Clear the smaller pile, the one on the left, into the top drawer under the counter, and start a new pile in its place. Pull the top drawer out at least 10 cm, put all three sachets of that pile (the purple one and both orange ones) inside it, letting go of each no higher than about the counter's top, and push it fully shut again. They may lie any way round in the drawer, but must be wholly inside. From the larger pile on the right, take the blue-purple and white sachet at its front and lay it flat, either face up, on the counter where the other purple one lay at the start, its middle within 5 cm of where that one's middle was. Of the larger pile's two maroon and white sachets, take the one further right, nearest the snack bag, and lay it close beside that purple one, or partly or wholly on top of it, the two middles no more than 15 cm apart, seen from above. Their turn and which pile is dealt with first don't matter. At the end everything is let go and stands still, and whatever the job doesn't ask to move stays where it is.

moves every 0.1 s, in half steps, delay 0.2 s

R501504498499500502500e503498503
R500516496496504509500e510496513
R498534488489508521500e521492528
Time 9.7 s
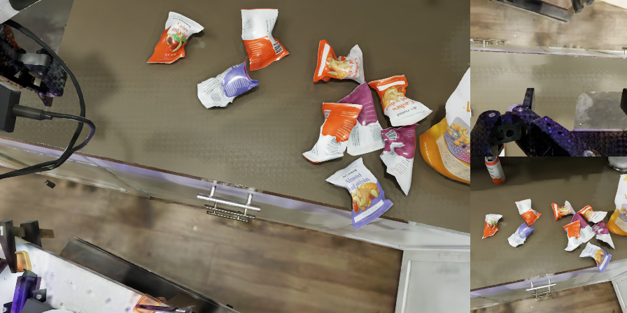C578 R433639298487598489402489515087e417548191

R496556483483516536500e535488550
R492574477477522549500e548486572
R492588473472528560500e559486592
R492596468469534567500e564490610
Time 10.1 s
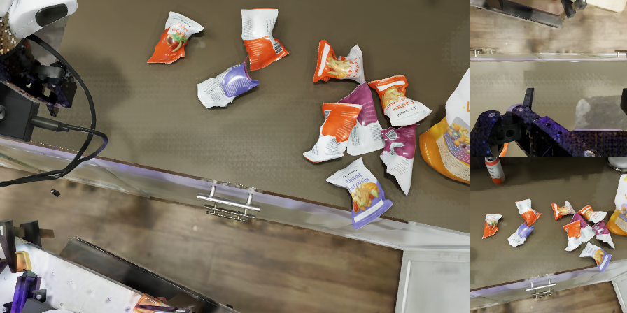C578 R433645296474595484405478523087e421547196

R494602467468542571500e567496624
R501604468468550571500e566504637
R511604468467558567500e560514645
R528602470470566561500e553524651
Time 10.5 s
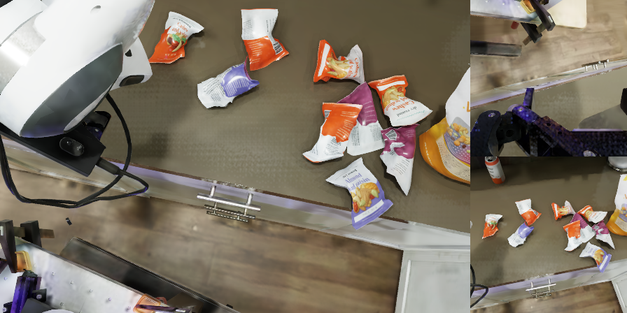C578 R433661290440577481425453547087e429546210

R548602473472574551500e545534654
R573600472476580540500e537544653
R603596468482586527500e525552650
R629592461484588513500e511558648
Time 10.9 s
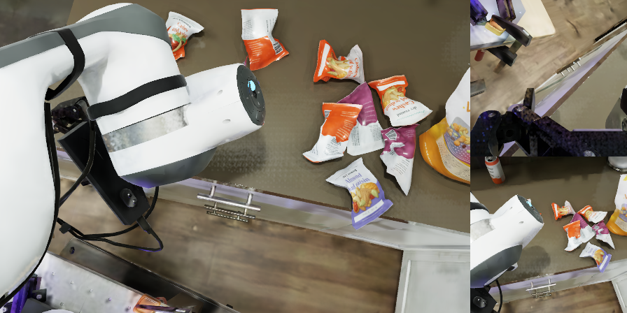C578 R438676284417555498462446575087e436550229

R652584454488586497500e498564643
R668568447493578482500e486568635
R678548443494570469500e475570626
R680524440496562459500e466570616
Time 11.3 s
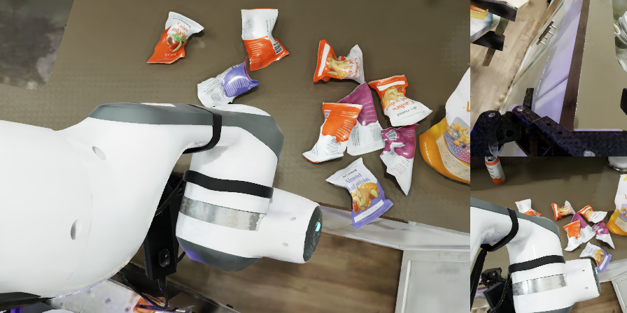C578 R459689277423554534504450586087e439556246

R675502440498552454500e461568603
R663482443500542450500e458566593
R645468451501532452500e459562580
R619462459501524457500e463554567
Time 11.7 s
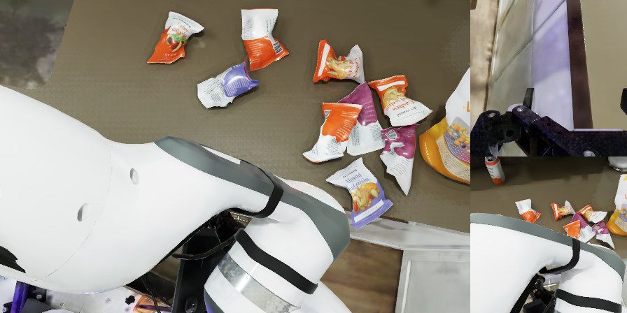C578 R487690268451568555520447583087e436564259

R591464469500518465500e467546553
R558472481499512476500e475536539
R530484491500506485500e482524527
R512492498501502492500
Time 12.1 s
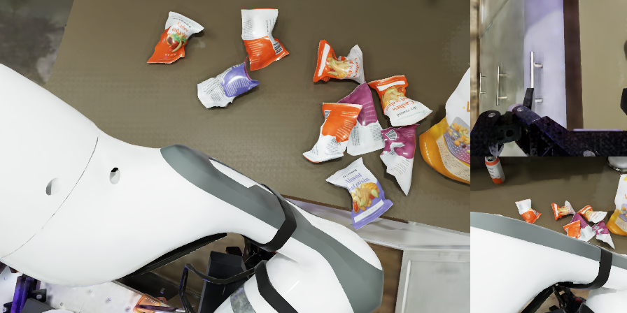C578 R503685262472575559519444581087e432570267

R504496502
R501494503
R501494503
R500492504
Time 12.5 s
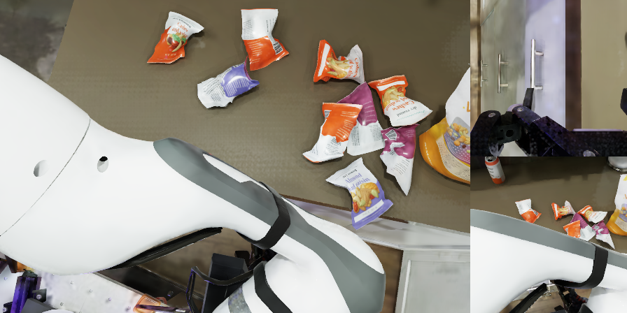C578 R505685262474577558517445581087e430572269

R500494504
R501496503
hold
hold
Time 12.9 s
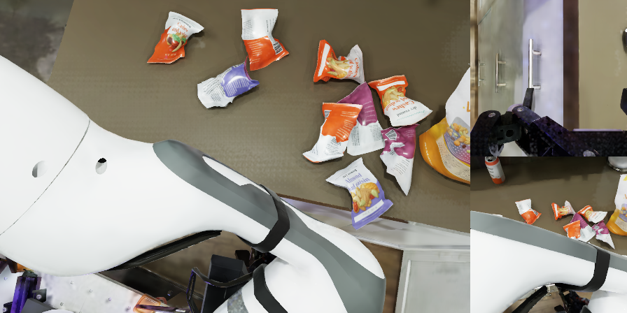C578 R505684262475576560517443580087e430572269

R500524504500500500481
R502550510500500500481
R503594514499500502460
R507628514497500501462
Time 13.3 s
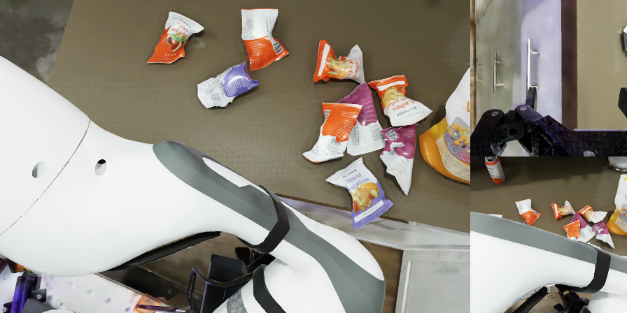C578 R505685263475575561517442579074e432573270

R510648507497500501463
R516654504496500500473
R518636499496498500483
R519618497496498500493
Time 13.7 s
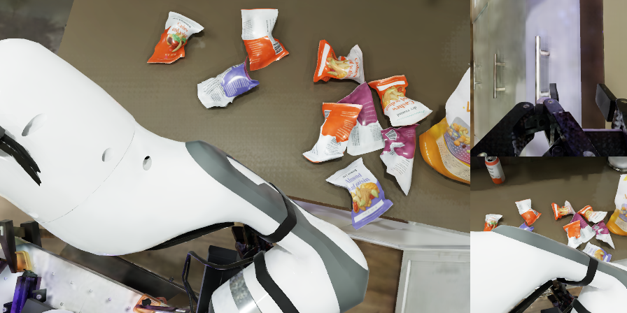C578 R503704266475575562518441579034e439579273

R519578495
R517546496
R516522498
R514512504
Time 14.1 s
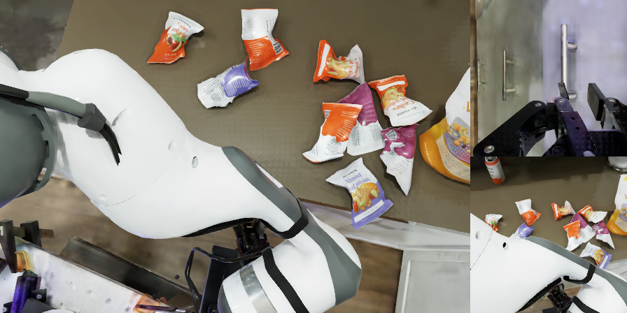C578 R504718265475575561518442579027e447587277

R512508503
R510508502
R509508499
R507508499
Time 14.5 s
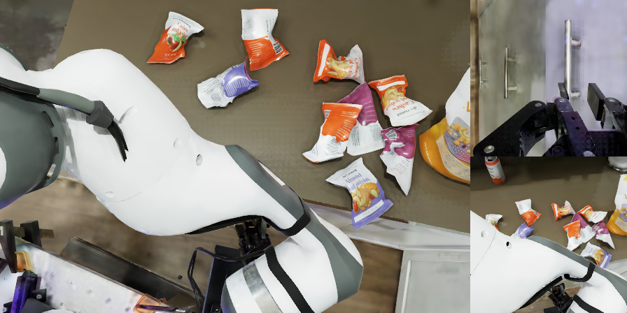C578 R505718266475575561517442580027e448589277

R503504499
hold
hold
hold
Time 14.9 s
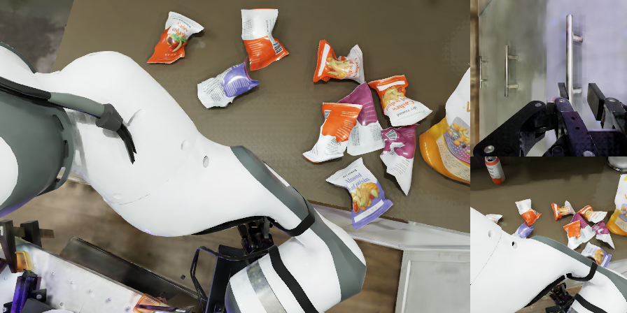C578 R506719266475576560518442580027e449589277

hold
R492514514
R485528526
R483540536
R484544539
R486544533
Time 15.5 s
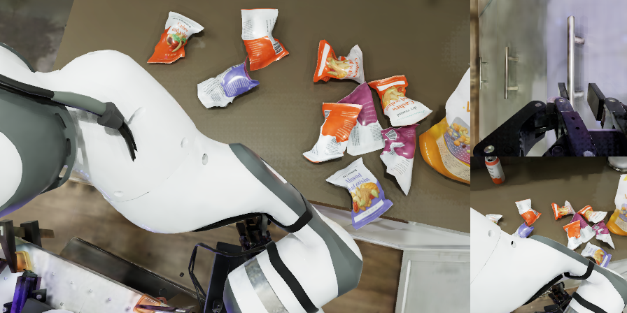C578 R504722268474575560517442580027e449590278

R490544528
R492544525
R492544525
R495536517
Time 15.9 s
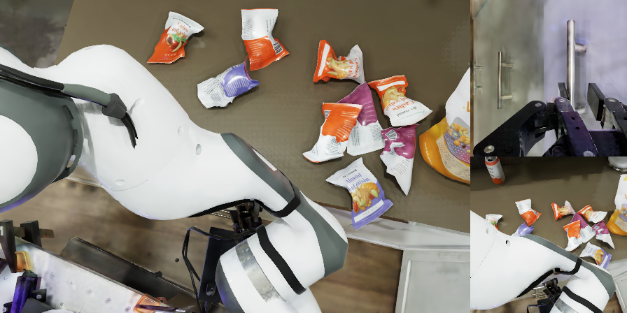C578 R501728274474575561517441579027e448592279

R499528508
R502518501496502498472
R504510500496502498472
R504508500498502499476
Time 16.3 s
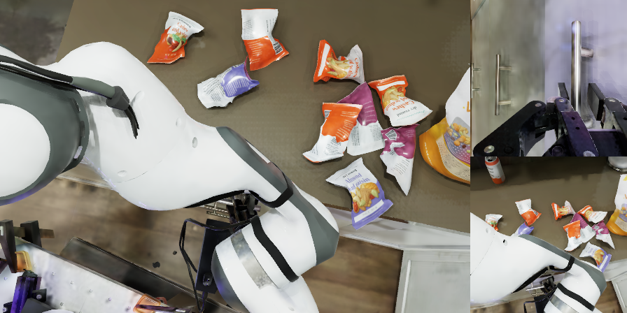C578 R500732277474575561517442579024e448594280

R503506499498502499486
R504504502498502499489
R504504502498502499488
R504504502498502499488
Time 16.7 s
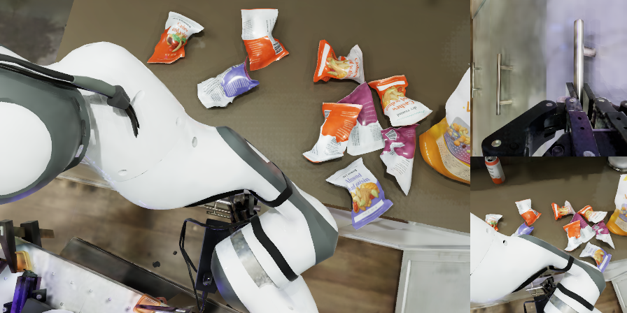C578 R500732276474575560517442580011e448595280

R504504502
R504504502
R504504502
R504504502
R501504483
R496502464
R491500435
R486500409
R480500383491502501490
R478498369487500501490
R476498362481500503490
R475498364481500505490
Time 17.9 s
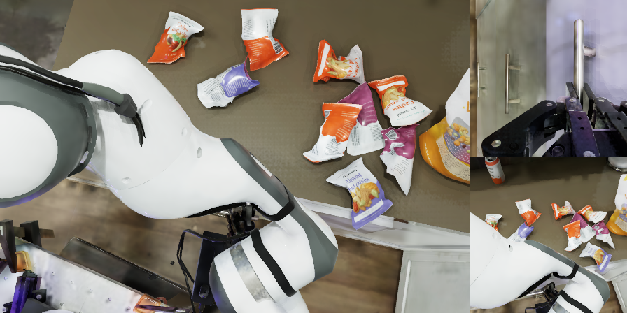C578 R498732268474576560518443580011e450595280

R476498366481500505490
R477498371481500503490
R479498380481498503490
R482498390481498503490
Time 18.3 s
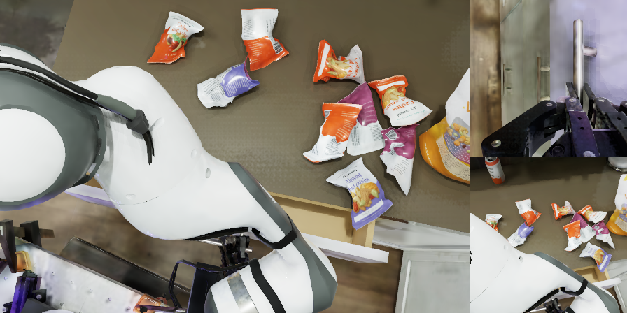C578 R495732253473580554519449584011e452596280

R487498418486498503490
R493498440490498502490
R496498459493498501490
R498498469494498499490
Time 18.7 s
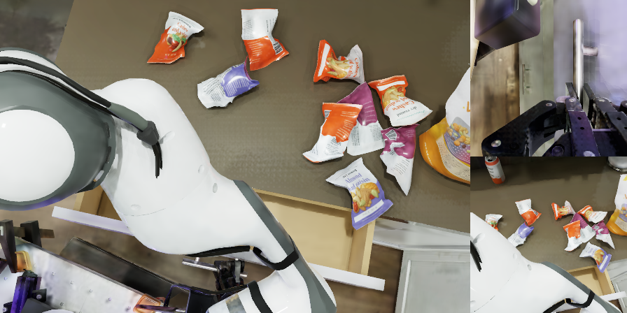C578 R493732243473582550520454586011e454598280

R500498470494498499490
R500498470494498499490
R499498471494498499490
R499498471
R502494479494498499516
R505490487496498500516
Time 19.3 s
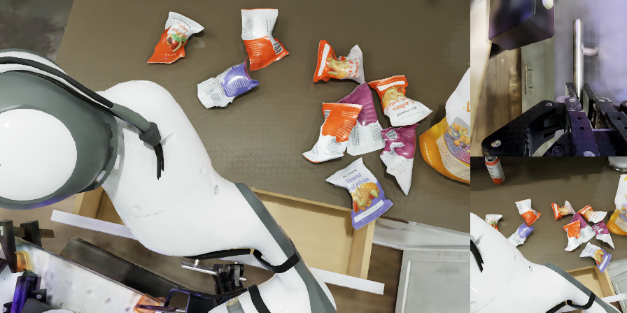C578 R493732242472582550520454587011e454599280

R513470479496498500516
R517448475496498500507
R515418480496496498500
R511396489496492498500
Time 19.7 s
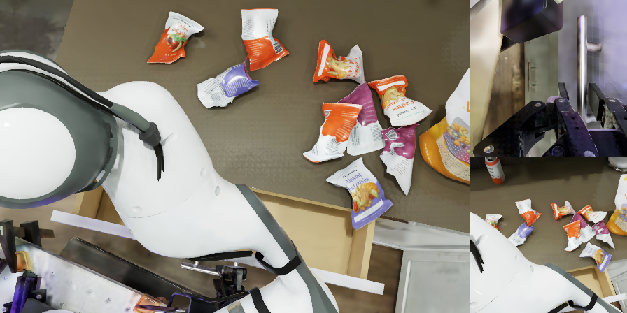C578 R495730239473584548519456588027e453598280

R499362506494488493500
R489336521491484490500
R483318541492480488509
R475312553493478486509
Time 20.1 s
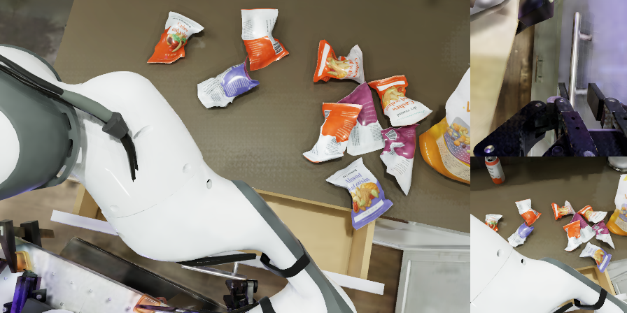C578 R500713234474588540510462592027e443593280

R475330580491476485515
R477346601489474485508
R477396636487472486513
R480438659483472484507
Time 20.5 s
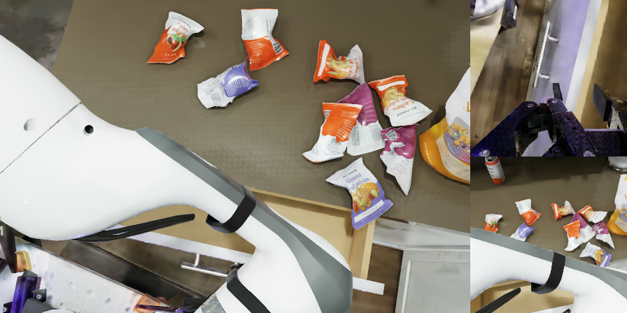C578 R501686242479593531494467594045e418586279

R482474675480472485512
R491492681479474482507
R498502684482476481512
R504506686483476480507
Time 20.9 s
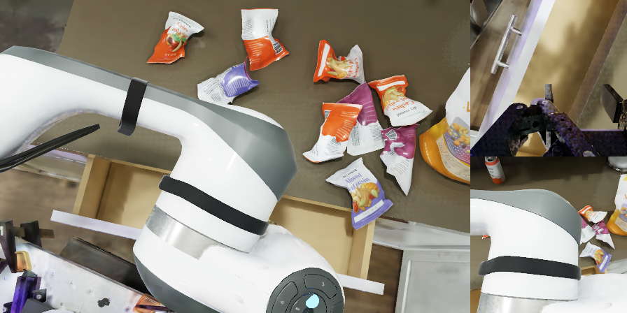C578 R498678267483596520477476594059e396590276

R505506687484476480511
R506506691485476483506
R504504684487478484511
R504504680487478484506
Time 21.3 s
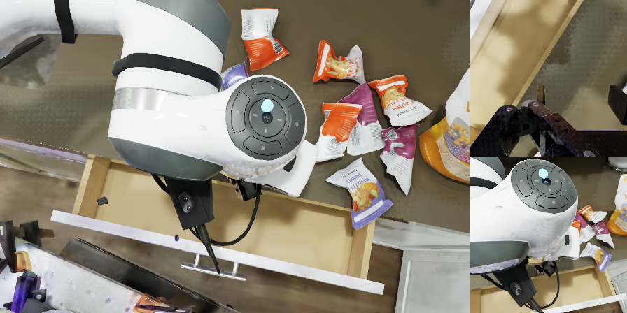C578 R499679294491599508462489592072e386598276

R505504652490482487508
R504504628491486490500
R507504581495492496500
R507502544
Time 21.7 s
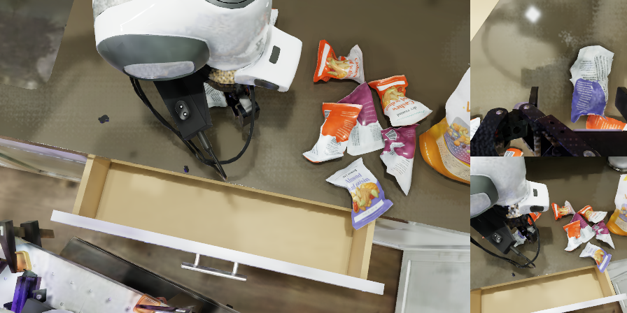C578 R499679317500600501451499587082e385604278

R504500521
R499498513
R494498515
R489498515
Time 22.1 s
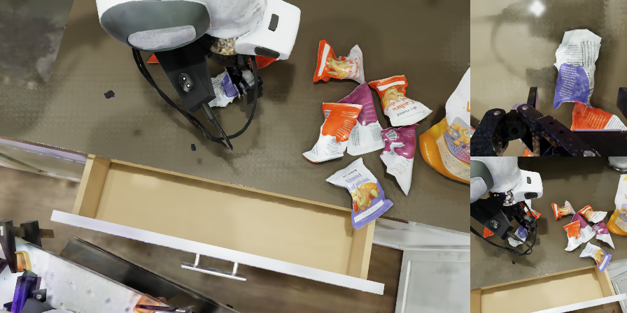C578 R501680321502600499450501586081e387606279

R487500514
R489500511
R491500505
R495500502
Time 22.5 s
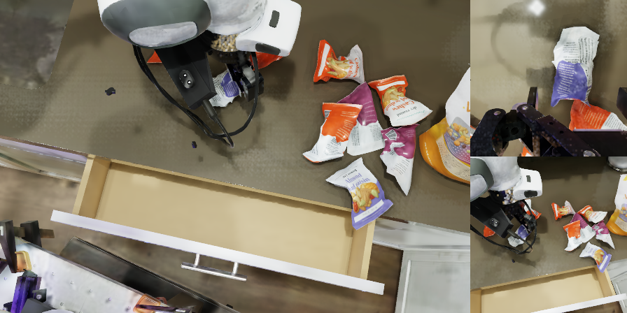C578 R500680323502600499449501586081e387606279

R496500500
hold
R497498503
R497498503
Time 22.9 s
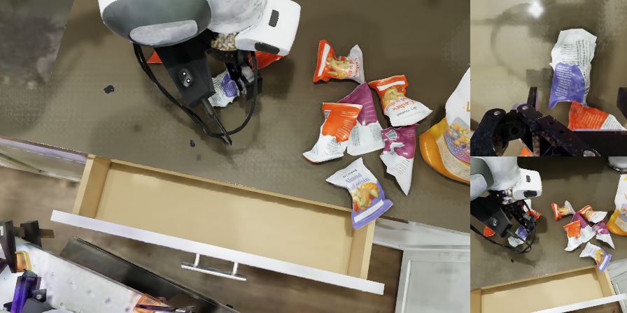C578 R500680322500600499450501586081e387606280

hold
hold
hold
hold
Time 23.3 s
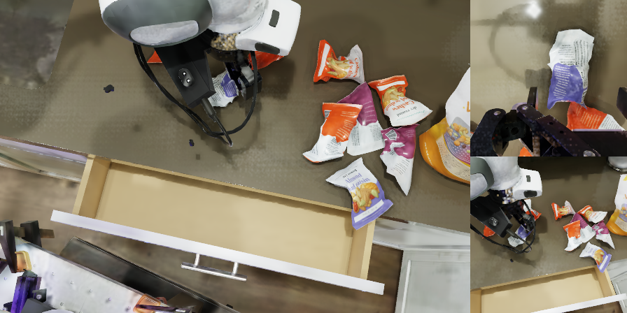C578 R499680323500600500450500586081e388606279

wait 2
R502526501
R502552501
R504576502
R510586498
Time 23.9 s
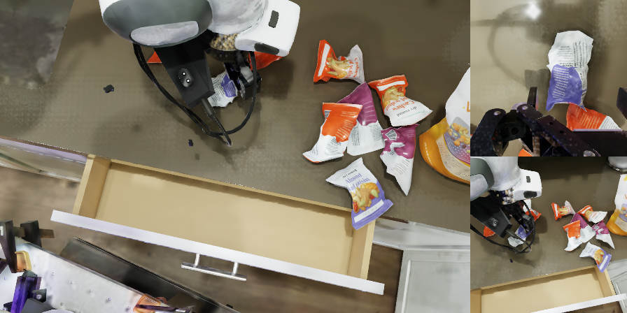C578 R498682323498600500449499586081e388606280

R513586495498502495500
R517582490499500493500
R522560490498500490500
R523540488498500490500
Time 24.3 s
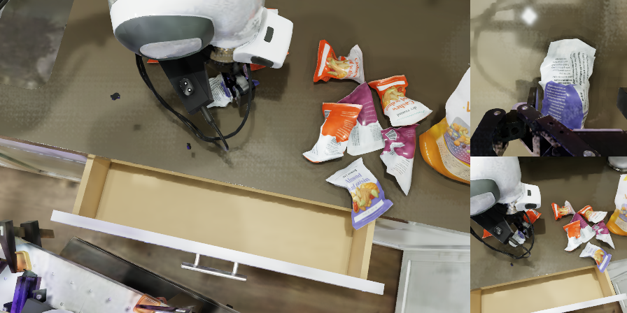C578 R496695324496600501450497587081e389608281

R524520489498500490460
R524508490499500491460
R523504492499498491460
R523504492499498491460
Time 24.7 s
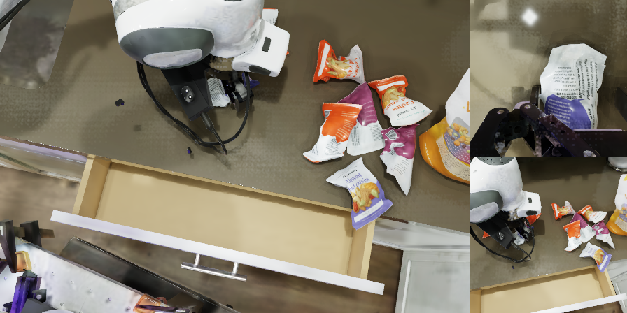C578 R497699324496600500450498587068e389611281

R521504492499498491460
R519506491499498491460
R519506491499498491460
R519506491499498493460
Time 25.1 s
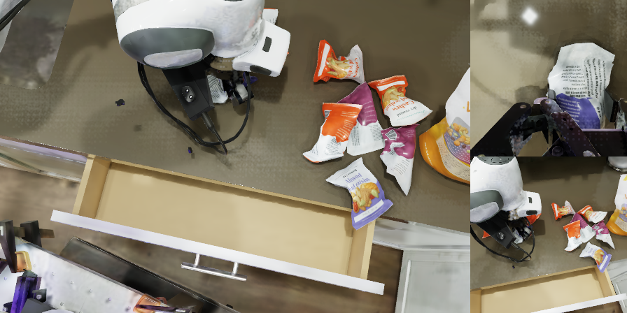C578 R497699324496600500450498587049e389611282

R517506490499498493490
R515506489499498493490
R515506489499498493490
R514506488498500495490
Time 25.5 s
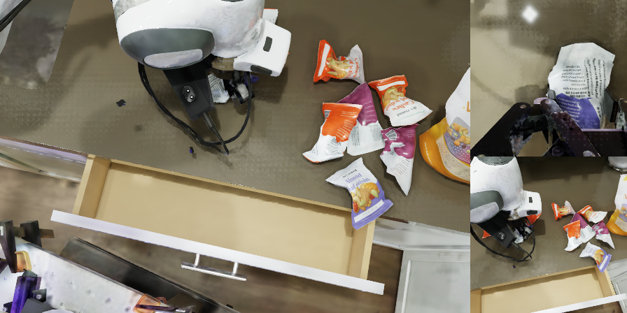C578 R498699324497600501450498587049e389611282

R511482489
R511458489
R509422489
R500390489
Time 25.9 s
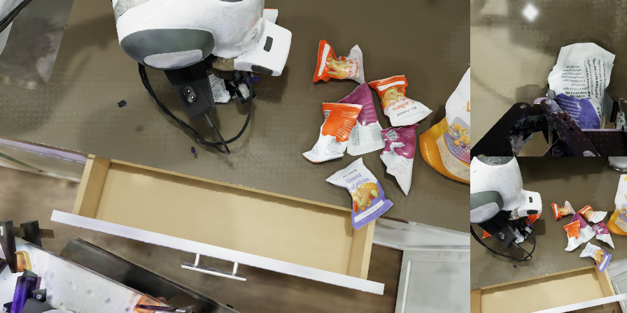C578 R499698324499600501450499587049e389611281

R489384489
R480390491498498506490
R475426494497500507490
R475458494496500509490
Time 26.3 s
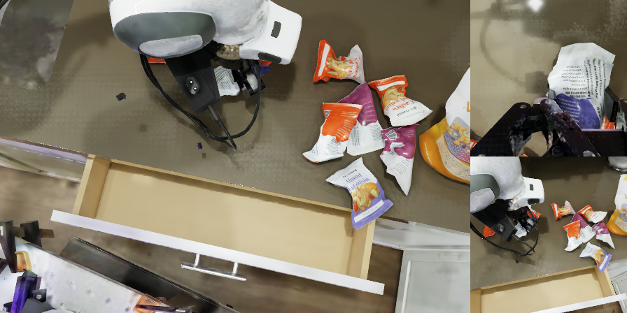C578 R503684324504600501450501587049e388610281

R475478494496500509490
R476486494496500509490
R476486494496500509490
R476486494496500509490
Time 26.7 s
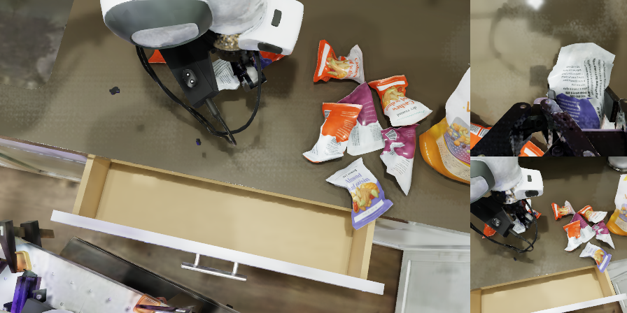C578 R502680324504600501450501586049e387608280

R479484498499502508490
R484486502499502506490
R490490502
R495496502
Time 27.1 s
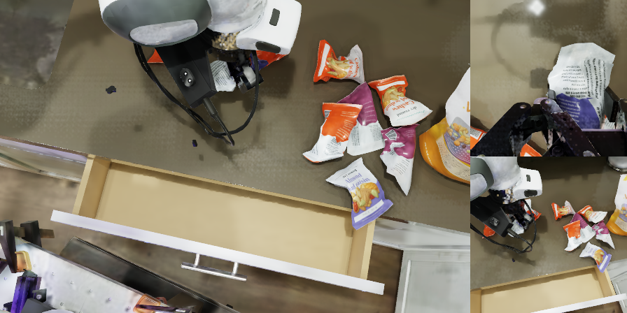C578 R500679323501600499449501586049e387606280

hold
hold
R503504499
R503504499
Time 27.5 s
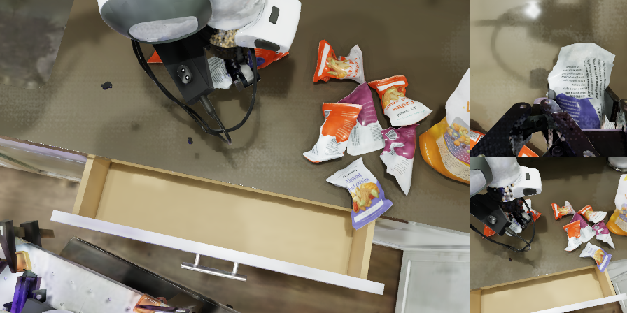C578 R499678323499600500450499587049e388604279

R503504499
R503504499
R503504499
R503504499
R503504499
R505502498
R505502498
R504502500
R503500499
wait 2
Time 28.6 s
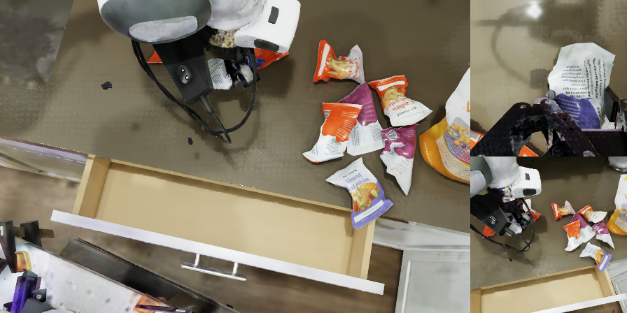C578 R499679323500600499450501587049e388605279

R498498475502508501490
R494498447502516501490
R486496401502528501490
R478494362502538501490
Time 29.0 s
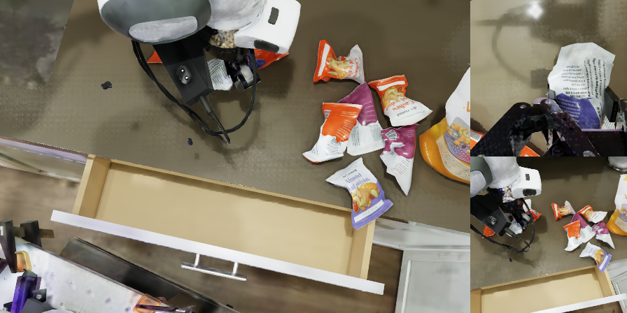C578 R500679321500600499452501588049e387605279

R468492330503546499490
R462492314503552499490
R458494306503554499490
R457494304503554499490
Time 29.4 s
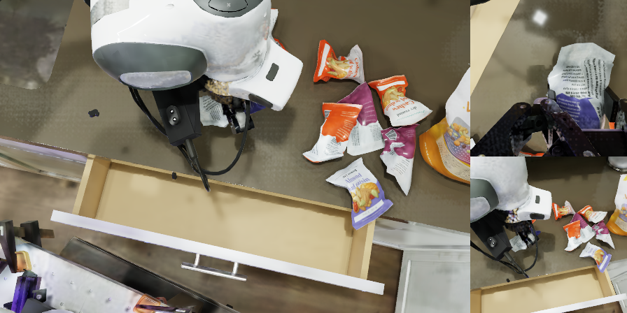C578 R498678300499600499473501596049e382605276

R461528325503558499490
R465562346503562499490
R478594399502554496490
R490612446502544494490
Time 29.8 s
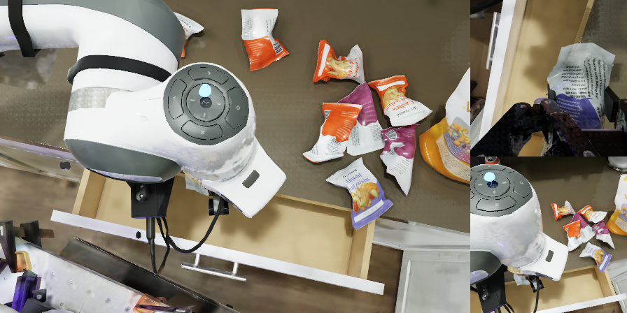C578 R493681274497600499502502600049e375606272

R501612477501528492490
R505604489501516492490
R510592491503508493490
R513584490503504493490
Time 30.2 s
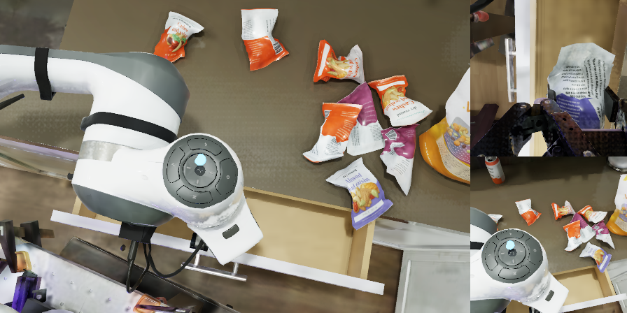C578 R490698268497600498519502598049e374611272

R517558490505504493490
R518536493505502493490
R519514495505500493519
R520504498506500492519
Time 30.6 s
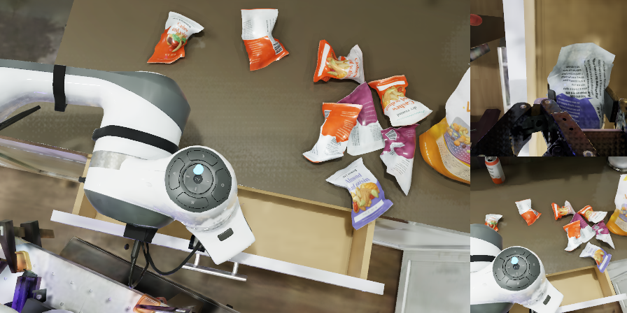C578 R489709267497600498522503598049e374614273

R519500497506498492519
R518500494503498493512
R516500494503498493500
R516500494503498493500
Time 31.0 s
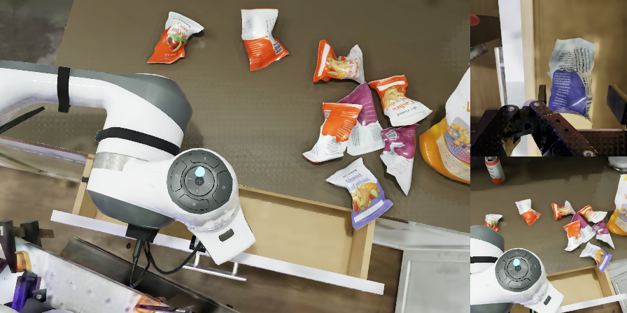C578 R490710268497600498522502598068e375615274

R513500495504498495500
R508500492
R503498493
R501498494
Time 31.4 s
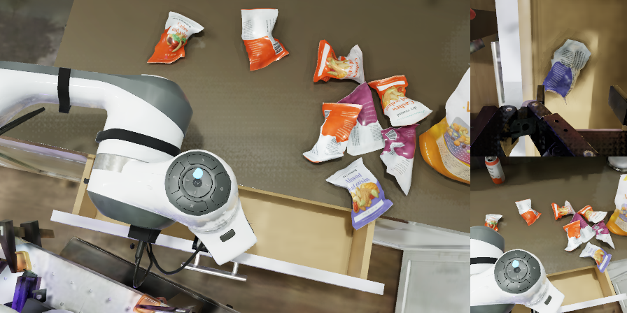C578 R492710267500600499521501598068e375615274

hold
hold
hold
R497500503
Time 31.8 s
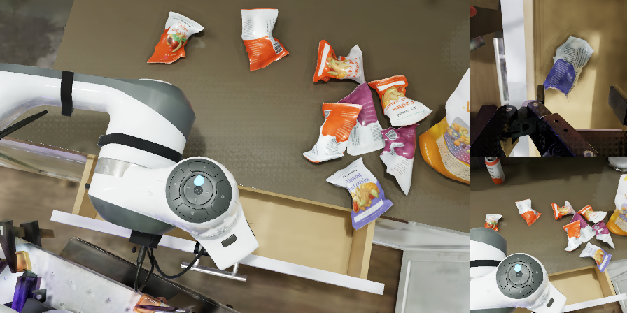C578 R492710267500600500521500598068e376615274

R497500503
R497500503
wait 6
R499472502
R500444500
R499396497498490499500
R493362495497480501500
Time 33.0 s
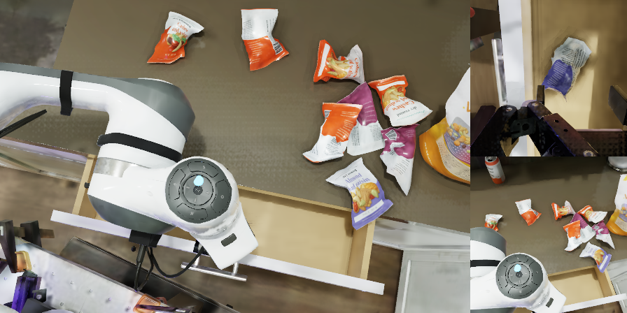C578 R493708267501600501521499598068e375613273

R484342513498456504500
R477334529498436506500
R466382581498426506505
R458430630496422505505
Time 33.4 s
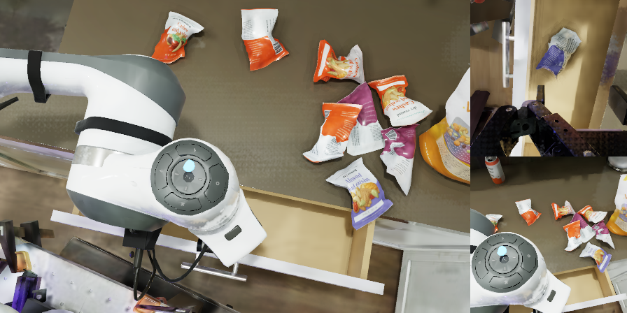C578 R493686269503600501503499600068e372608269

R452474664493424506507
R449494676490424504500
R452504680490426504500
R456506681490426502500
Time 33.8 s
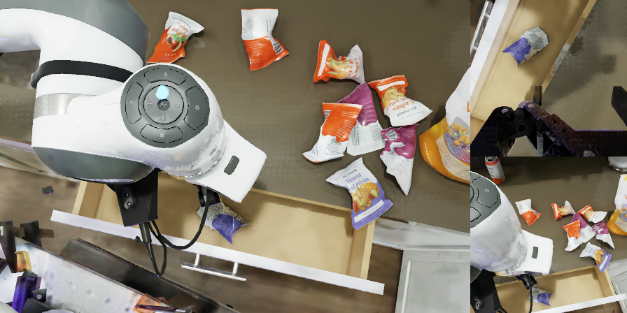C578 R488677291502600504464497593075e369604265

R459508684492426503500
R464508687495426502500
R470508683495430502506
R472510677496432505506
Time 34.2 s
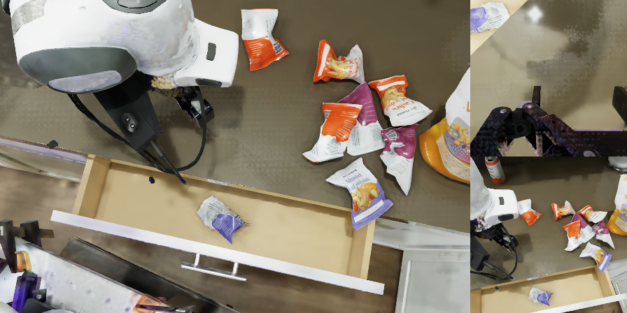C578 R480678318502600502432500573075e370603266

R480510650496444505505
R484510626496454505500
R491508579496470505500
R493510543494482504500
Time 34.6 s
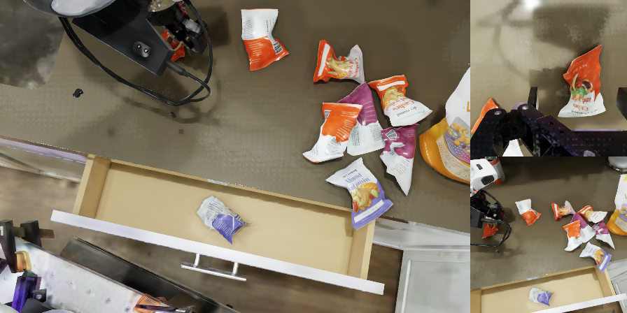C578 R476679341502600502413500549081e375603271

R495510517494490504500
R493512506494494504500
R493514501494496504500
R493514501494498504500
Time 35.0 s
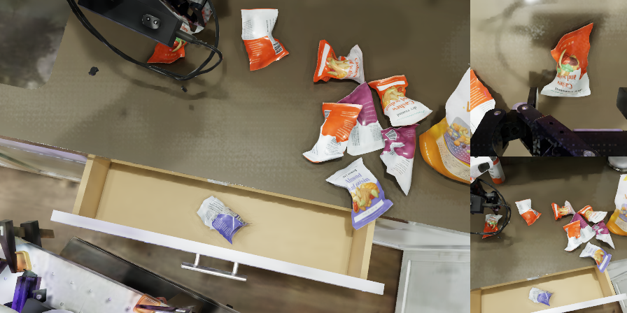C578 R476678346502600503410500543081e378603273

R494512499494498504500
R496508498495500502500
R498504495
R498500495
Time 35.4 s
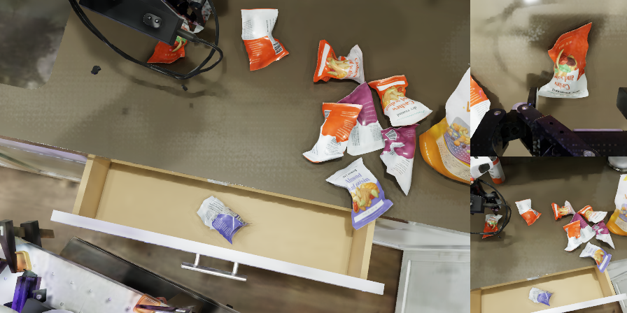C578 R475680347500600502409500542081e379603273

R498498495
R498498495
hold
hold
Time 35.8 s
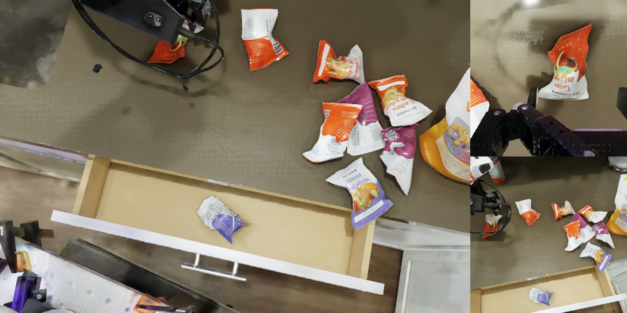C578 R475680347500600500409500541081e380603274

hold
hold
R498524499
R497550497
R497576497
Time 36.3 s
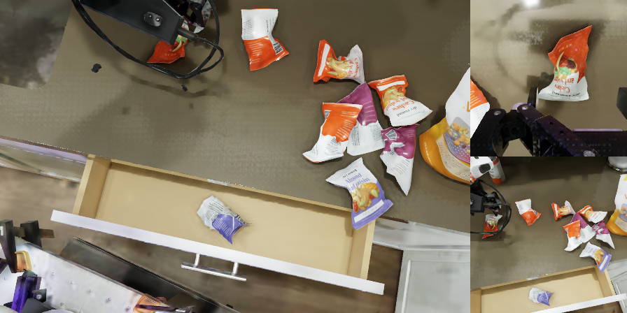C578 R475680346500600500409500542081e380603274

R503592499
R510594502
R514592502504502495500
R520568500505500493500
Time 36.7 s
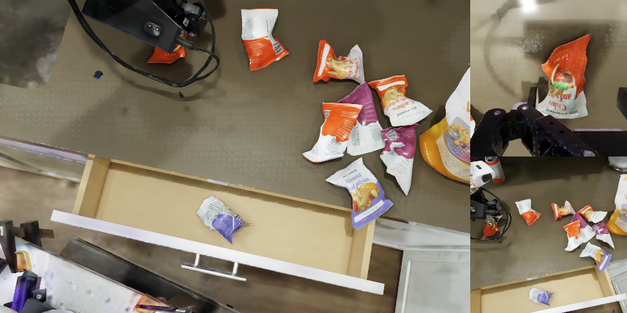C578 R472691346497600498409498542081e380605275

R523548501505500493500
R523528501506500492460
R523518503506500492460
R523514503505500493460
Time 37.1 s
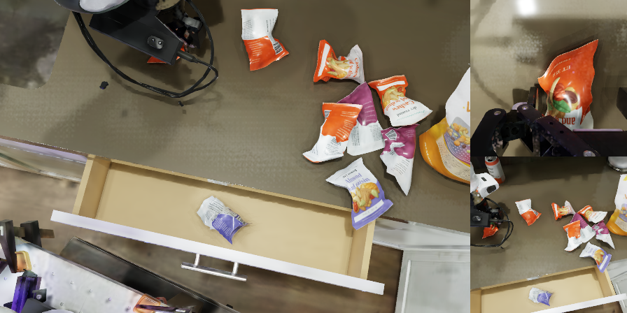C578 R472698345497600497409498542078e380608276

R521514502505500493460
R521514502505500493460
R521514502505500493460
R519514502505498493460
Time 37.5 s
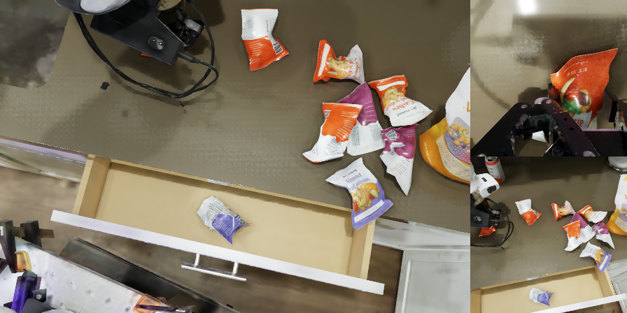C578 R472698345497600498410498543042e380608276

R519514502505498493460
R519514502505498493460
R519514502505498493490
R519514502505498493490
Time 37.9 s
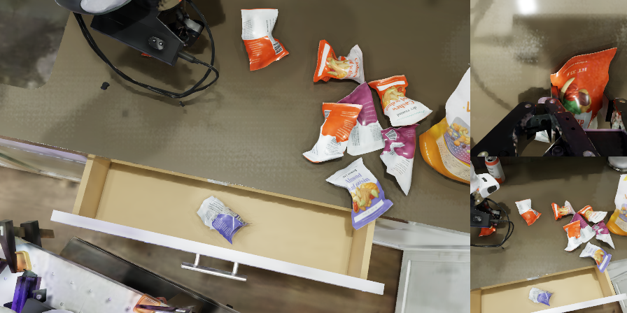C578 R472698346497600498410498543042e380608276

R519514502505498493490
R519514502505498493490
R519490502505498493490
R519466502505498493490
R517430501505498493490
R513400499502498494490
R505396493
R497402492
R492436494
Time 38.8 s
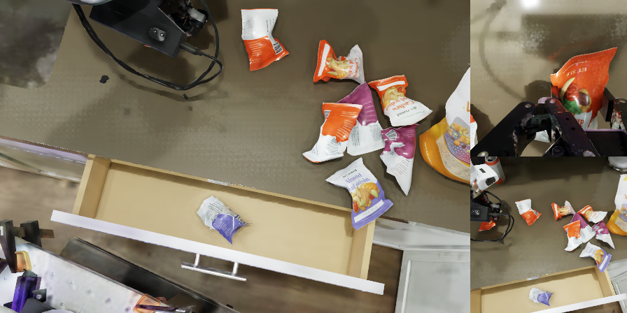C578 R475687347500600500410500543042e380606275

R492466494
R492488494
R492496494
R493496495
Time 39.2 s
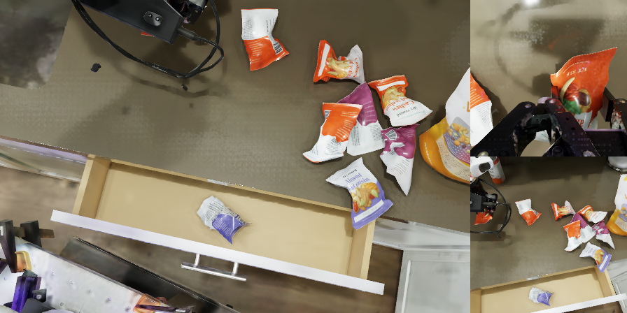C578 R475679346500600501409500542042e380603274

R493496495
R494496498
R494496498
R496496500
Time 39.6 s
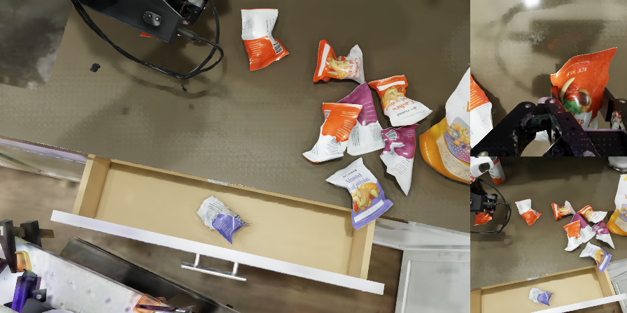C578 R475679346500600500409500542042e379603274

R497496501
hold
hold
hold
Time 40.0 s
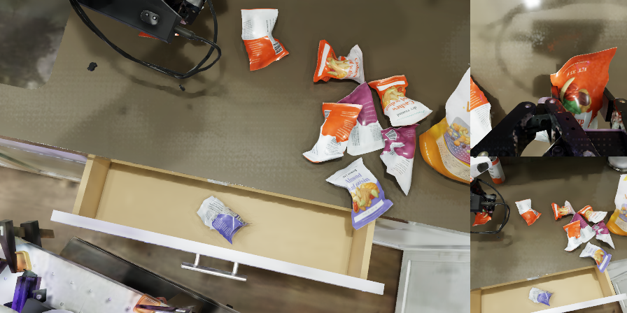C578 R474679346500600499409500542042e379603273

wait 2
R498500475500510500490
R494500452500520500490
R486500409500536500490
R480500378501550498490
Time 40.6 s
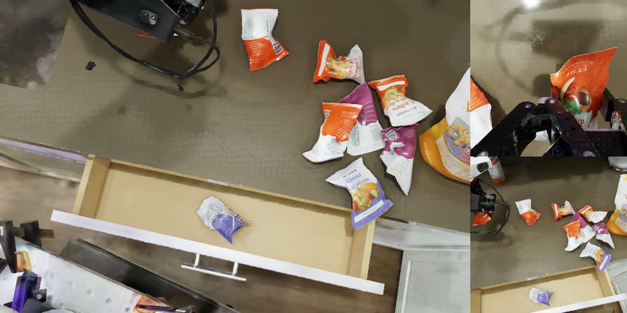C578 R474678344500600499411500546042e378602272

R473500349501562498490
R470500331502568496490
R470500320502572496490
R474498315502574494490
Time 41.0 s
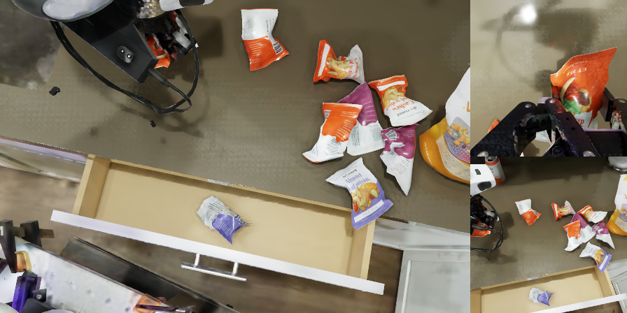C578 R471678326498600498428499569042e370601265

R478496317503576493490
R482492318502576490490
R483492321502576490490
R484494324503578488490
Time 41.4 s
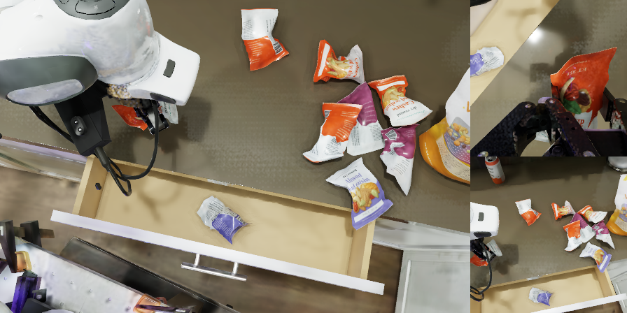C578 R465679299495600498460500591042e359602252

R491534362503578488490
R497572399504580486490e452564430
R507592447505564487490e470550459
R520596478506550485490
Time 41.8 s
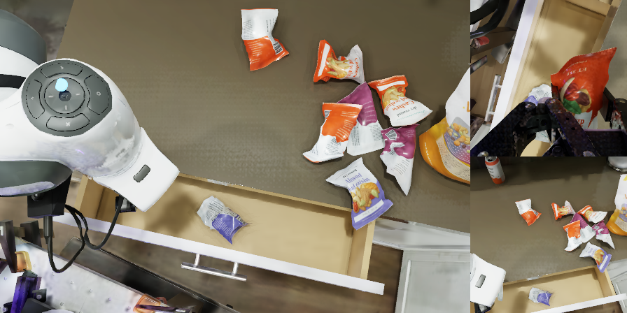C578 R460684276494600497499503600042e352607241

R528588496506530485490
R531582504508518486490
R531574509509510489490
R532570507511506489490
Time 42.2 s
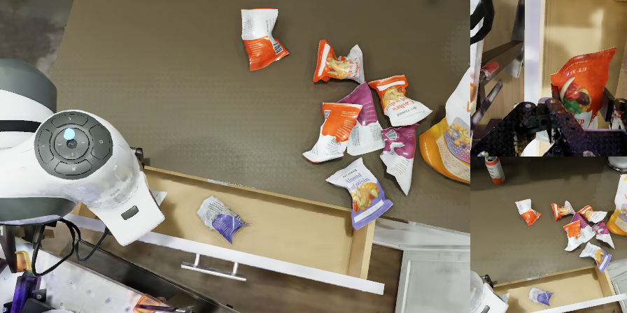C578 R459700272496600495519505598042e349611238

R533548510510504491490
R534530512510502491490
R535510515510502491520
R534500517510500491520
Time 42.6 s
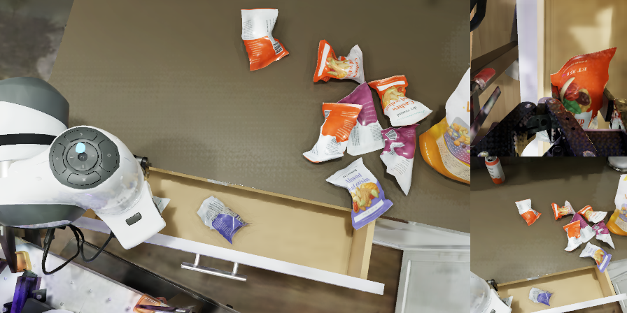C578 R458710271496600495521506598042e349614240

R533494514511500489520
R534492512511500489513
R535492510511500489500e505492509
R533492510511500489500
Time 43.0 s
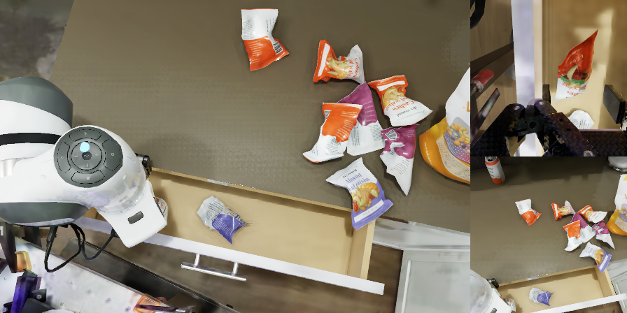C578 R458711272496600495521506598062e350614241

R526494505508500492500
R518496499506500496500
R510498498
R503500497
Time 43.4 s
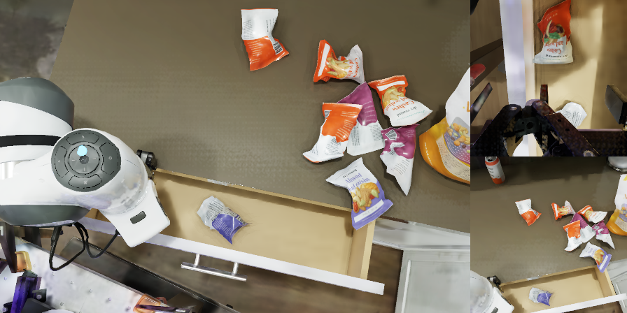C578 R462710274500600499522501598062e350613242

hold
hold
hold
hold
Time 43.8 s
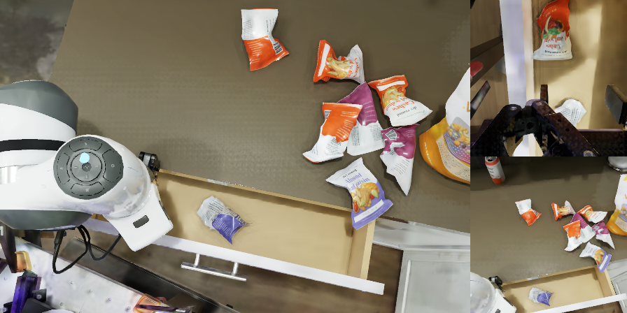C578 R463710273500600500522500598062e350612242

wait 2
R500474500
R499450502
R500404500498488499500
R495370496498478499500
R496346500498452499500
R500336504499428497500
R526370541497412497506
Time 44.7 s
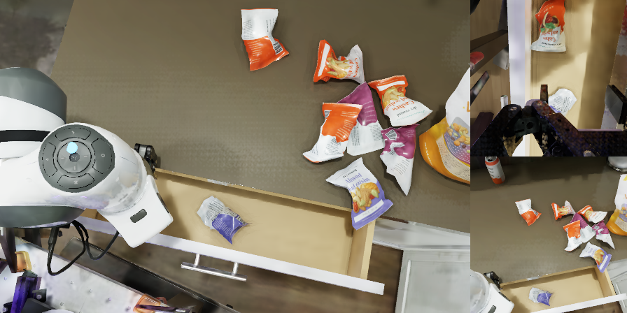C578 R464694275501600502511498599062e350609239

R551408578498404495506
R575452615495404496507
R595478634493406497500
R605492647492406499505
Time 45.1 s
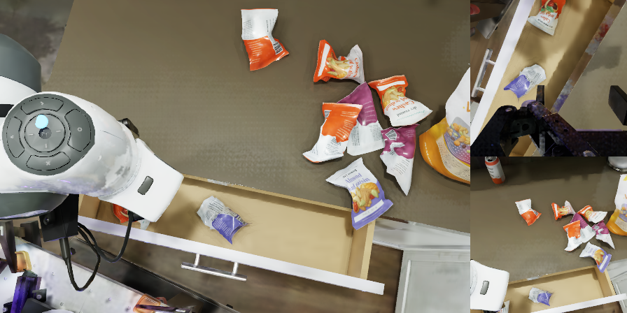C578 R469678283505600506464496593068e354603242

R607498656496406500500
R602500663497406501500
R598500668499406502500
R596500669499406502505
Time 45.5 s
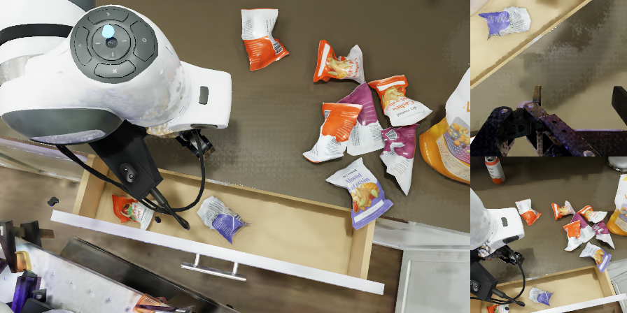C578 R486678303506600505425502566073e369598261

R596500669499406502505
R591500658500410500505
R587502648498414499500
R570504621496428500500
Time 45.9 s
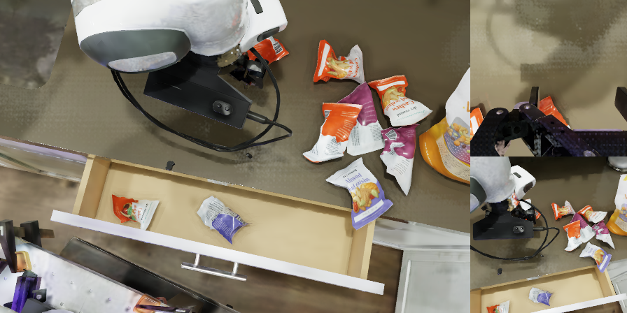C578 R501679327505599509403503524079e388594274

R555506600496440500500
R530508563493460501500
R508510532490476502500
R492512509490488504500
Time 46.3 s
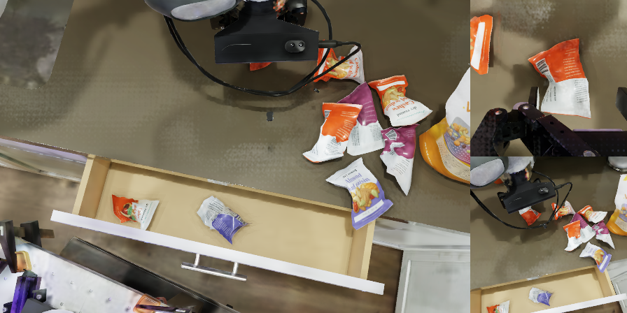C578 R513678343504599513400505493080e402594281

R485514500489492506500
R483516495489494506500
R484516491489496506500
R488514493489498506500
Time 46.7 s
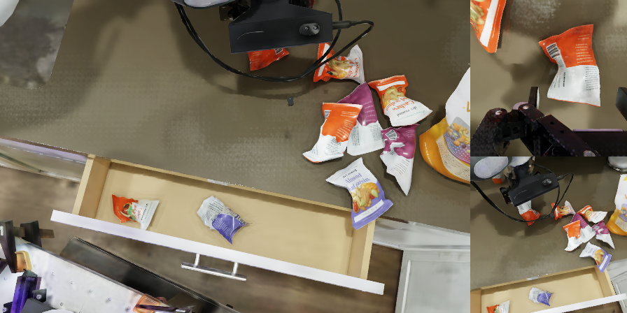C578 R514678345504599513401506489080e405594282

R492508494494500504500
R497502497
hold
hold
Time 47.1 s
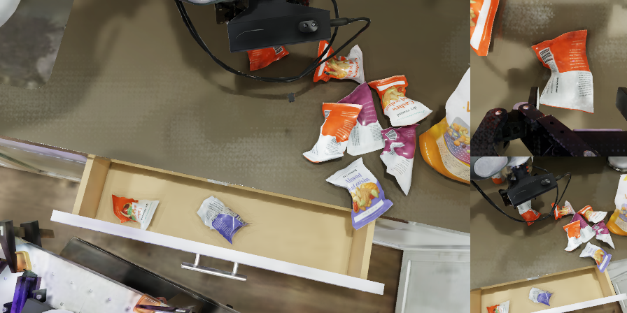C578 R512679344502600509401503487080e406595282

hold
hold
hold
hold
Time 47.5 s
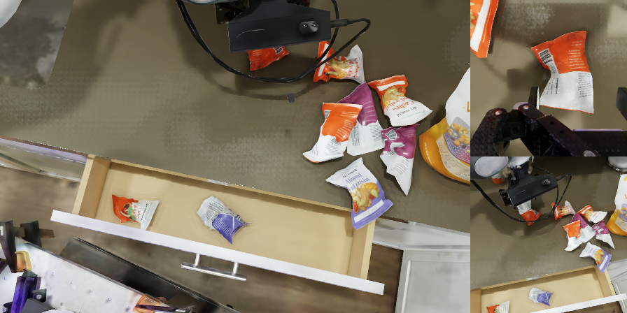C578 R512679344502600509401503488080e406595282

R499526502498496499500
R497552503498494499500
R498576506498492499500
R506590507499492497500
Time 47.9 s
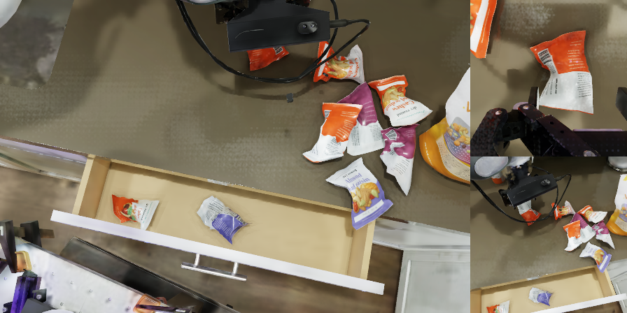C578 R511681344500600509401501488080e406595283

R516592509502494494500
R521590511503496493500
R524570510503496493500
R525548508503496493500
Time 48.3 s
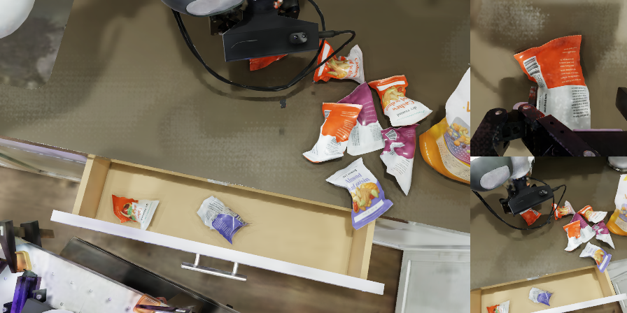C578 R509693345498600507401499486080e407598284

R521532507503496493460
R517524505504496495460
R514522502504496495460
R505526498503498499460
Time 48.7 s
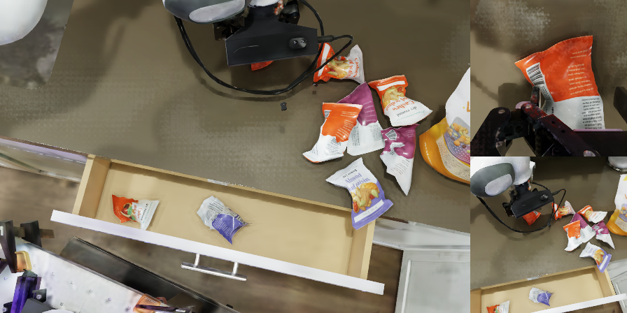C578 R511696346501600507401502486066e408601285

R497530497502498501460
R498534495500498500460
R498534495500498500460
R499534493500498500460
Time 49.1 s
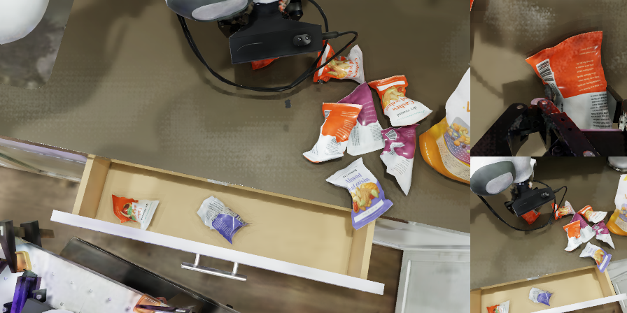C578 R512695347502600508401503485053e409601285

R499534493
R497534492
R497534492
R497534492
R497510492
R498486490
R497450488
R497416486500498500460
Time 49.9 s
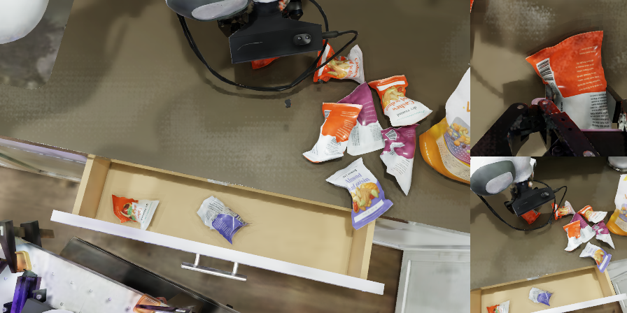C578 R512695347502600508401503485050e408600285

R497404486501498498460
R494404489503498499460
R491438490
R491468492
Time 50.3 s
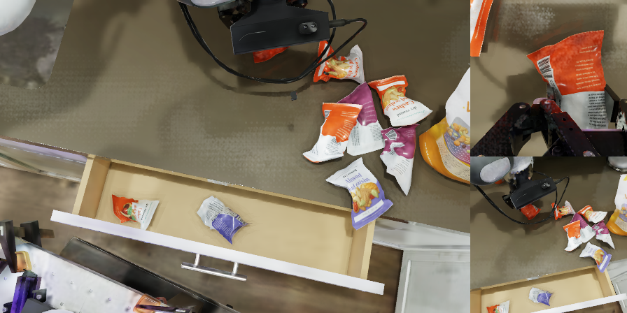C578 R513682346502600508401503484050e408598284

R493492491
R494502489
R494504489
R496504490
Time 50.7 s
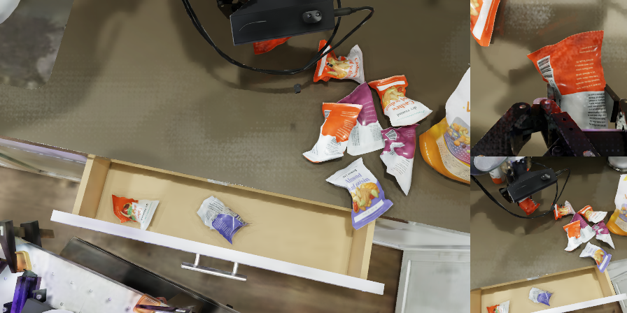C578 R512678346501600509401503484049e407595282

R495502491
R498500495
hold
R503496499
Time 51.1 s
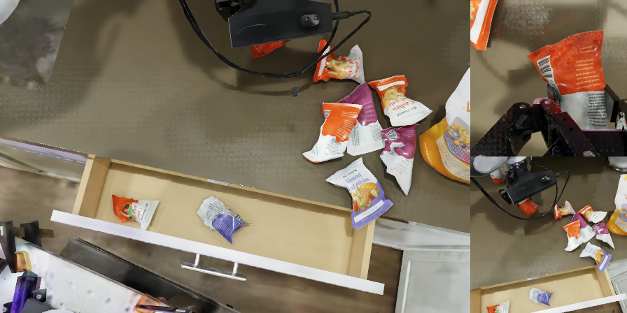C578 R511679345501600509401502484049e406595282

R504498500
R504500500
R504502502
R504502502
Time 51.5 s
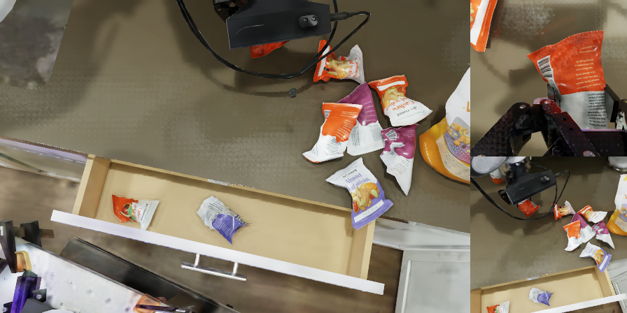C578 R511678345501600509401503484049e406594282

R504502502
R504502502
R504502502
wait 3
R503502477499514502490
R506502455499528502490
R508500414499550502490
R508496384498568504490
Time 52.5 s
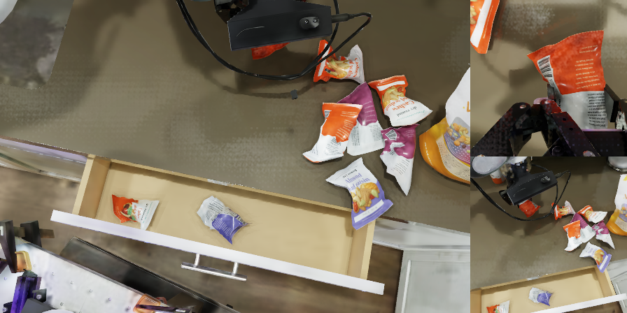C578 R512678342501600508401503488049e405594282

R508496358498584504490
R506496342498592504490
R506496333500598504490
R505498330500600504490
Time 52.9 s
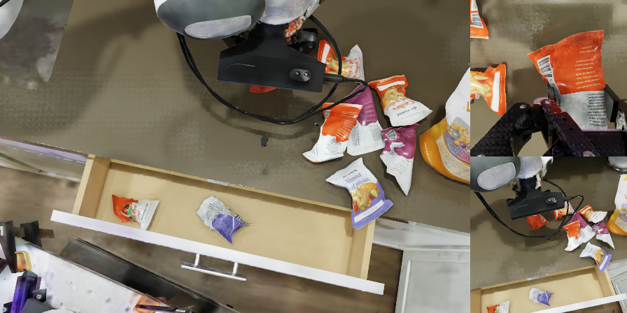C578 R515678323502600506403501524049e402593280

R504496332500602504490
R505496335500602504490
R504496337500602504490
R504494337500602504490
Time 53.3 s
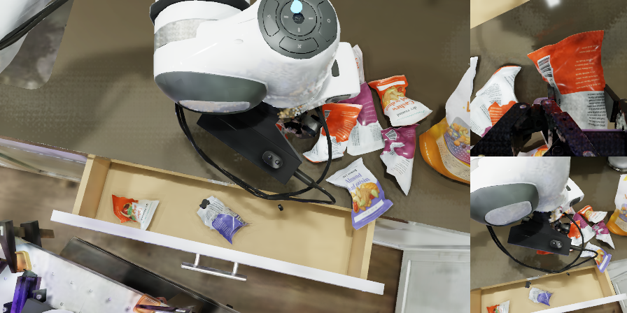C578 R518678296503600503427500568049e398593279

R503500345500600504490
R505504350499600506490
R504542389499598506490
R503576425501598507490
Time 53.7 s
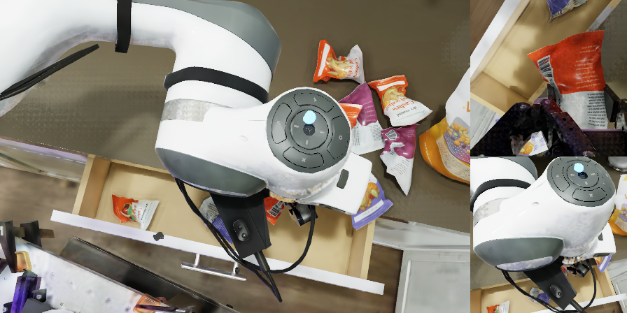C578 R519679270503600501469500595049e399594280

R503598468500582504490
R503606488498566504490
R507602499497542501490
R510594502498526499490
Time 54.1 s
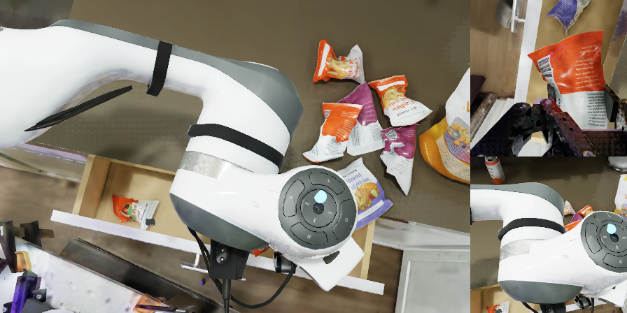C578 R519691260499600501510499599049e404599283

R512584503499514497490
R513578505501510498490
R516556509501508498490
R518536510501506498490
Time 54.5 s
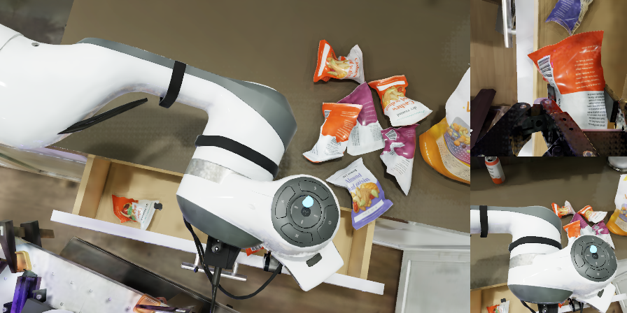C578 R518705260499600499519501598049e406605286

R515524511503506499518
R515524511503506499519
R515524511503506499519
R514518508503506499512
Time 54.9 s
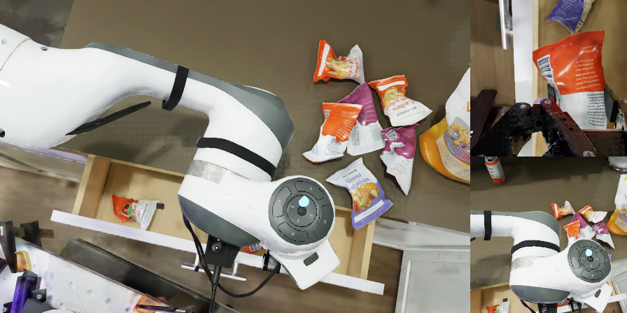C578 R518707260499600499519501598055e406607287

R515510506503506499500
R514506508503504499500
R512504507
R508502506
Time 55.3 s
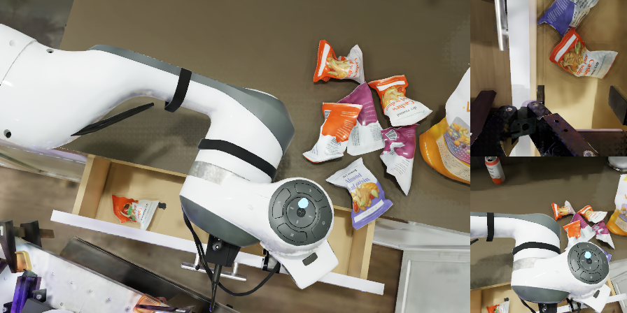C578 R519710260499600499520501598068e407608287

R505502504
hold
hold
hold
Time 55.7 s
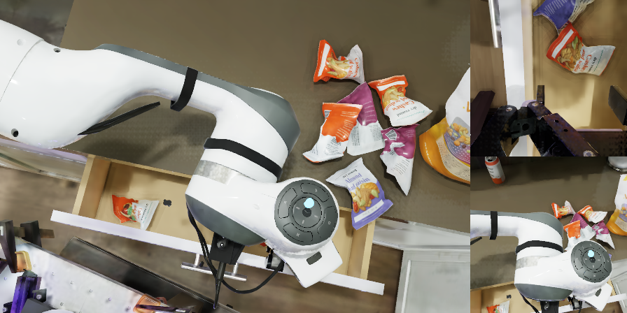C578 R520710261499600500521500598068e409608287

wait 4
R498474499
R498450499
R496416498502494496500
R490388498502488496500
R482376497506470492500
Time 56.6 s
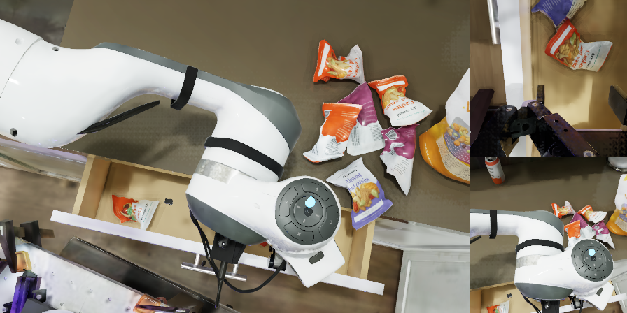C578 R522706261502600500521500598068e407607287

R476376496510452487500
R477390497513440484500
R483404499515434485500
R506430507515432485500
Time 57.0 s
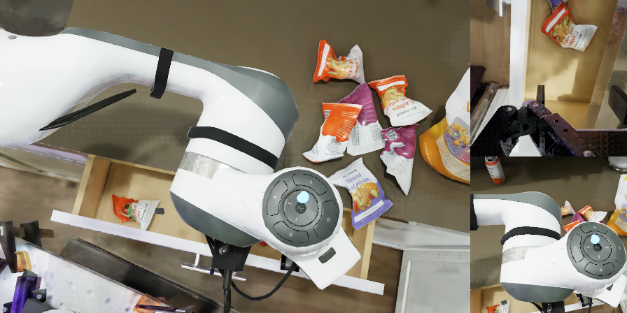C578 R525687262512599504503496600068e401603284

R529450514516430483500
R559474525519430482500
R584490533520430478500
R603498539520430478500
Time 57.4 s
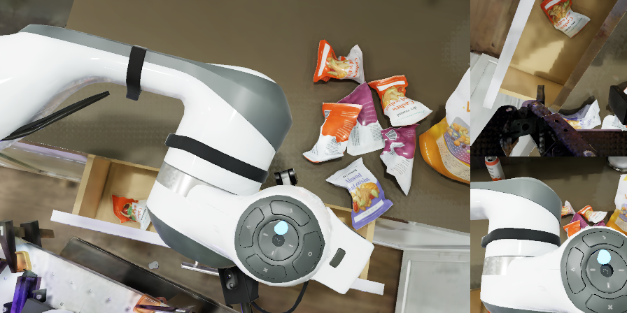C578 R528677264520597514469493595068e401598282

R612504543520430478500
R617502547519428476500
R617500552519428476500
R615496556522428474500
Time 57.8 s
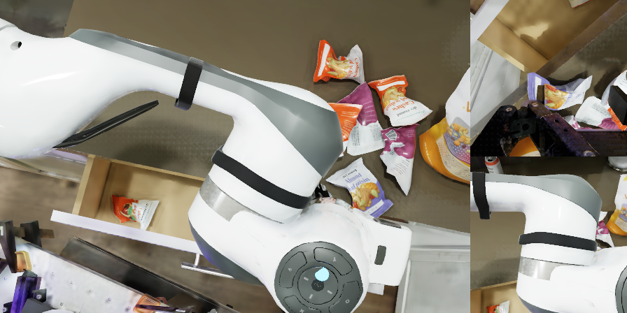C578 R543679268524593528438493578068e415594283

R614494559522428474500
R602492556520434478500
R590490549519440480500
R559486540514458487500
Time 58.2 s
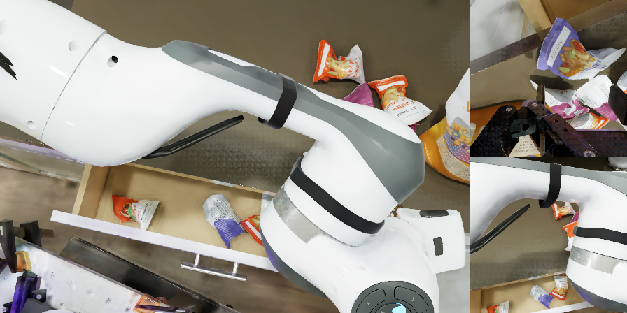C578 R560680273524588542416497554068e433592282

R531486530512472492500
R509484525509482495500
R496486524508488497500
R493488521507490499500
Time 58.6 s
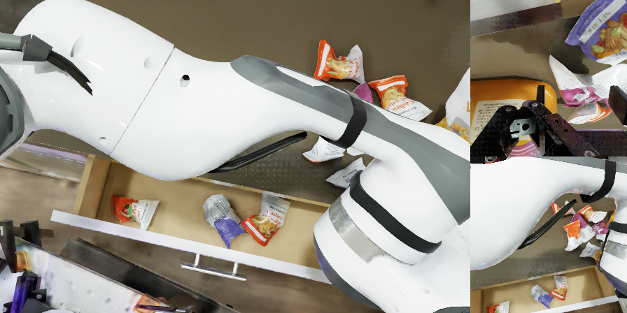C578 R568680276522585548409500541068e444592281

R493488517507492499500
R493490512507494499500
R495492507506496501500
R495496502
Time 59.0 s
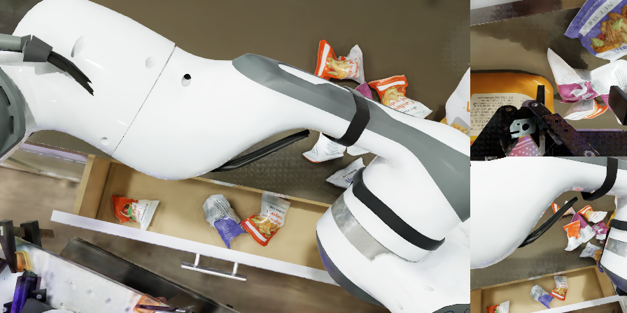C578 R568679278521584550407501538068e444591280

R497500497
R498504495
R499504493
R498504495
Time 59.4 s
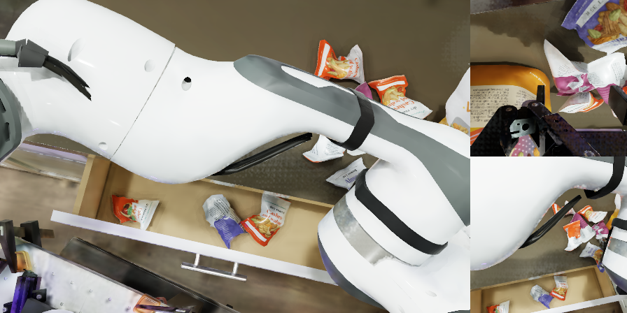C578 R568678279520582553407500537068e445590279

R497504497
R497502497
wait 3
R502516510498502499500
R507532520
R513548531498506499500
R521556537497508497500
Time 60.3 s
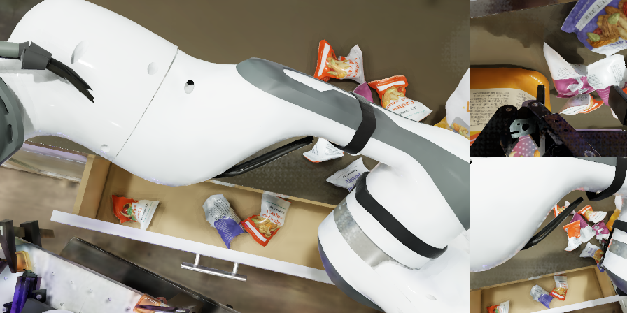C578 R567680279519583553407498537068e445590279

R529554534495508496500
R532550527494508498500
R536546522494508498500
R537544520496508498500
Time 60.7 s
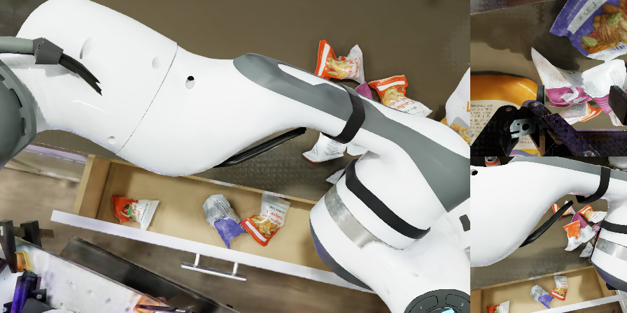C578 R566687285519582553407498537068e445592280

R536532513497508497500
R535532510497508497500
R533530510496508498500
R530530511496508498500
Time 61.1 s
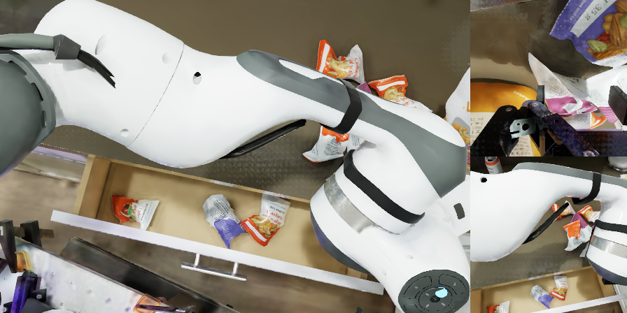C578 R568692288520582553407498537068e446596281

R529524508496508498500
R527524507496508498500
R527526509496508498500
R527530509496508498500
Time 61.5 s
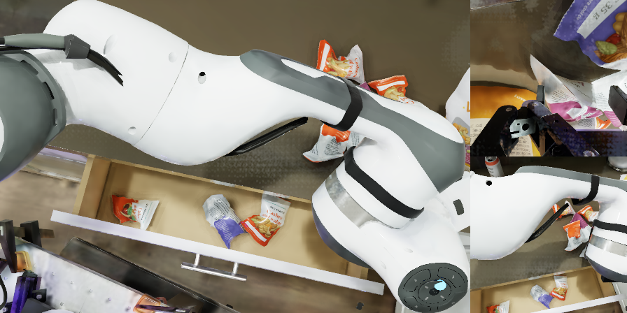C578 R569694289520582553407498538068e447597282

R526532511496506498500
R524532510496506498500
R521528507496506498500
R518524503496506498500
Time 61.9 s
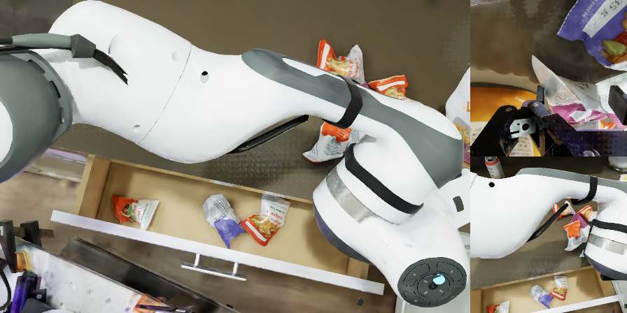C578 R570695290521582553407499538068e448599282

R517520501496506498500
R517518501496506498500
R520514500496506498500
R518512499496506498500
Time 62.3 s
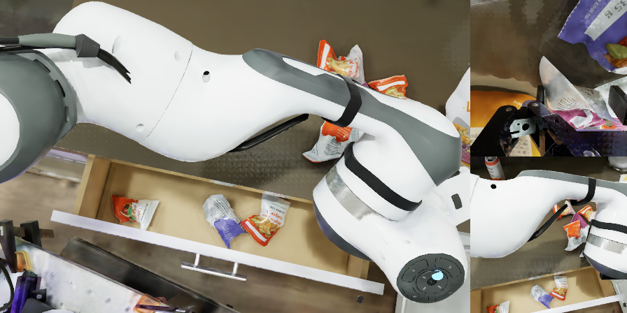C578 R570697291521582553407499538068e448600283

R514508497
R510504498
R505500498
hold
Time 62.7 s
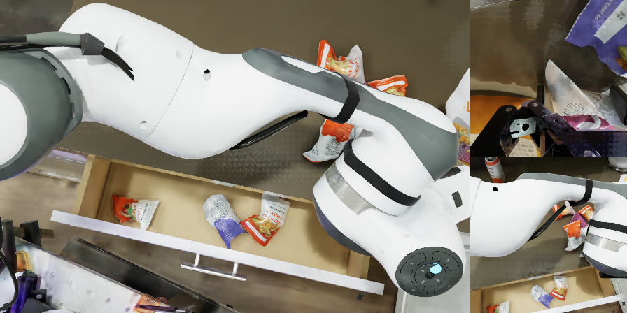C578 R572698291522583551408500540068e448602283

hold
hold
R499498502502500501460
R499498502502500501460
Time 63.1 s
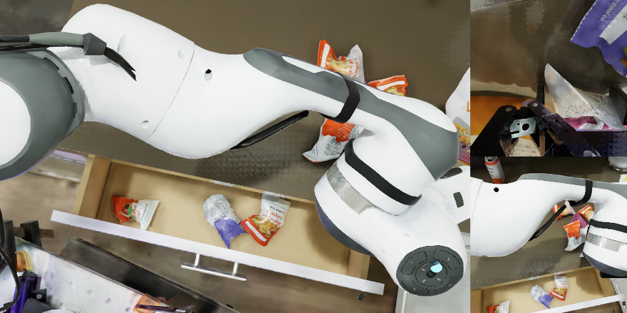C578 R573698291523583551409500541068e448603283

R499498502502500501460
R495500502499500502460
R495500502499500502460
R495500502499500502460
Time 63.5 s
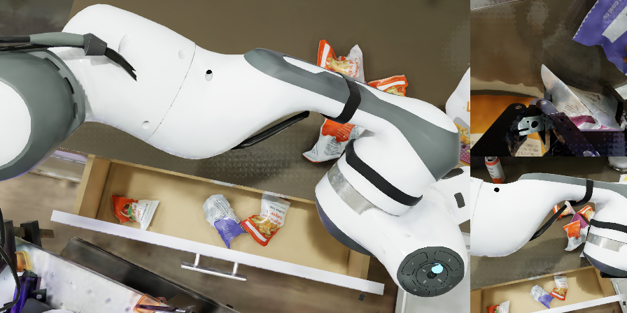C578 R573698291523583551409500541055e449603283

R495500502
R495500502
R496500500
R496500500
R490490487
R484480476
R482452471
R479426467
R476394470
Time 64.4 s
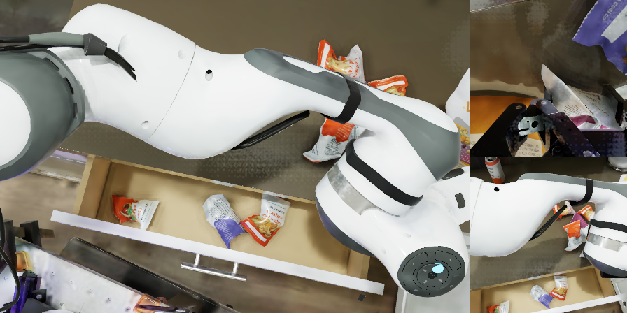C578 R573697289523584550409501541055e448602283

R472372475
R472376479506498502490
R470390483507498503490
R472430488507498503490
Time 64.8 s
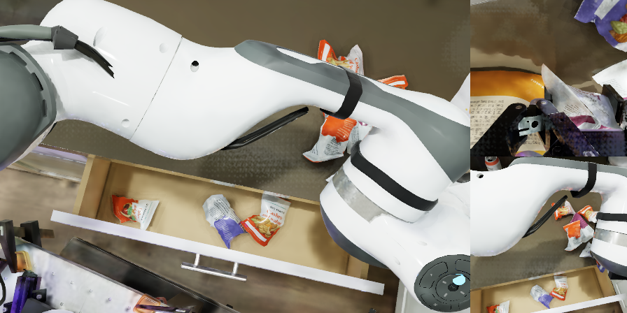C578 R573682286524584548409502541055e445597283

R475462492507500503490
R478484495505500504490
R480492496
R482492497
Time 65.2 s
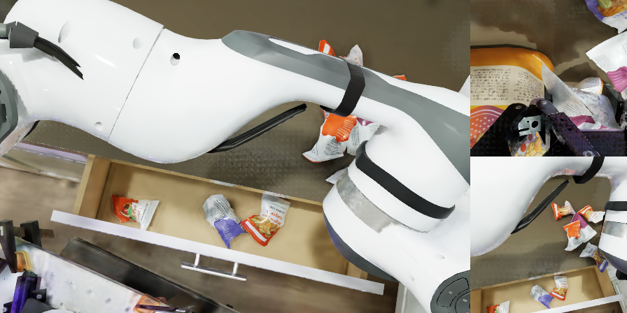C578 R572674284524584550409502541055e443593281

R481490498
R484488497
R489488500
R494490499
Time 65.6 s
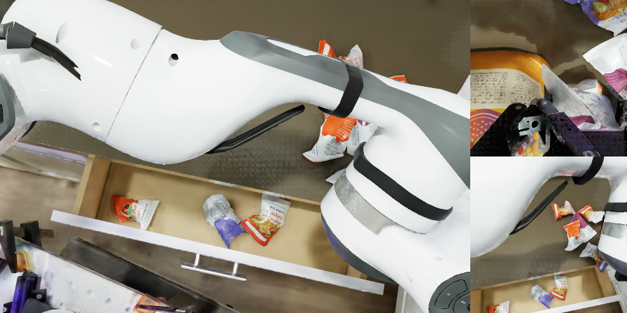C578 R570674284523584550409500541055e442592281

R497496501
hold
hold
hold
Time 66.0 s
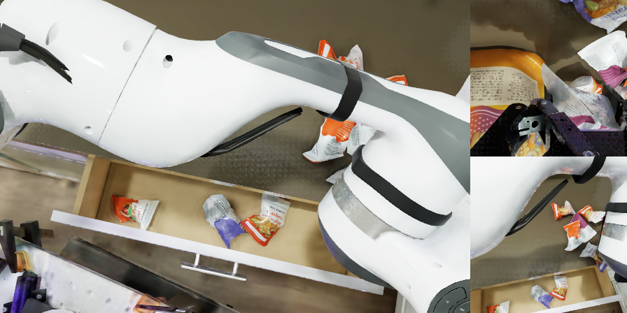C578 R569673284522583551409499541055e442590280

hold
R478504510
R456504522
R414502544
R385498560
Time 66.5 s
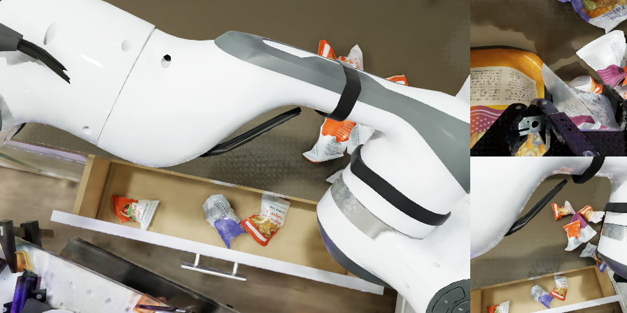C578 R567673285521583551409499540055e438590281

R359496571496504498490
R348494577497508497490
R342494576497508497490
R343492572498510495490
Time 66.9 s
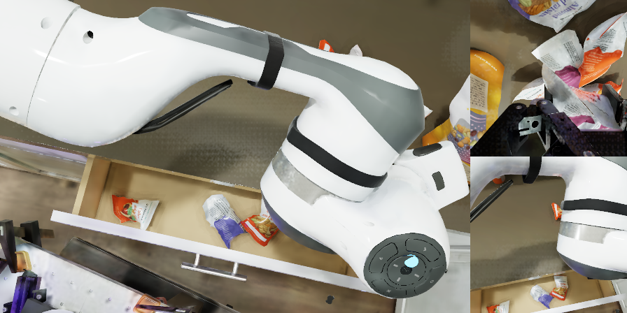C578 R547674296518585550408498538055e420589280

R350490571498510495490
R356488569499510493490e329520436
R361486571499510493490e340530428
R363484572499510491490
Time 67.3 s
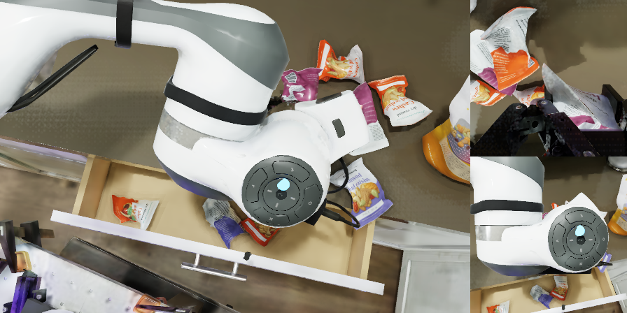C578 R520675310517586548408496538054e394588274

R365482573499510491490
R365480573500510489490
R366484576500510489490
R368488576500510489490
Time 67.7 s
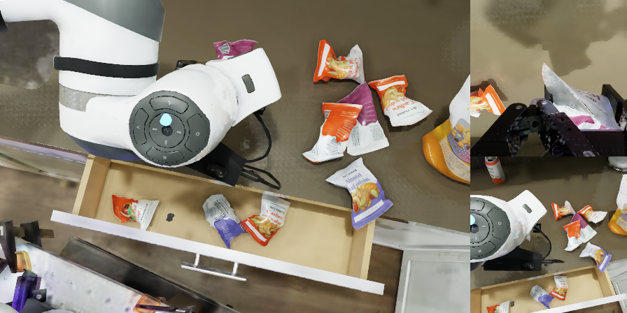C578 R494676322516588546408496539054e373590261

R409532557500510489490
R450576535500510489490
R497590518502510490490
R527586509504510491490
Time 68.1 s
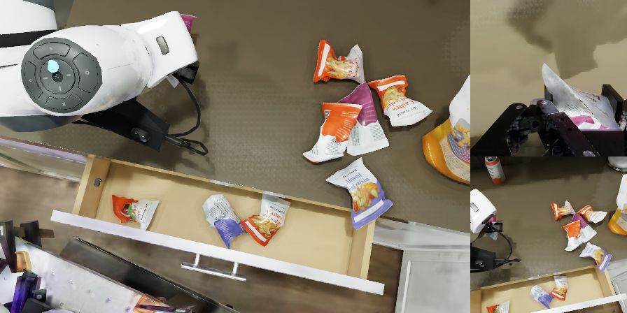C578 R472681331516588544408497540054e360596250

R538564512506508492490
R541552517507506490490
R536530522507504490490
R534516523507502490490
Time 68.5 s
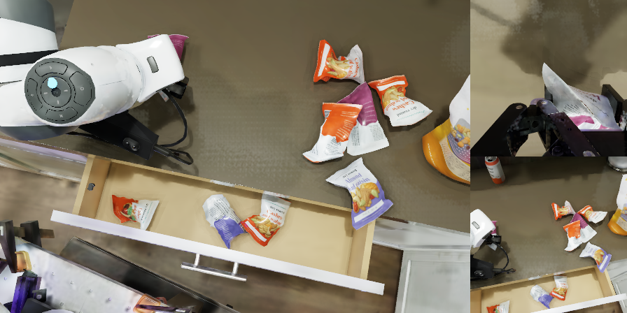C578 R471695330517589542410497543054e359602251

R532500522507502488528
R533492520507502488528
R531492520507502490528
R532492518507502490520
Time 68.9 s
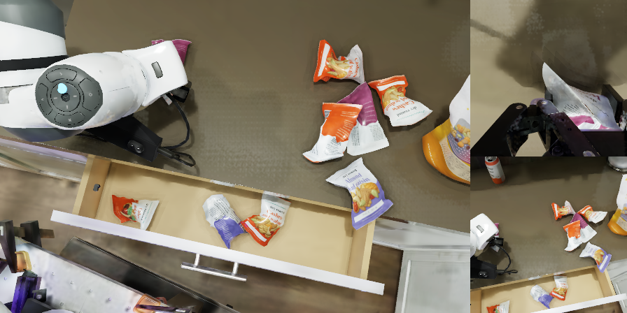C578 R471698330517589542410497543062e359604253

R532492518507502490511
R532492518507502490500
R527494514506502492500
R519496510502502494500
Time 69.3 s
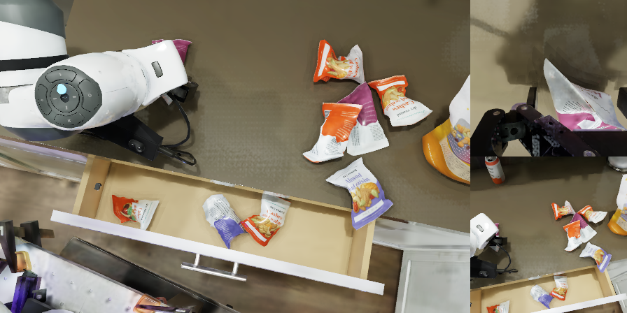C578 R473697331519588544410498543082e359605254

R511498505
R504500502
R500500500
hold
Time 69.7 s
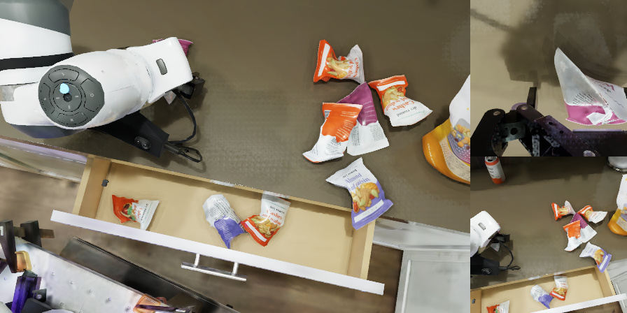C578 R476697333522587545410500543082e359607255

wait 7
R495474491
R491448485
R489402480500514504500
R480364474500526511500
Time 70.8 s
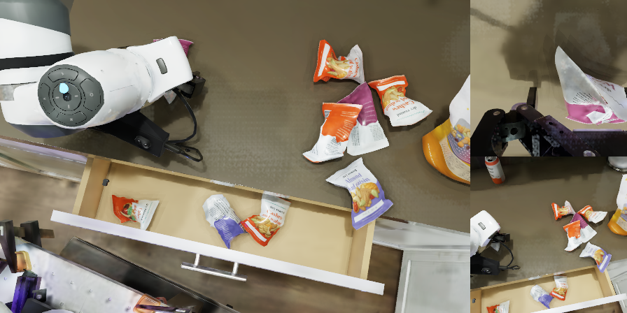C578 R476695333523586545410501544082e359606254

R505372457500554522500
R535394439500576530500
R582448413500590537500
R617484398499594539500
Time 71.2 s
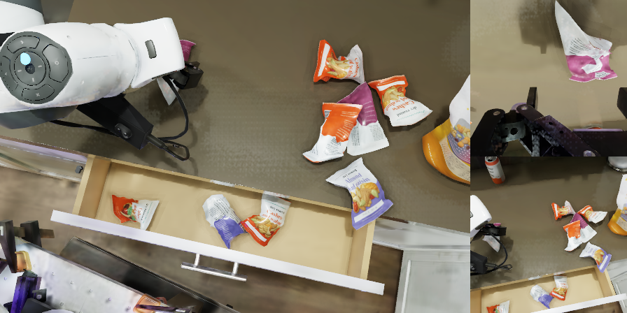C578 R479676329529587539423497563082e359601251

R638510391498596540500
R646516392497598542500
R645514403500598541500
R642510410500596541500
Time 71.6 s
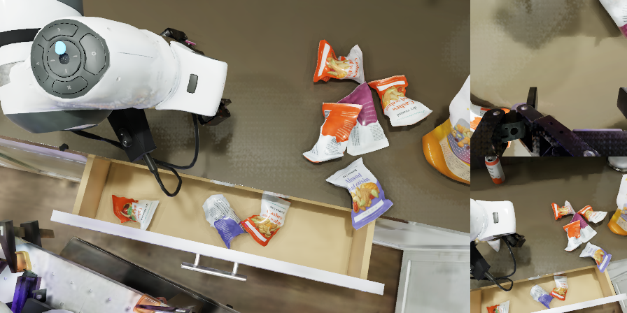C578 R500675312531592524464488593082e369597260

R639512413501596539500
R638514415501596539500
R635514416501596539500
R635514416501598539500
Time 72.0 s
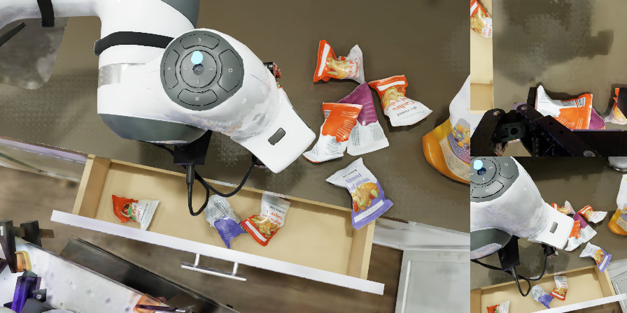C578 R524677296525596510516486598082e391596276

R631510421501594539495
R625508425499590539495
R601506441499576534500
R580504456498562530500
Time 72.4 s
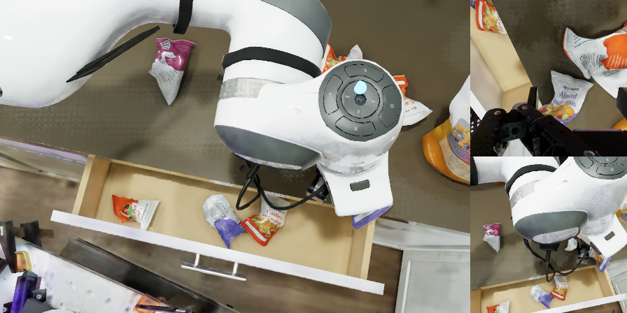C578 R547679281512599503563490577077e418597284

R539502480497540523500
R505500498495522517500
R483500508493510512500
R474500511493506510500
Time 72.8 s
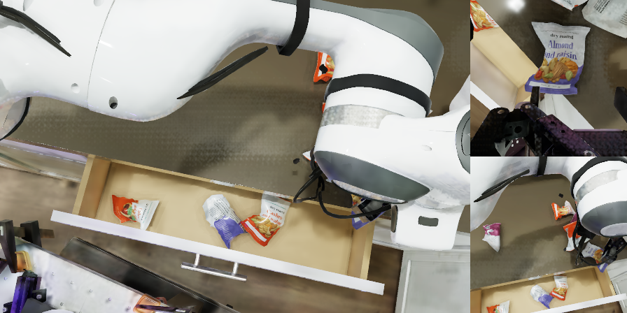C578 R560680274505600503580494559077e437598284

R471502507493504510500
R473502502493504510500
R478500500494502508500
R488498497496502505500
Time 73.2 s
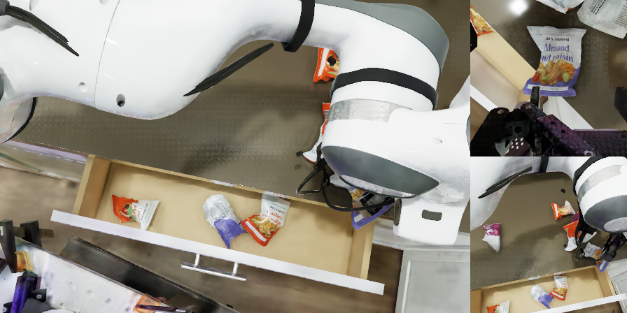C578 R559680276502600502581497558077e438598284

R494498498
R499498497
R499498497
hold
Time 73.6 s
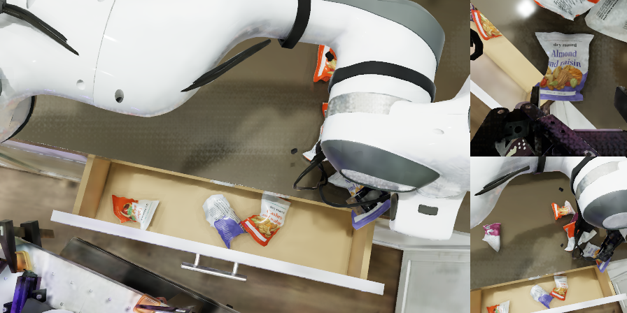C578 R557680276500600500582500557077e438598284

hold
hold
hold
hold
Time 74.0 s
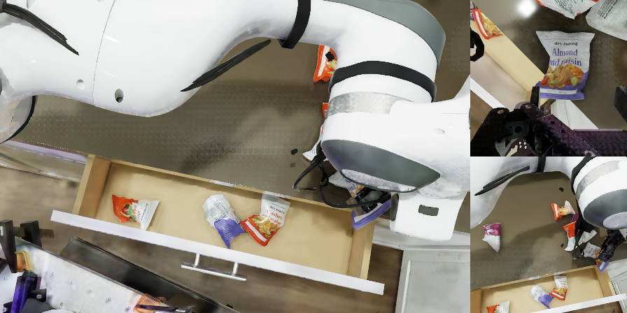C578 R557680275500600499582500557077e438599285

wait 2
R498526499
R496550498
R496576498
R501594498
R508596497
R511594494
R514568493504498495500
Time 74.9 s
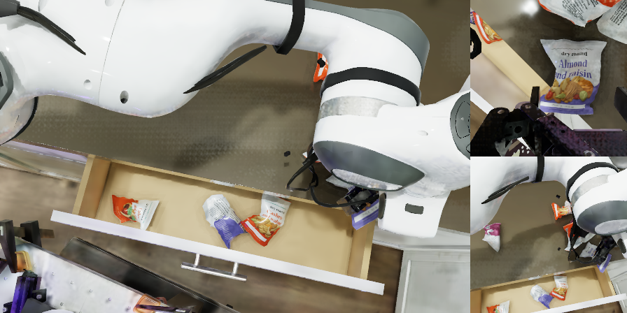C578 R554691276498600498582503557077e438602286

R515546495504498495500
R514524497504498495460
R515512500507498494460
R516508503507498494460
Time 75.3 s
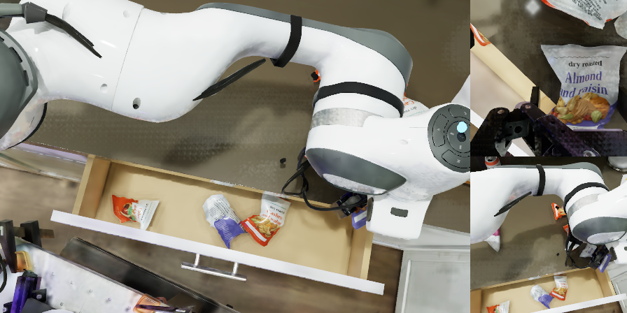C578 R554699275498600497582504556074e439607287

R514506504507498494460
R512508503506496496460
R512508503506496496460
R512508503506498496460
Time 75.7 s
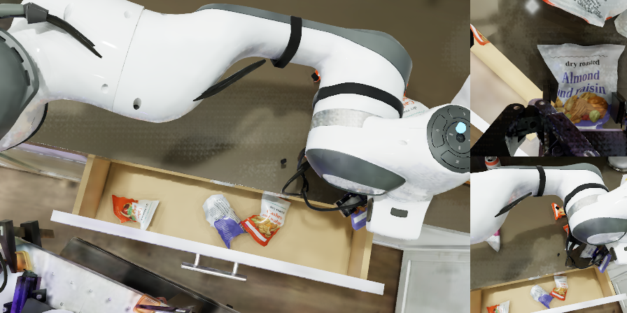C578 R555699275498600497582503557057e439607287

R510508502506498496490
R510508502
R510508502
R510508502
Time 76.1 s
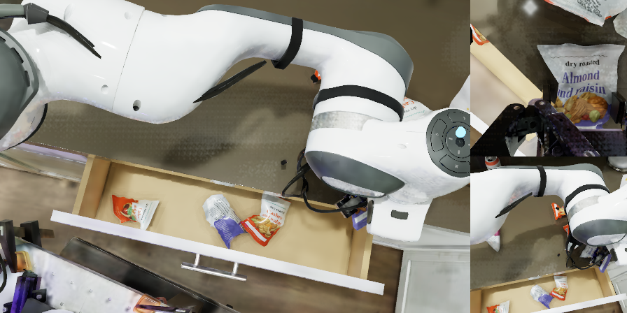C578 R555699275499600499582502557057e439607287

R510482502
R510454502
R508410501
R501372503
R491364507
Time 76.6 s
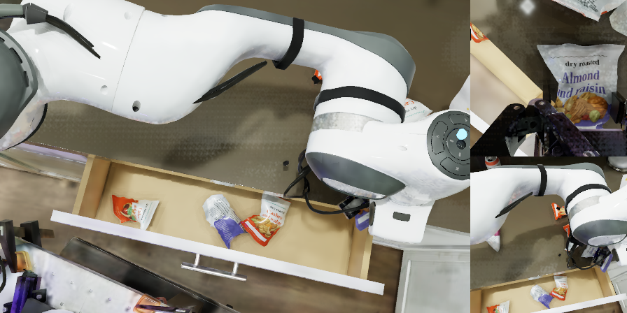C578 R557695274502600499582499557057e438605287

R481370509501500507490
R479414508501500509490
R478450506501502509490
R479478504499502508490
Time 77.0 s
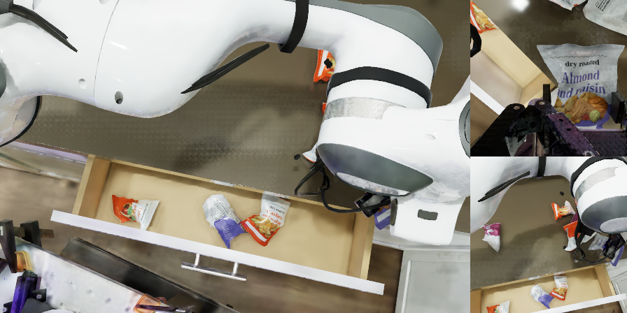C578 R559678275504600501581497558057e437601286

R480488502497502507490
R480490502497502507490
R480490502497502507490
R483488504497504507490
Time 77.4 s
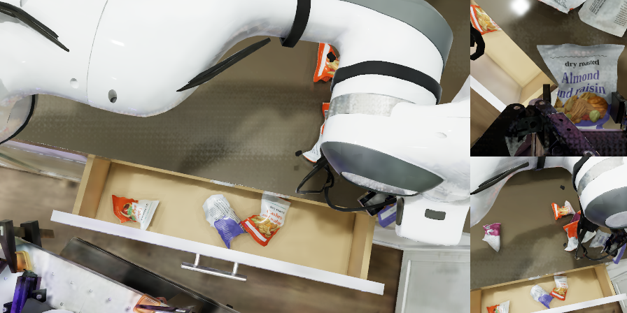C578 R558676275503600501581497559057e437598285

R489488506
R496490505
R499494502
hold
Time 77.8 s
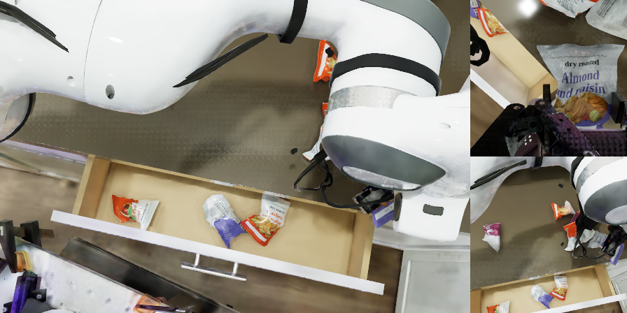C578 R556675275500600499582501557057e437598284

hold
hold
hold
hold
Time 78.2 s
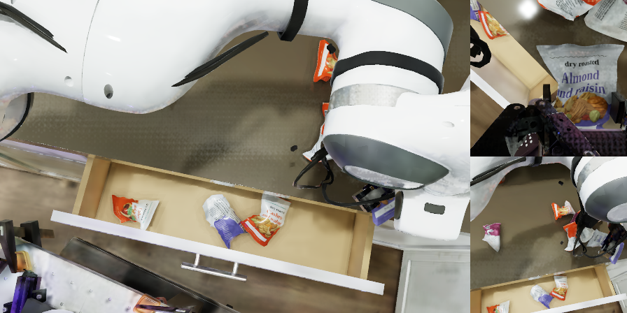C578 R556674275499600500582501557057e436597284

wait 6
R481502518500482500490
R462502534500468500490
R430502562501442498490
R403500580501424498490
R381498591501410498490
R371494593502404496490
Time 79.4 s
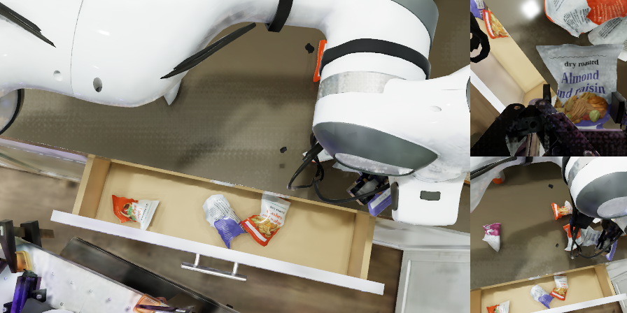C578 R550675283498600500567502574057e430596285

R372492591502400494490
R374494588504400495490
R377494585503398497490
R380494584505398498490
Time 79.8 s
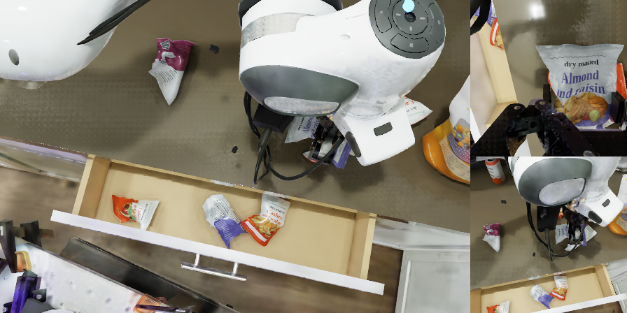C578 R530676300498600498523502597057e414595284

R384492583505398498490
R385492586505398498490
R395506577505404498490
R405520570505410498490
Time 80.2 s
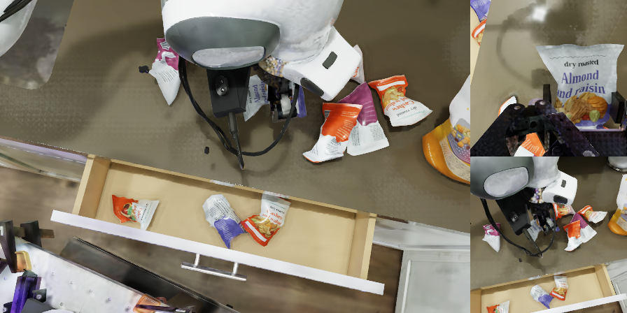C578 R512676315498600498472502596057e400593279

R438560543505438498490
R465594520503464497490
R490600504505482498490
R503594497508492497490e506516511
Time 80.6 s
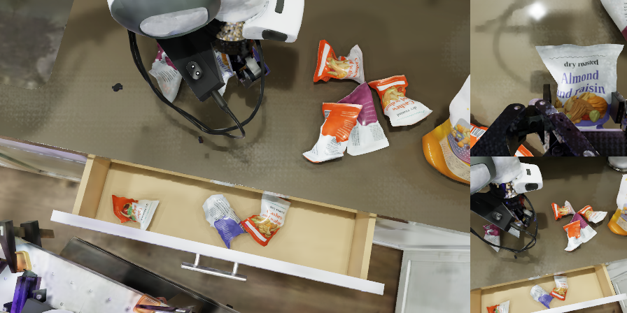C578 R498682325499600497440502580057e393592277

R515576495508496497490
R519566497507498494490
R518546499507498494490
R516532498507498494490
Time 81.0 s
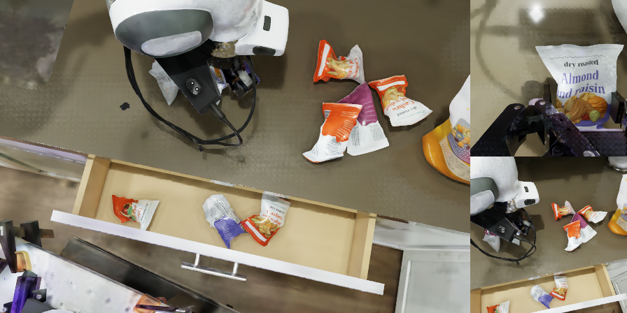C578 R497695325497600497437500578057e394594278

R516518498505498493525
R519510497505500493525
R519506497505500493526
R519506497505500493518
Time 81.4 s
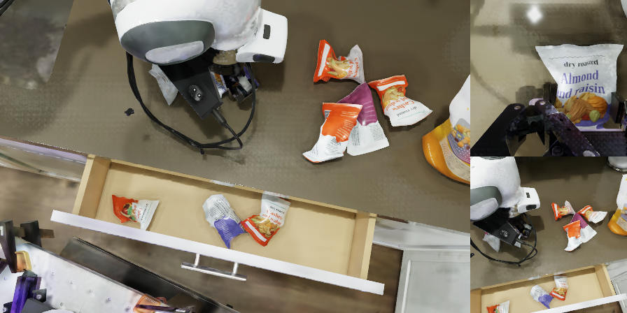C578 R496698325497600498437500578064e395595279

R519506497505500493509
R519506497505500493500
R515506495503498493500
R511506494
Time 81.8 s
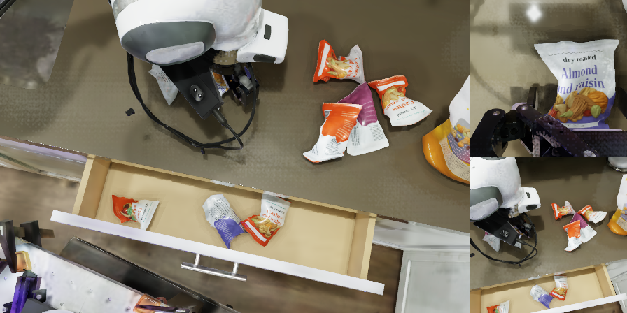C578 R498698325498600499437499578082e395596279

R504504495
hold
hold
R496498500
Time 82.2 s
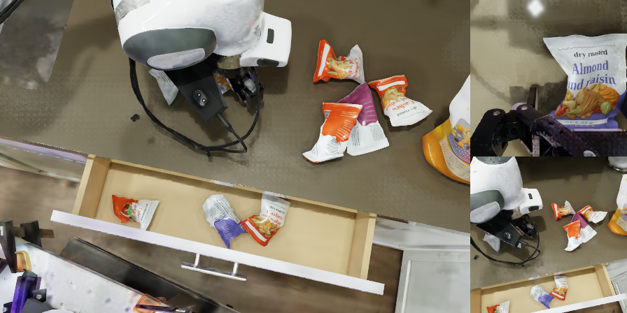C578 R499699324500600500437500578082e394597279

R496498500
hold
hold
hold
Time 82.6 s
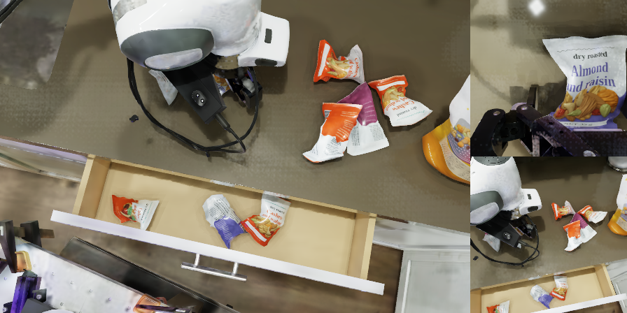C578 R499700325500600499436501577082e394597279

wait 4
R500472500
R499448502
R496408500501498503500
R489376495499494506500
R484380456502482512483
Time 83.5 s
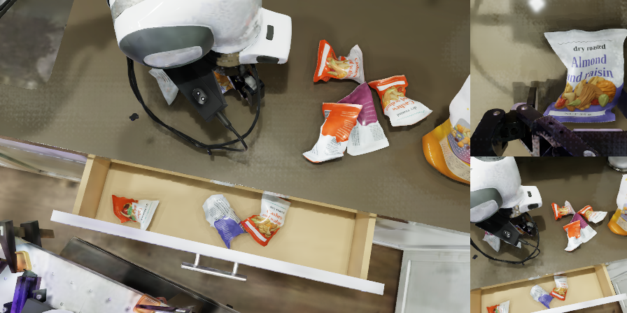C578 R501694325503600501437501577082e393595278

R481394422505472515483
R480446374506466516476
R476492342506464518486
R471524323506464518479
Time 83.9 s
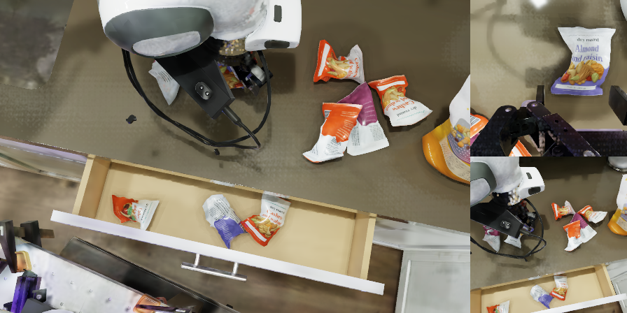C578 R502677318502600504429499570065e391588273

R473536319506464516486
R476536322507464514479
R478532328508464512486
R478530332508464512479
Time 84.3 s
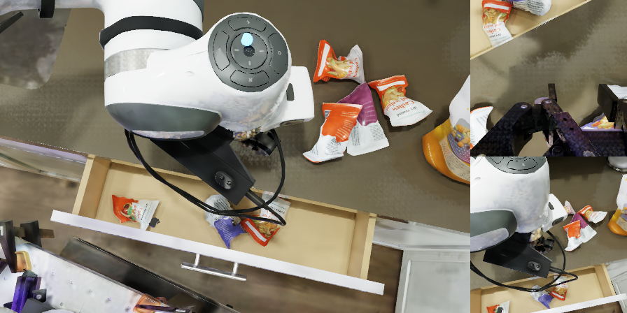C578 R500681290495600506418492557044e391580267

R482530334509462510486
R483530334511462511479
R488532334511464511486
R493548343512462514477e614438483
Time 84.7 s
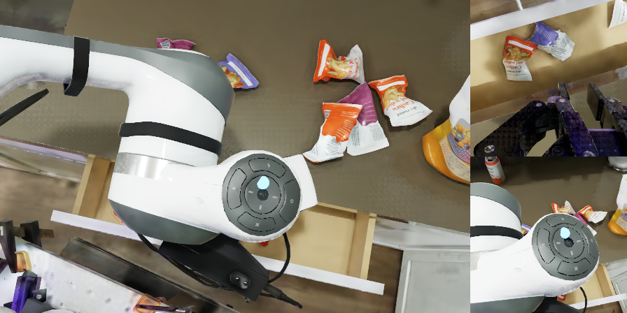C578 R498685263490599508410487541023e395574264

R496564351512460514484e644436479
R499592384511470511487
R501614416509480508494
R501630461508488506500
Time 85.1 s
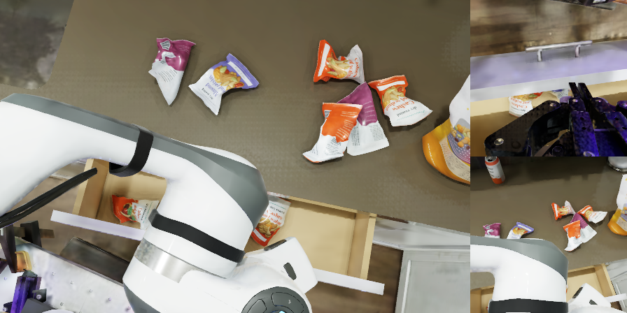C578 R497694237484598508405483525000e410569264

R506634496509494504500
R513616516510496502500
R521596522509498499500
R524560519505498498500
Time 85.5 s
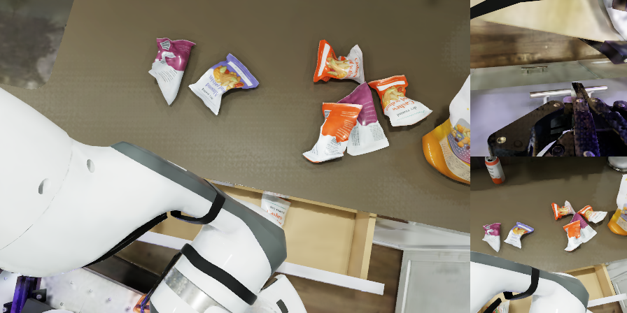C578 R494715230480598509405478521000e432567264

R522532509e530530521
R520514504
R518506503
R516504504
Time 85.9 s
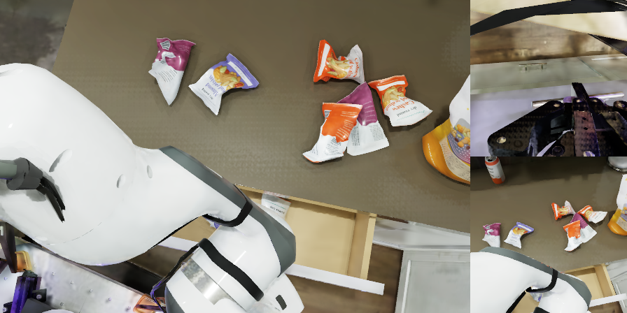C578 R495722232480597511404478520000e440570266

R514504504
R510504502
R506504501
R503502499
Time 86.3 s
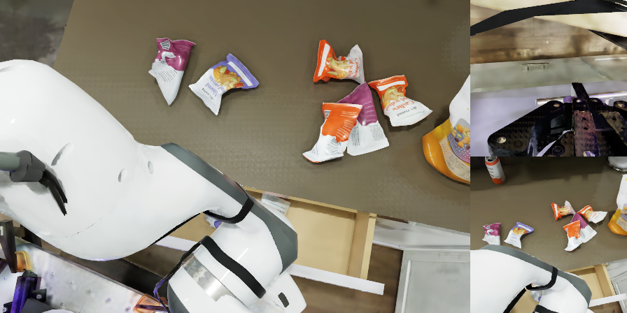C578 R497722233481598511404479519000e441571266

hold
hold
hold
hold
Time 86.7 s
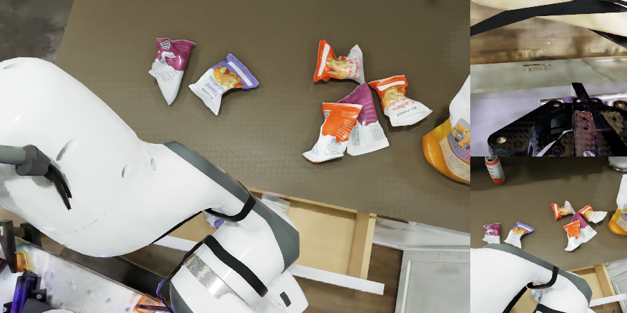C578 R497722232481598510404479519000e441572267

hold
hold
R499520502
R499540502
R500556500
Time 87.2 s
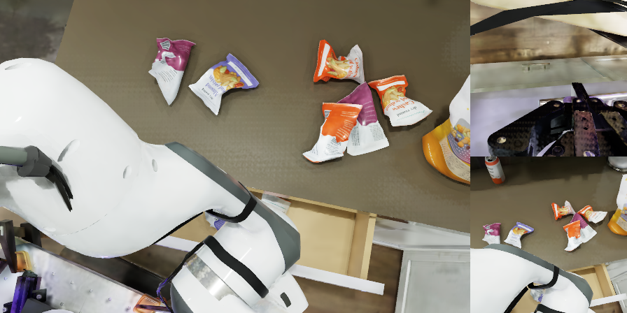C578 R497723233481597511404479519000e442573268

R504564495
R508554501
R511542509498498499500
R511524520
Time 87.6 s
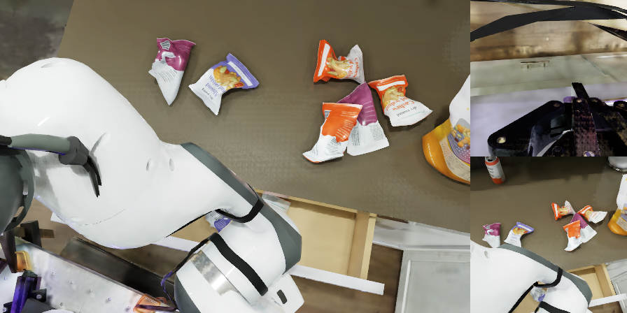C578 R497730234481597513404478520000e445577270

R511512526501500498500
R511504531503500499500
R512502538
R515500556505502498500
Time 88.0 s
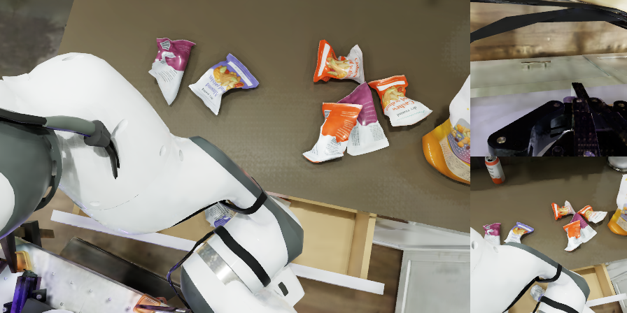C578 R497734236481597513404478518000e447581273

R519500573508502497500
R523498594510502496500
R525496610512504497500
R526494622512504497500
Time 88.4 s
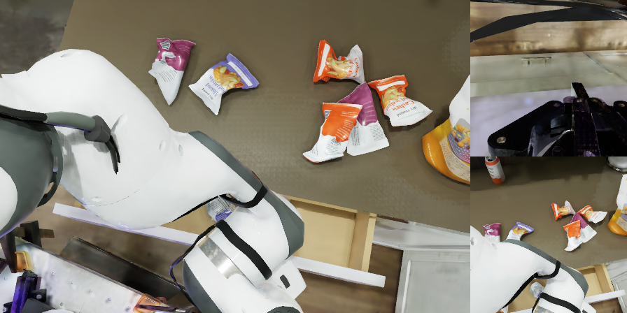C578 R499734241481597515404479517000e446581273

R527492626514504497500
R524490619512504497500
R521490609512504497500e475498507
R517488588510504498500e478500506
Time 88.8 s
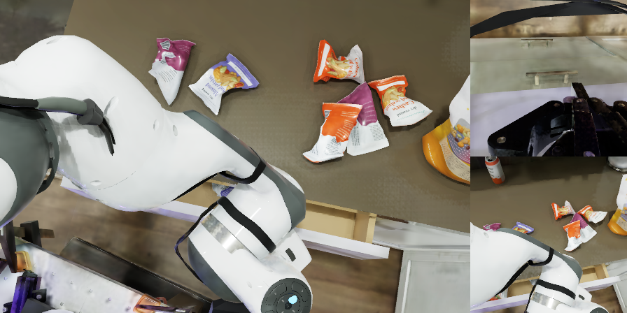C578 R503735256482596520403479516000e445582274

R513490571507504499500
R510492559
R509494551
R507496551
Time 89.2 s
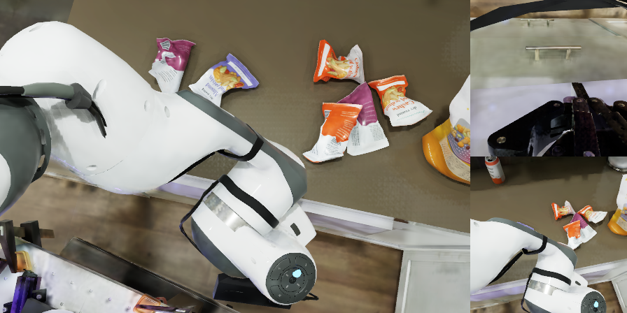C578 R505734266483596524403479515000e443582275

R509496551
R506496542
R505496535
R504496528
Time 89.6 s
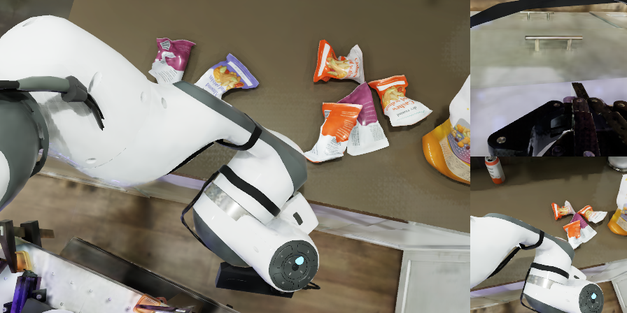C578 R506734270484595525403479515000e443582275

R504494528
R504494528
R504494528
R504494528
R504494528
R499494506
R495492485
R489484459498502499514
R485476433
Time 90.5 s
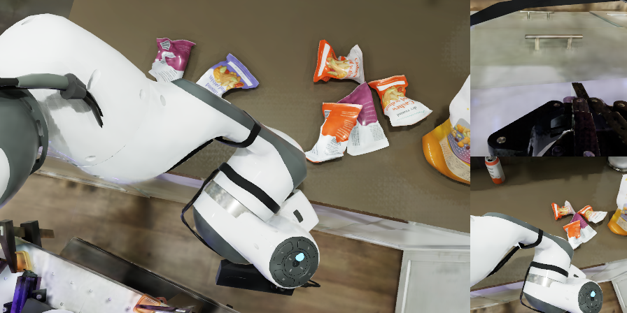C578 R506734270484595525403479516000e442582275

R482474436
R477450440499500502540
R475426450501500503540
R473412460501498503540
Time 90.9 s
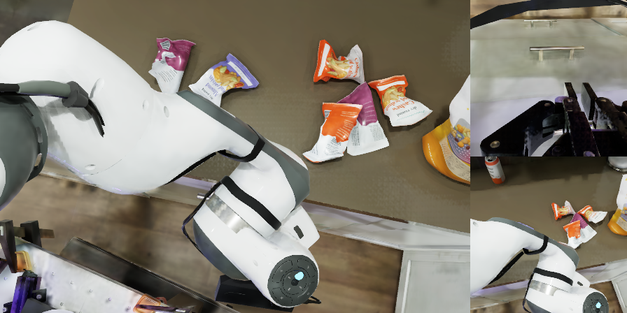C578 R506733261485596523403481517017e442580274

R469408471503500503540
R464432487505500504540
R465456496502502505540
R468476497500502504532e481468472
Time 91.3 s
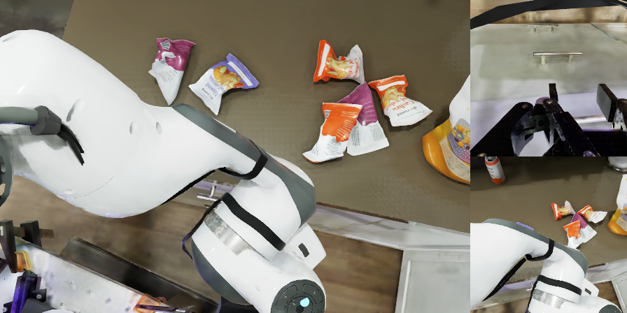C578 R507722256486596524403481516055e441574269

R474486495497500503523
R476490494497500503513
R478492495
R484492496
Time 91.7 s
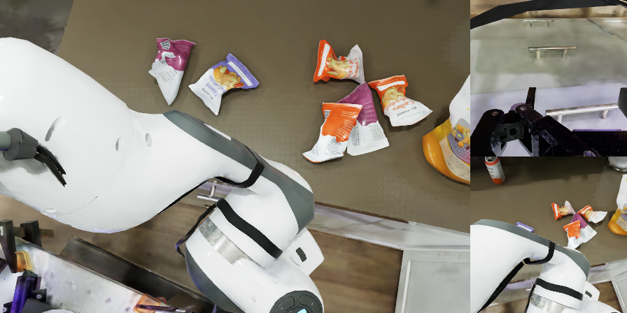C578 R505720256485595526403480516087e439570266

R493492497
R498494499
R501496498
hold
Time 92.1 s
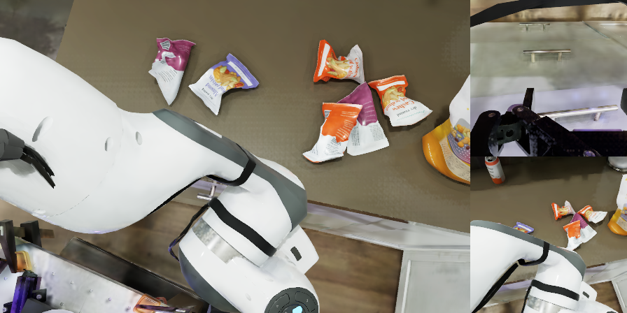C578 R502719255484596525404479516087e438569265

hold
hold
hold
hold
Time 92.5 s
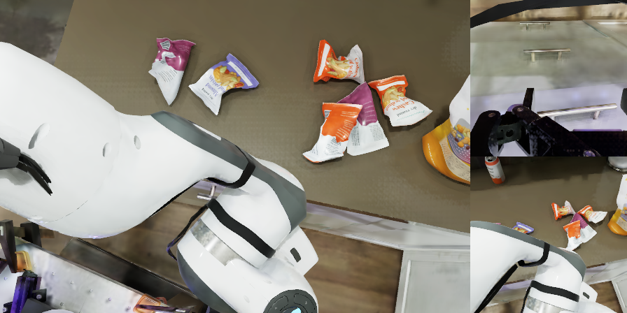C578 R502719255484595525404479517087e438569264

hold
hold
hold
hold
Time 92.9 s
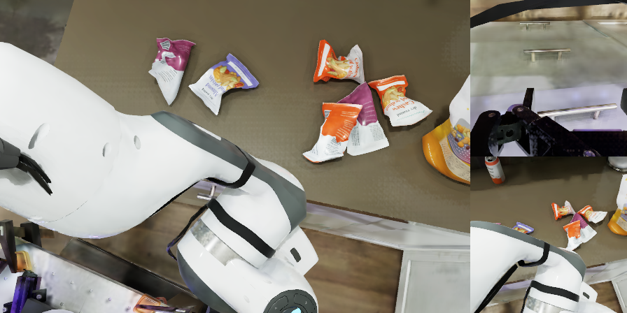C578 R502719255484595525404479517087e438569264

hold
hold
hold
hold
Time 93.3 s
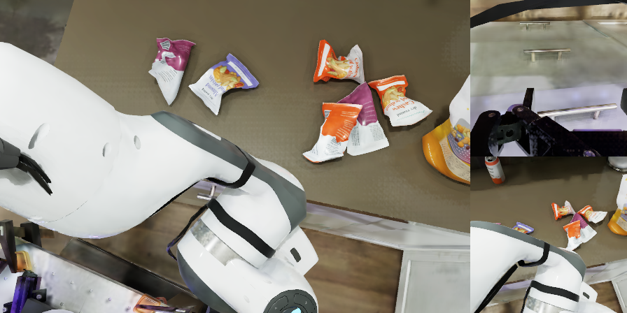C578 R502719255484595525404479517087e438569264

hold
hold
hold
hold
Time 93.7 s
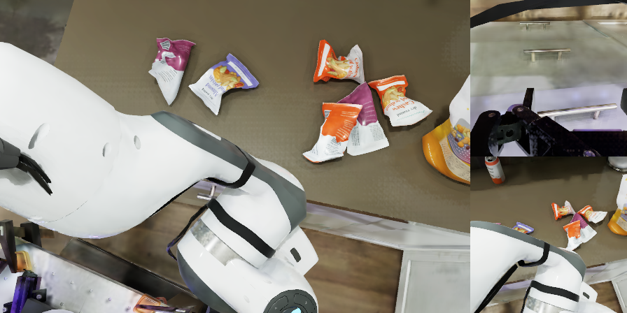C578 R502719255484595525404479517087e438569264

done
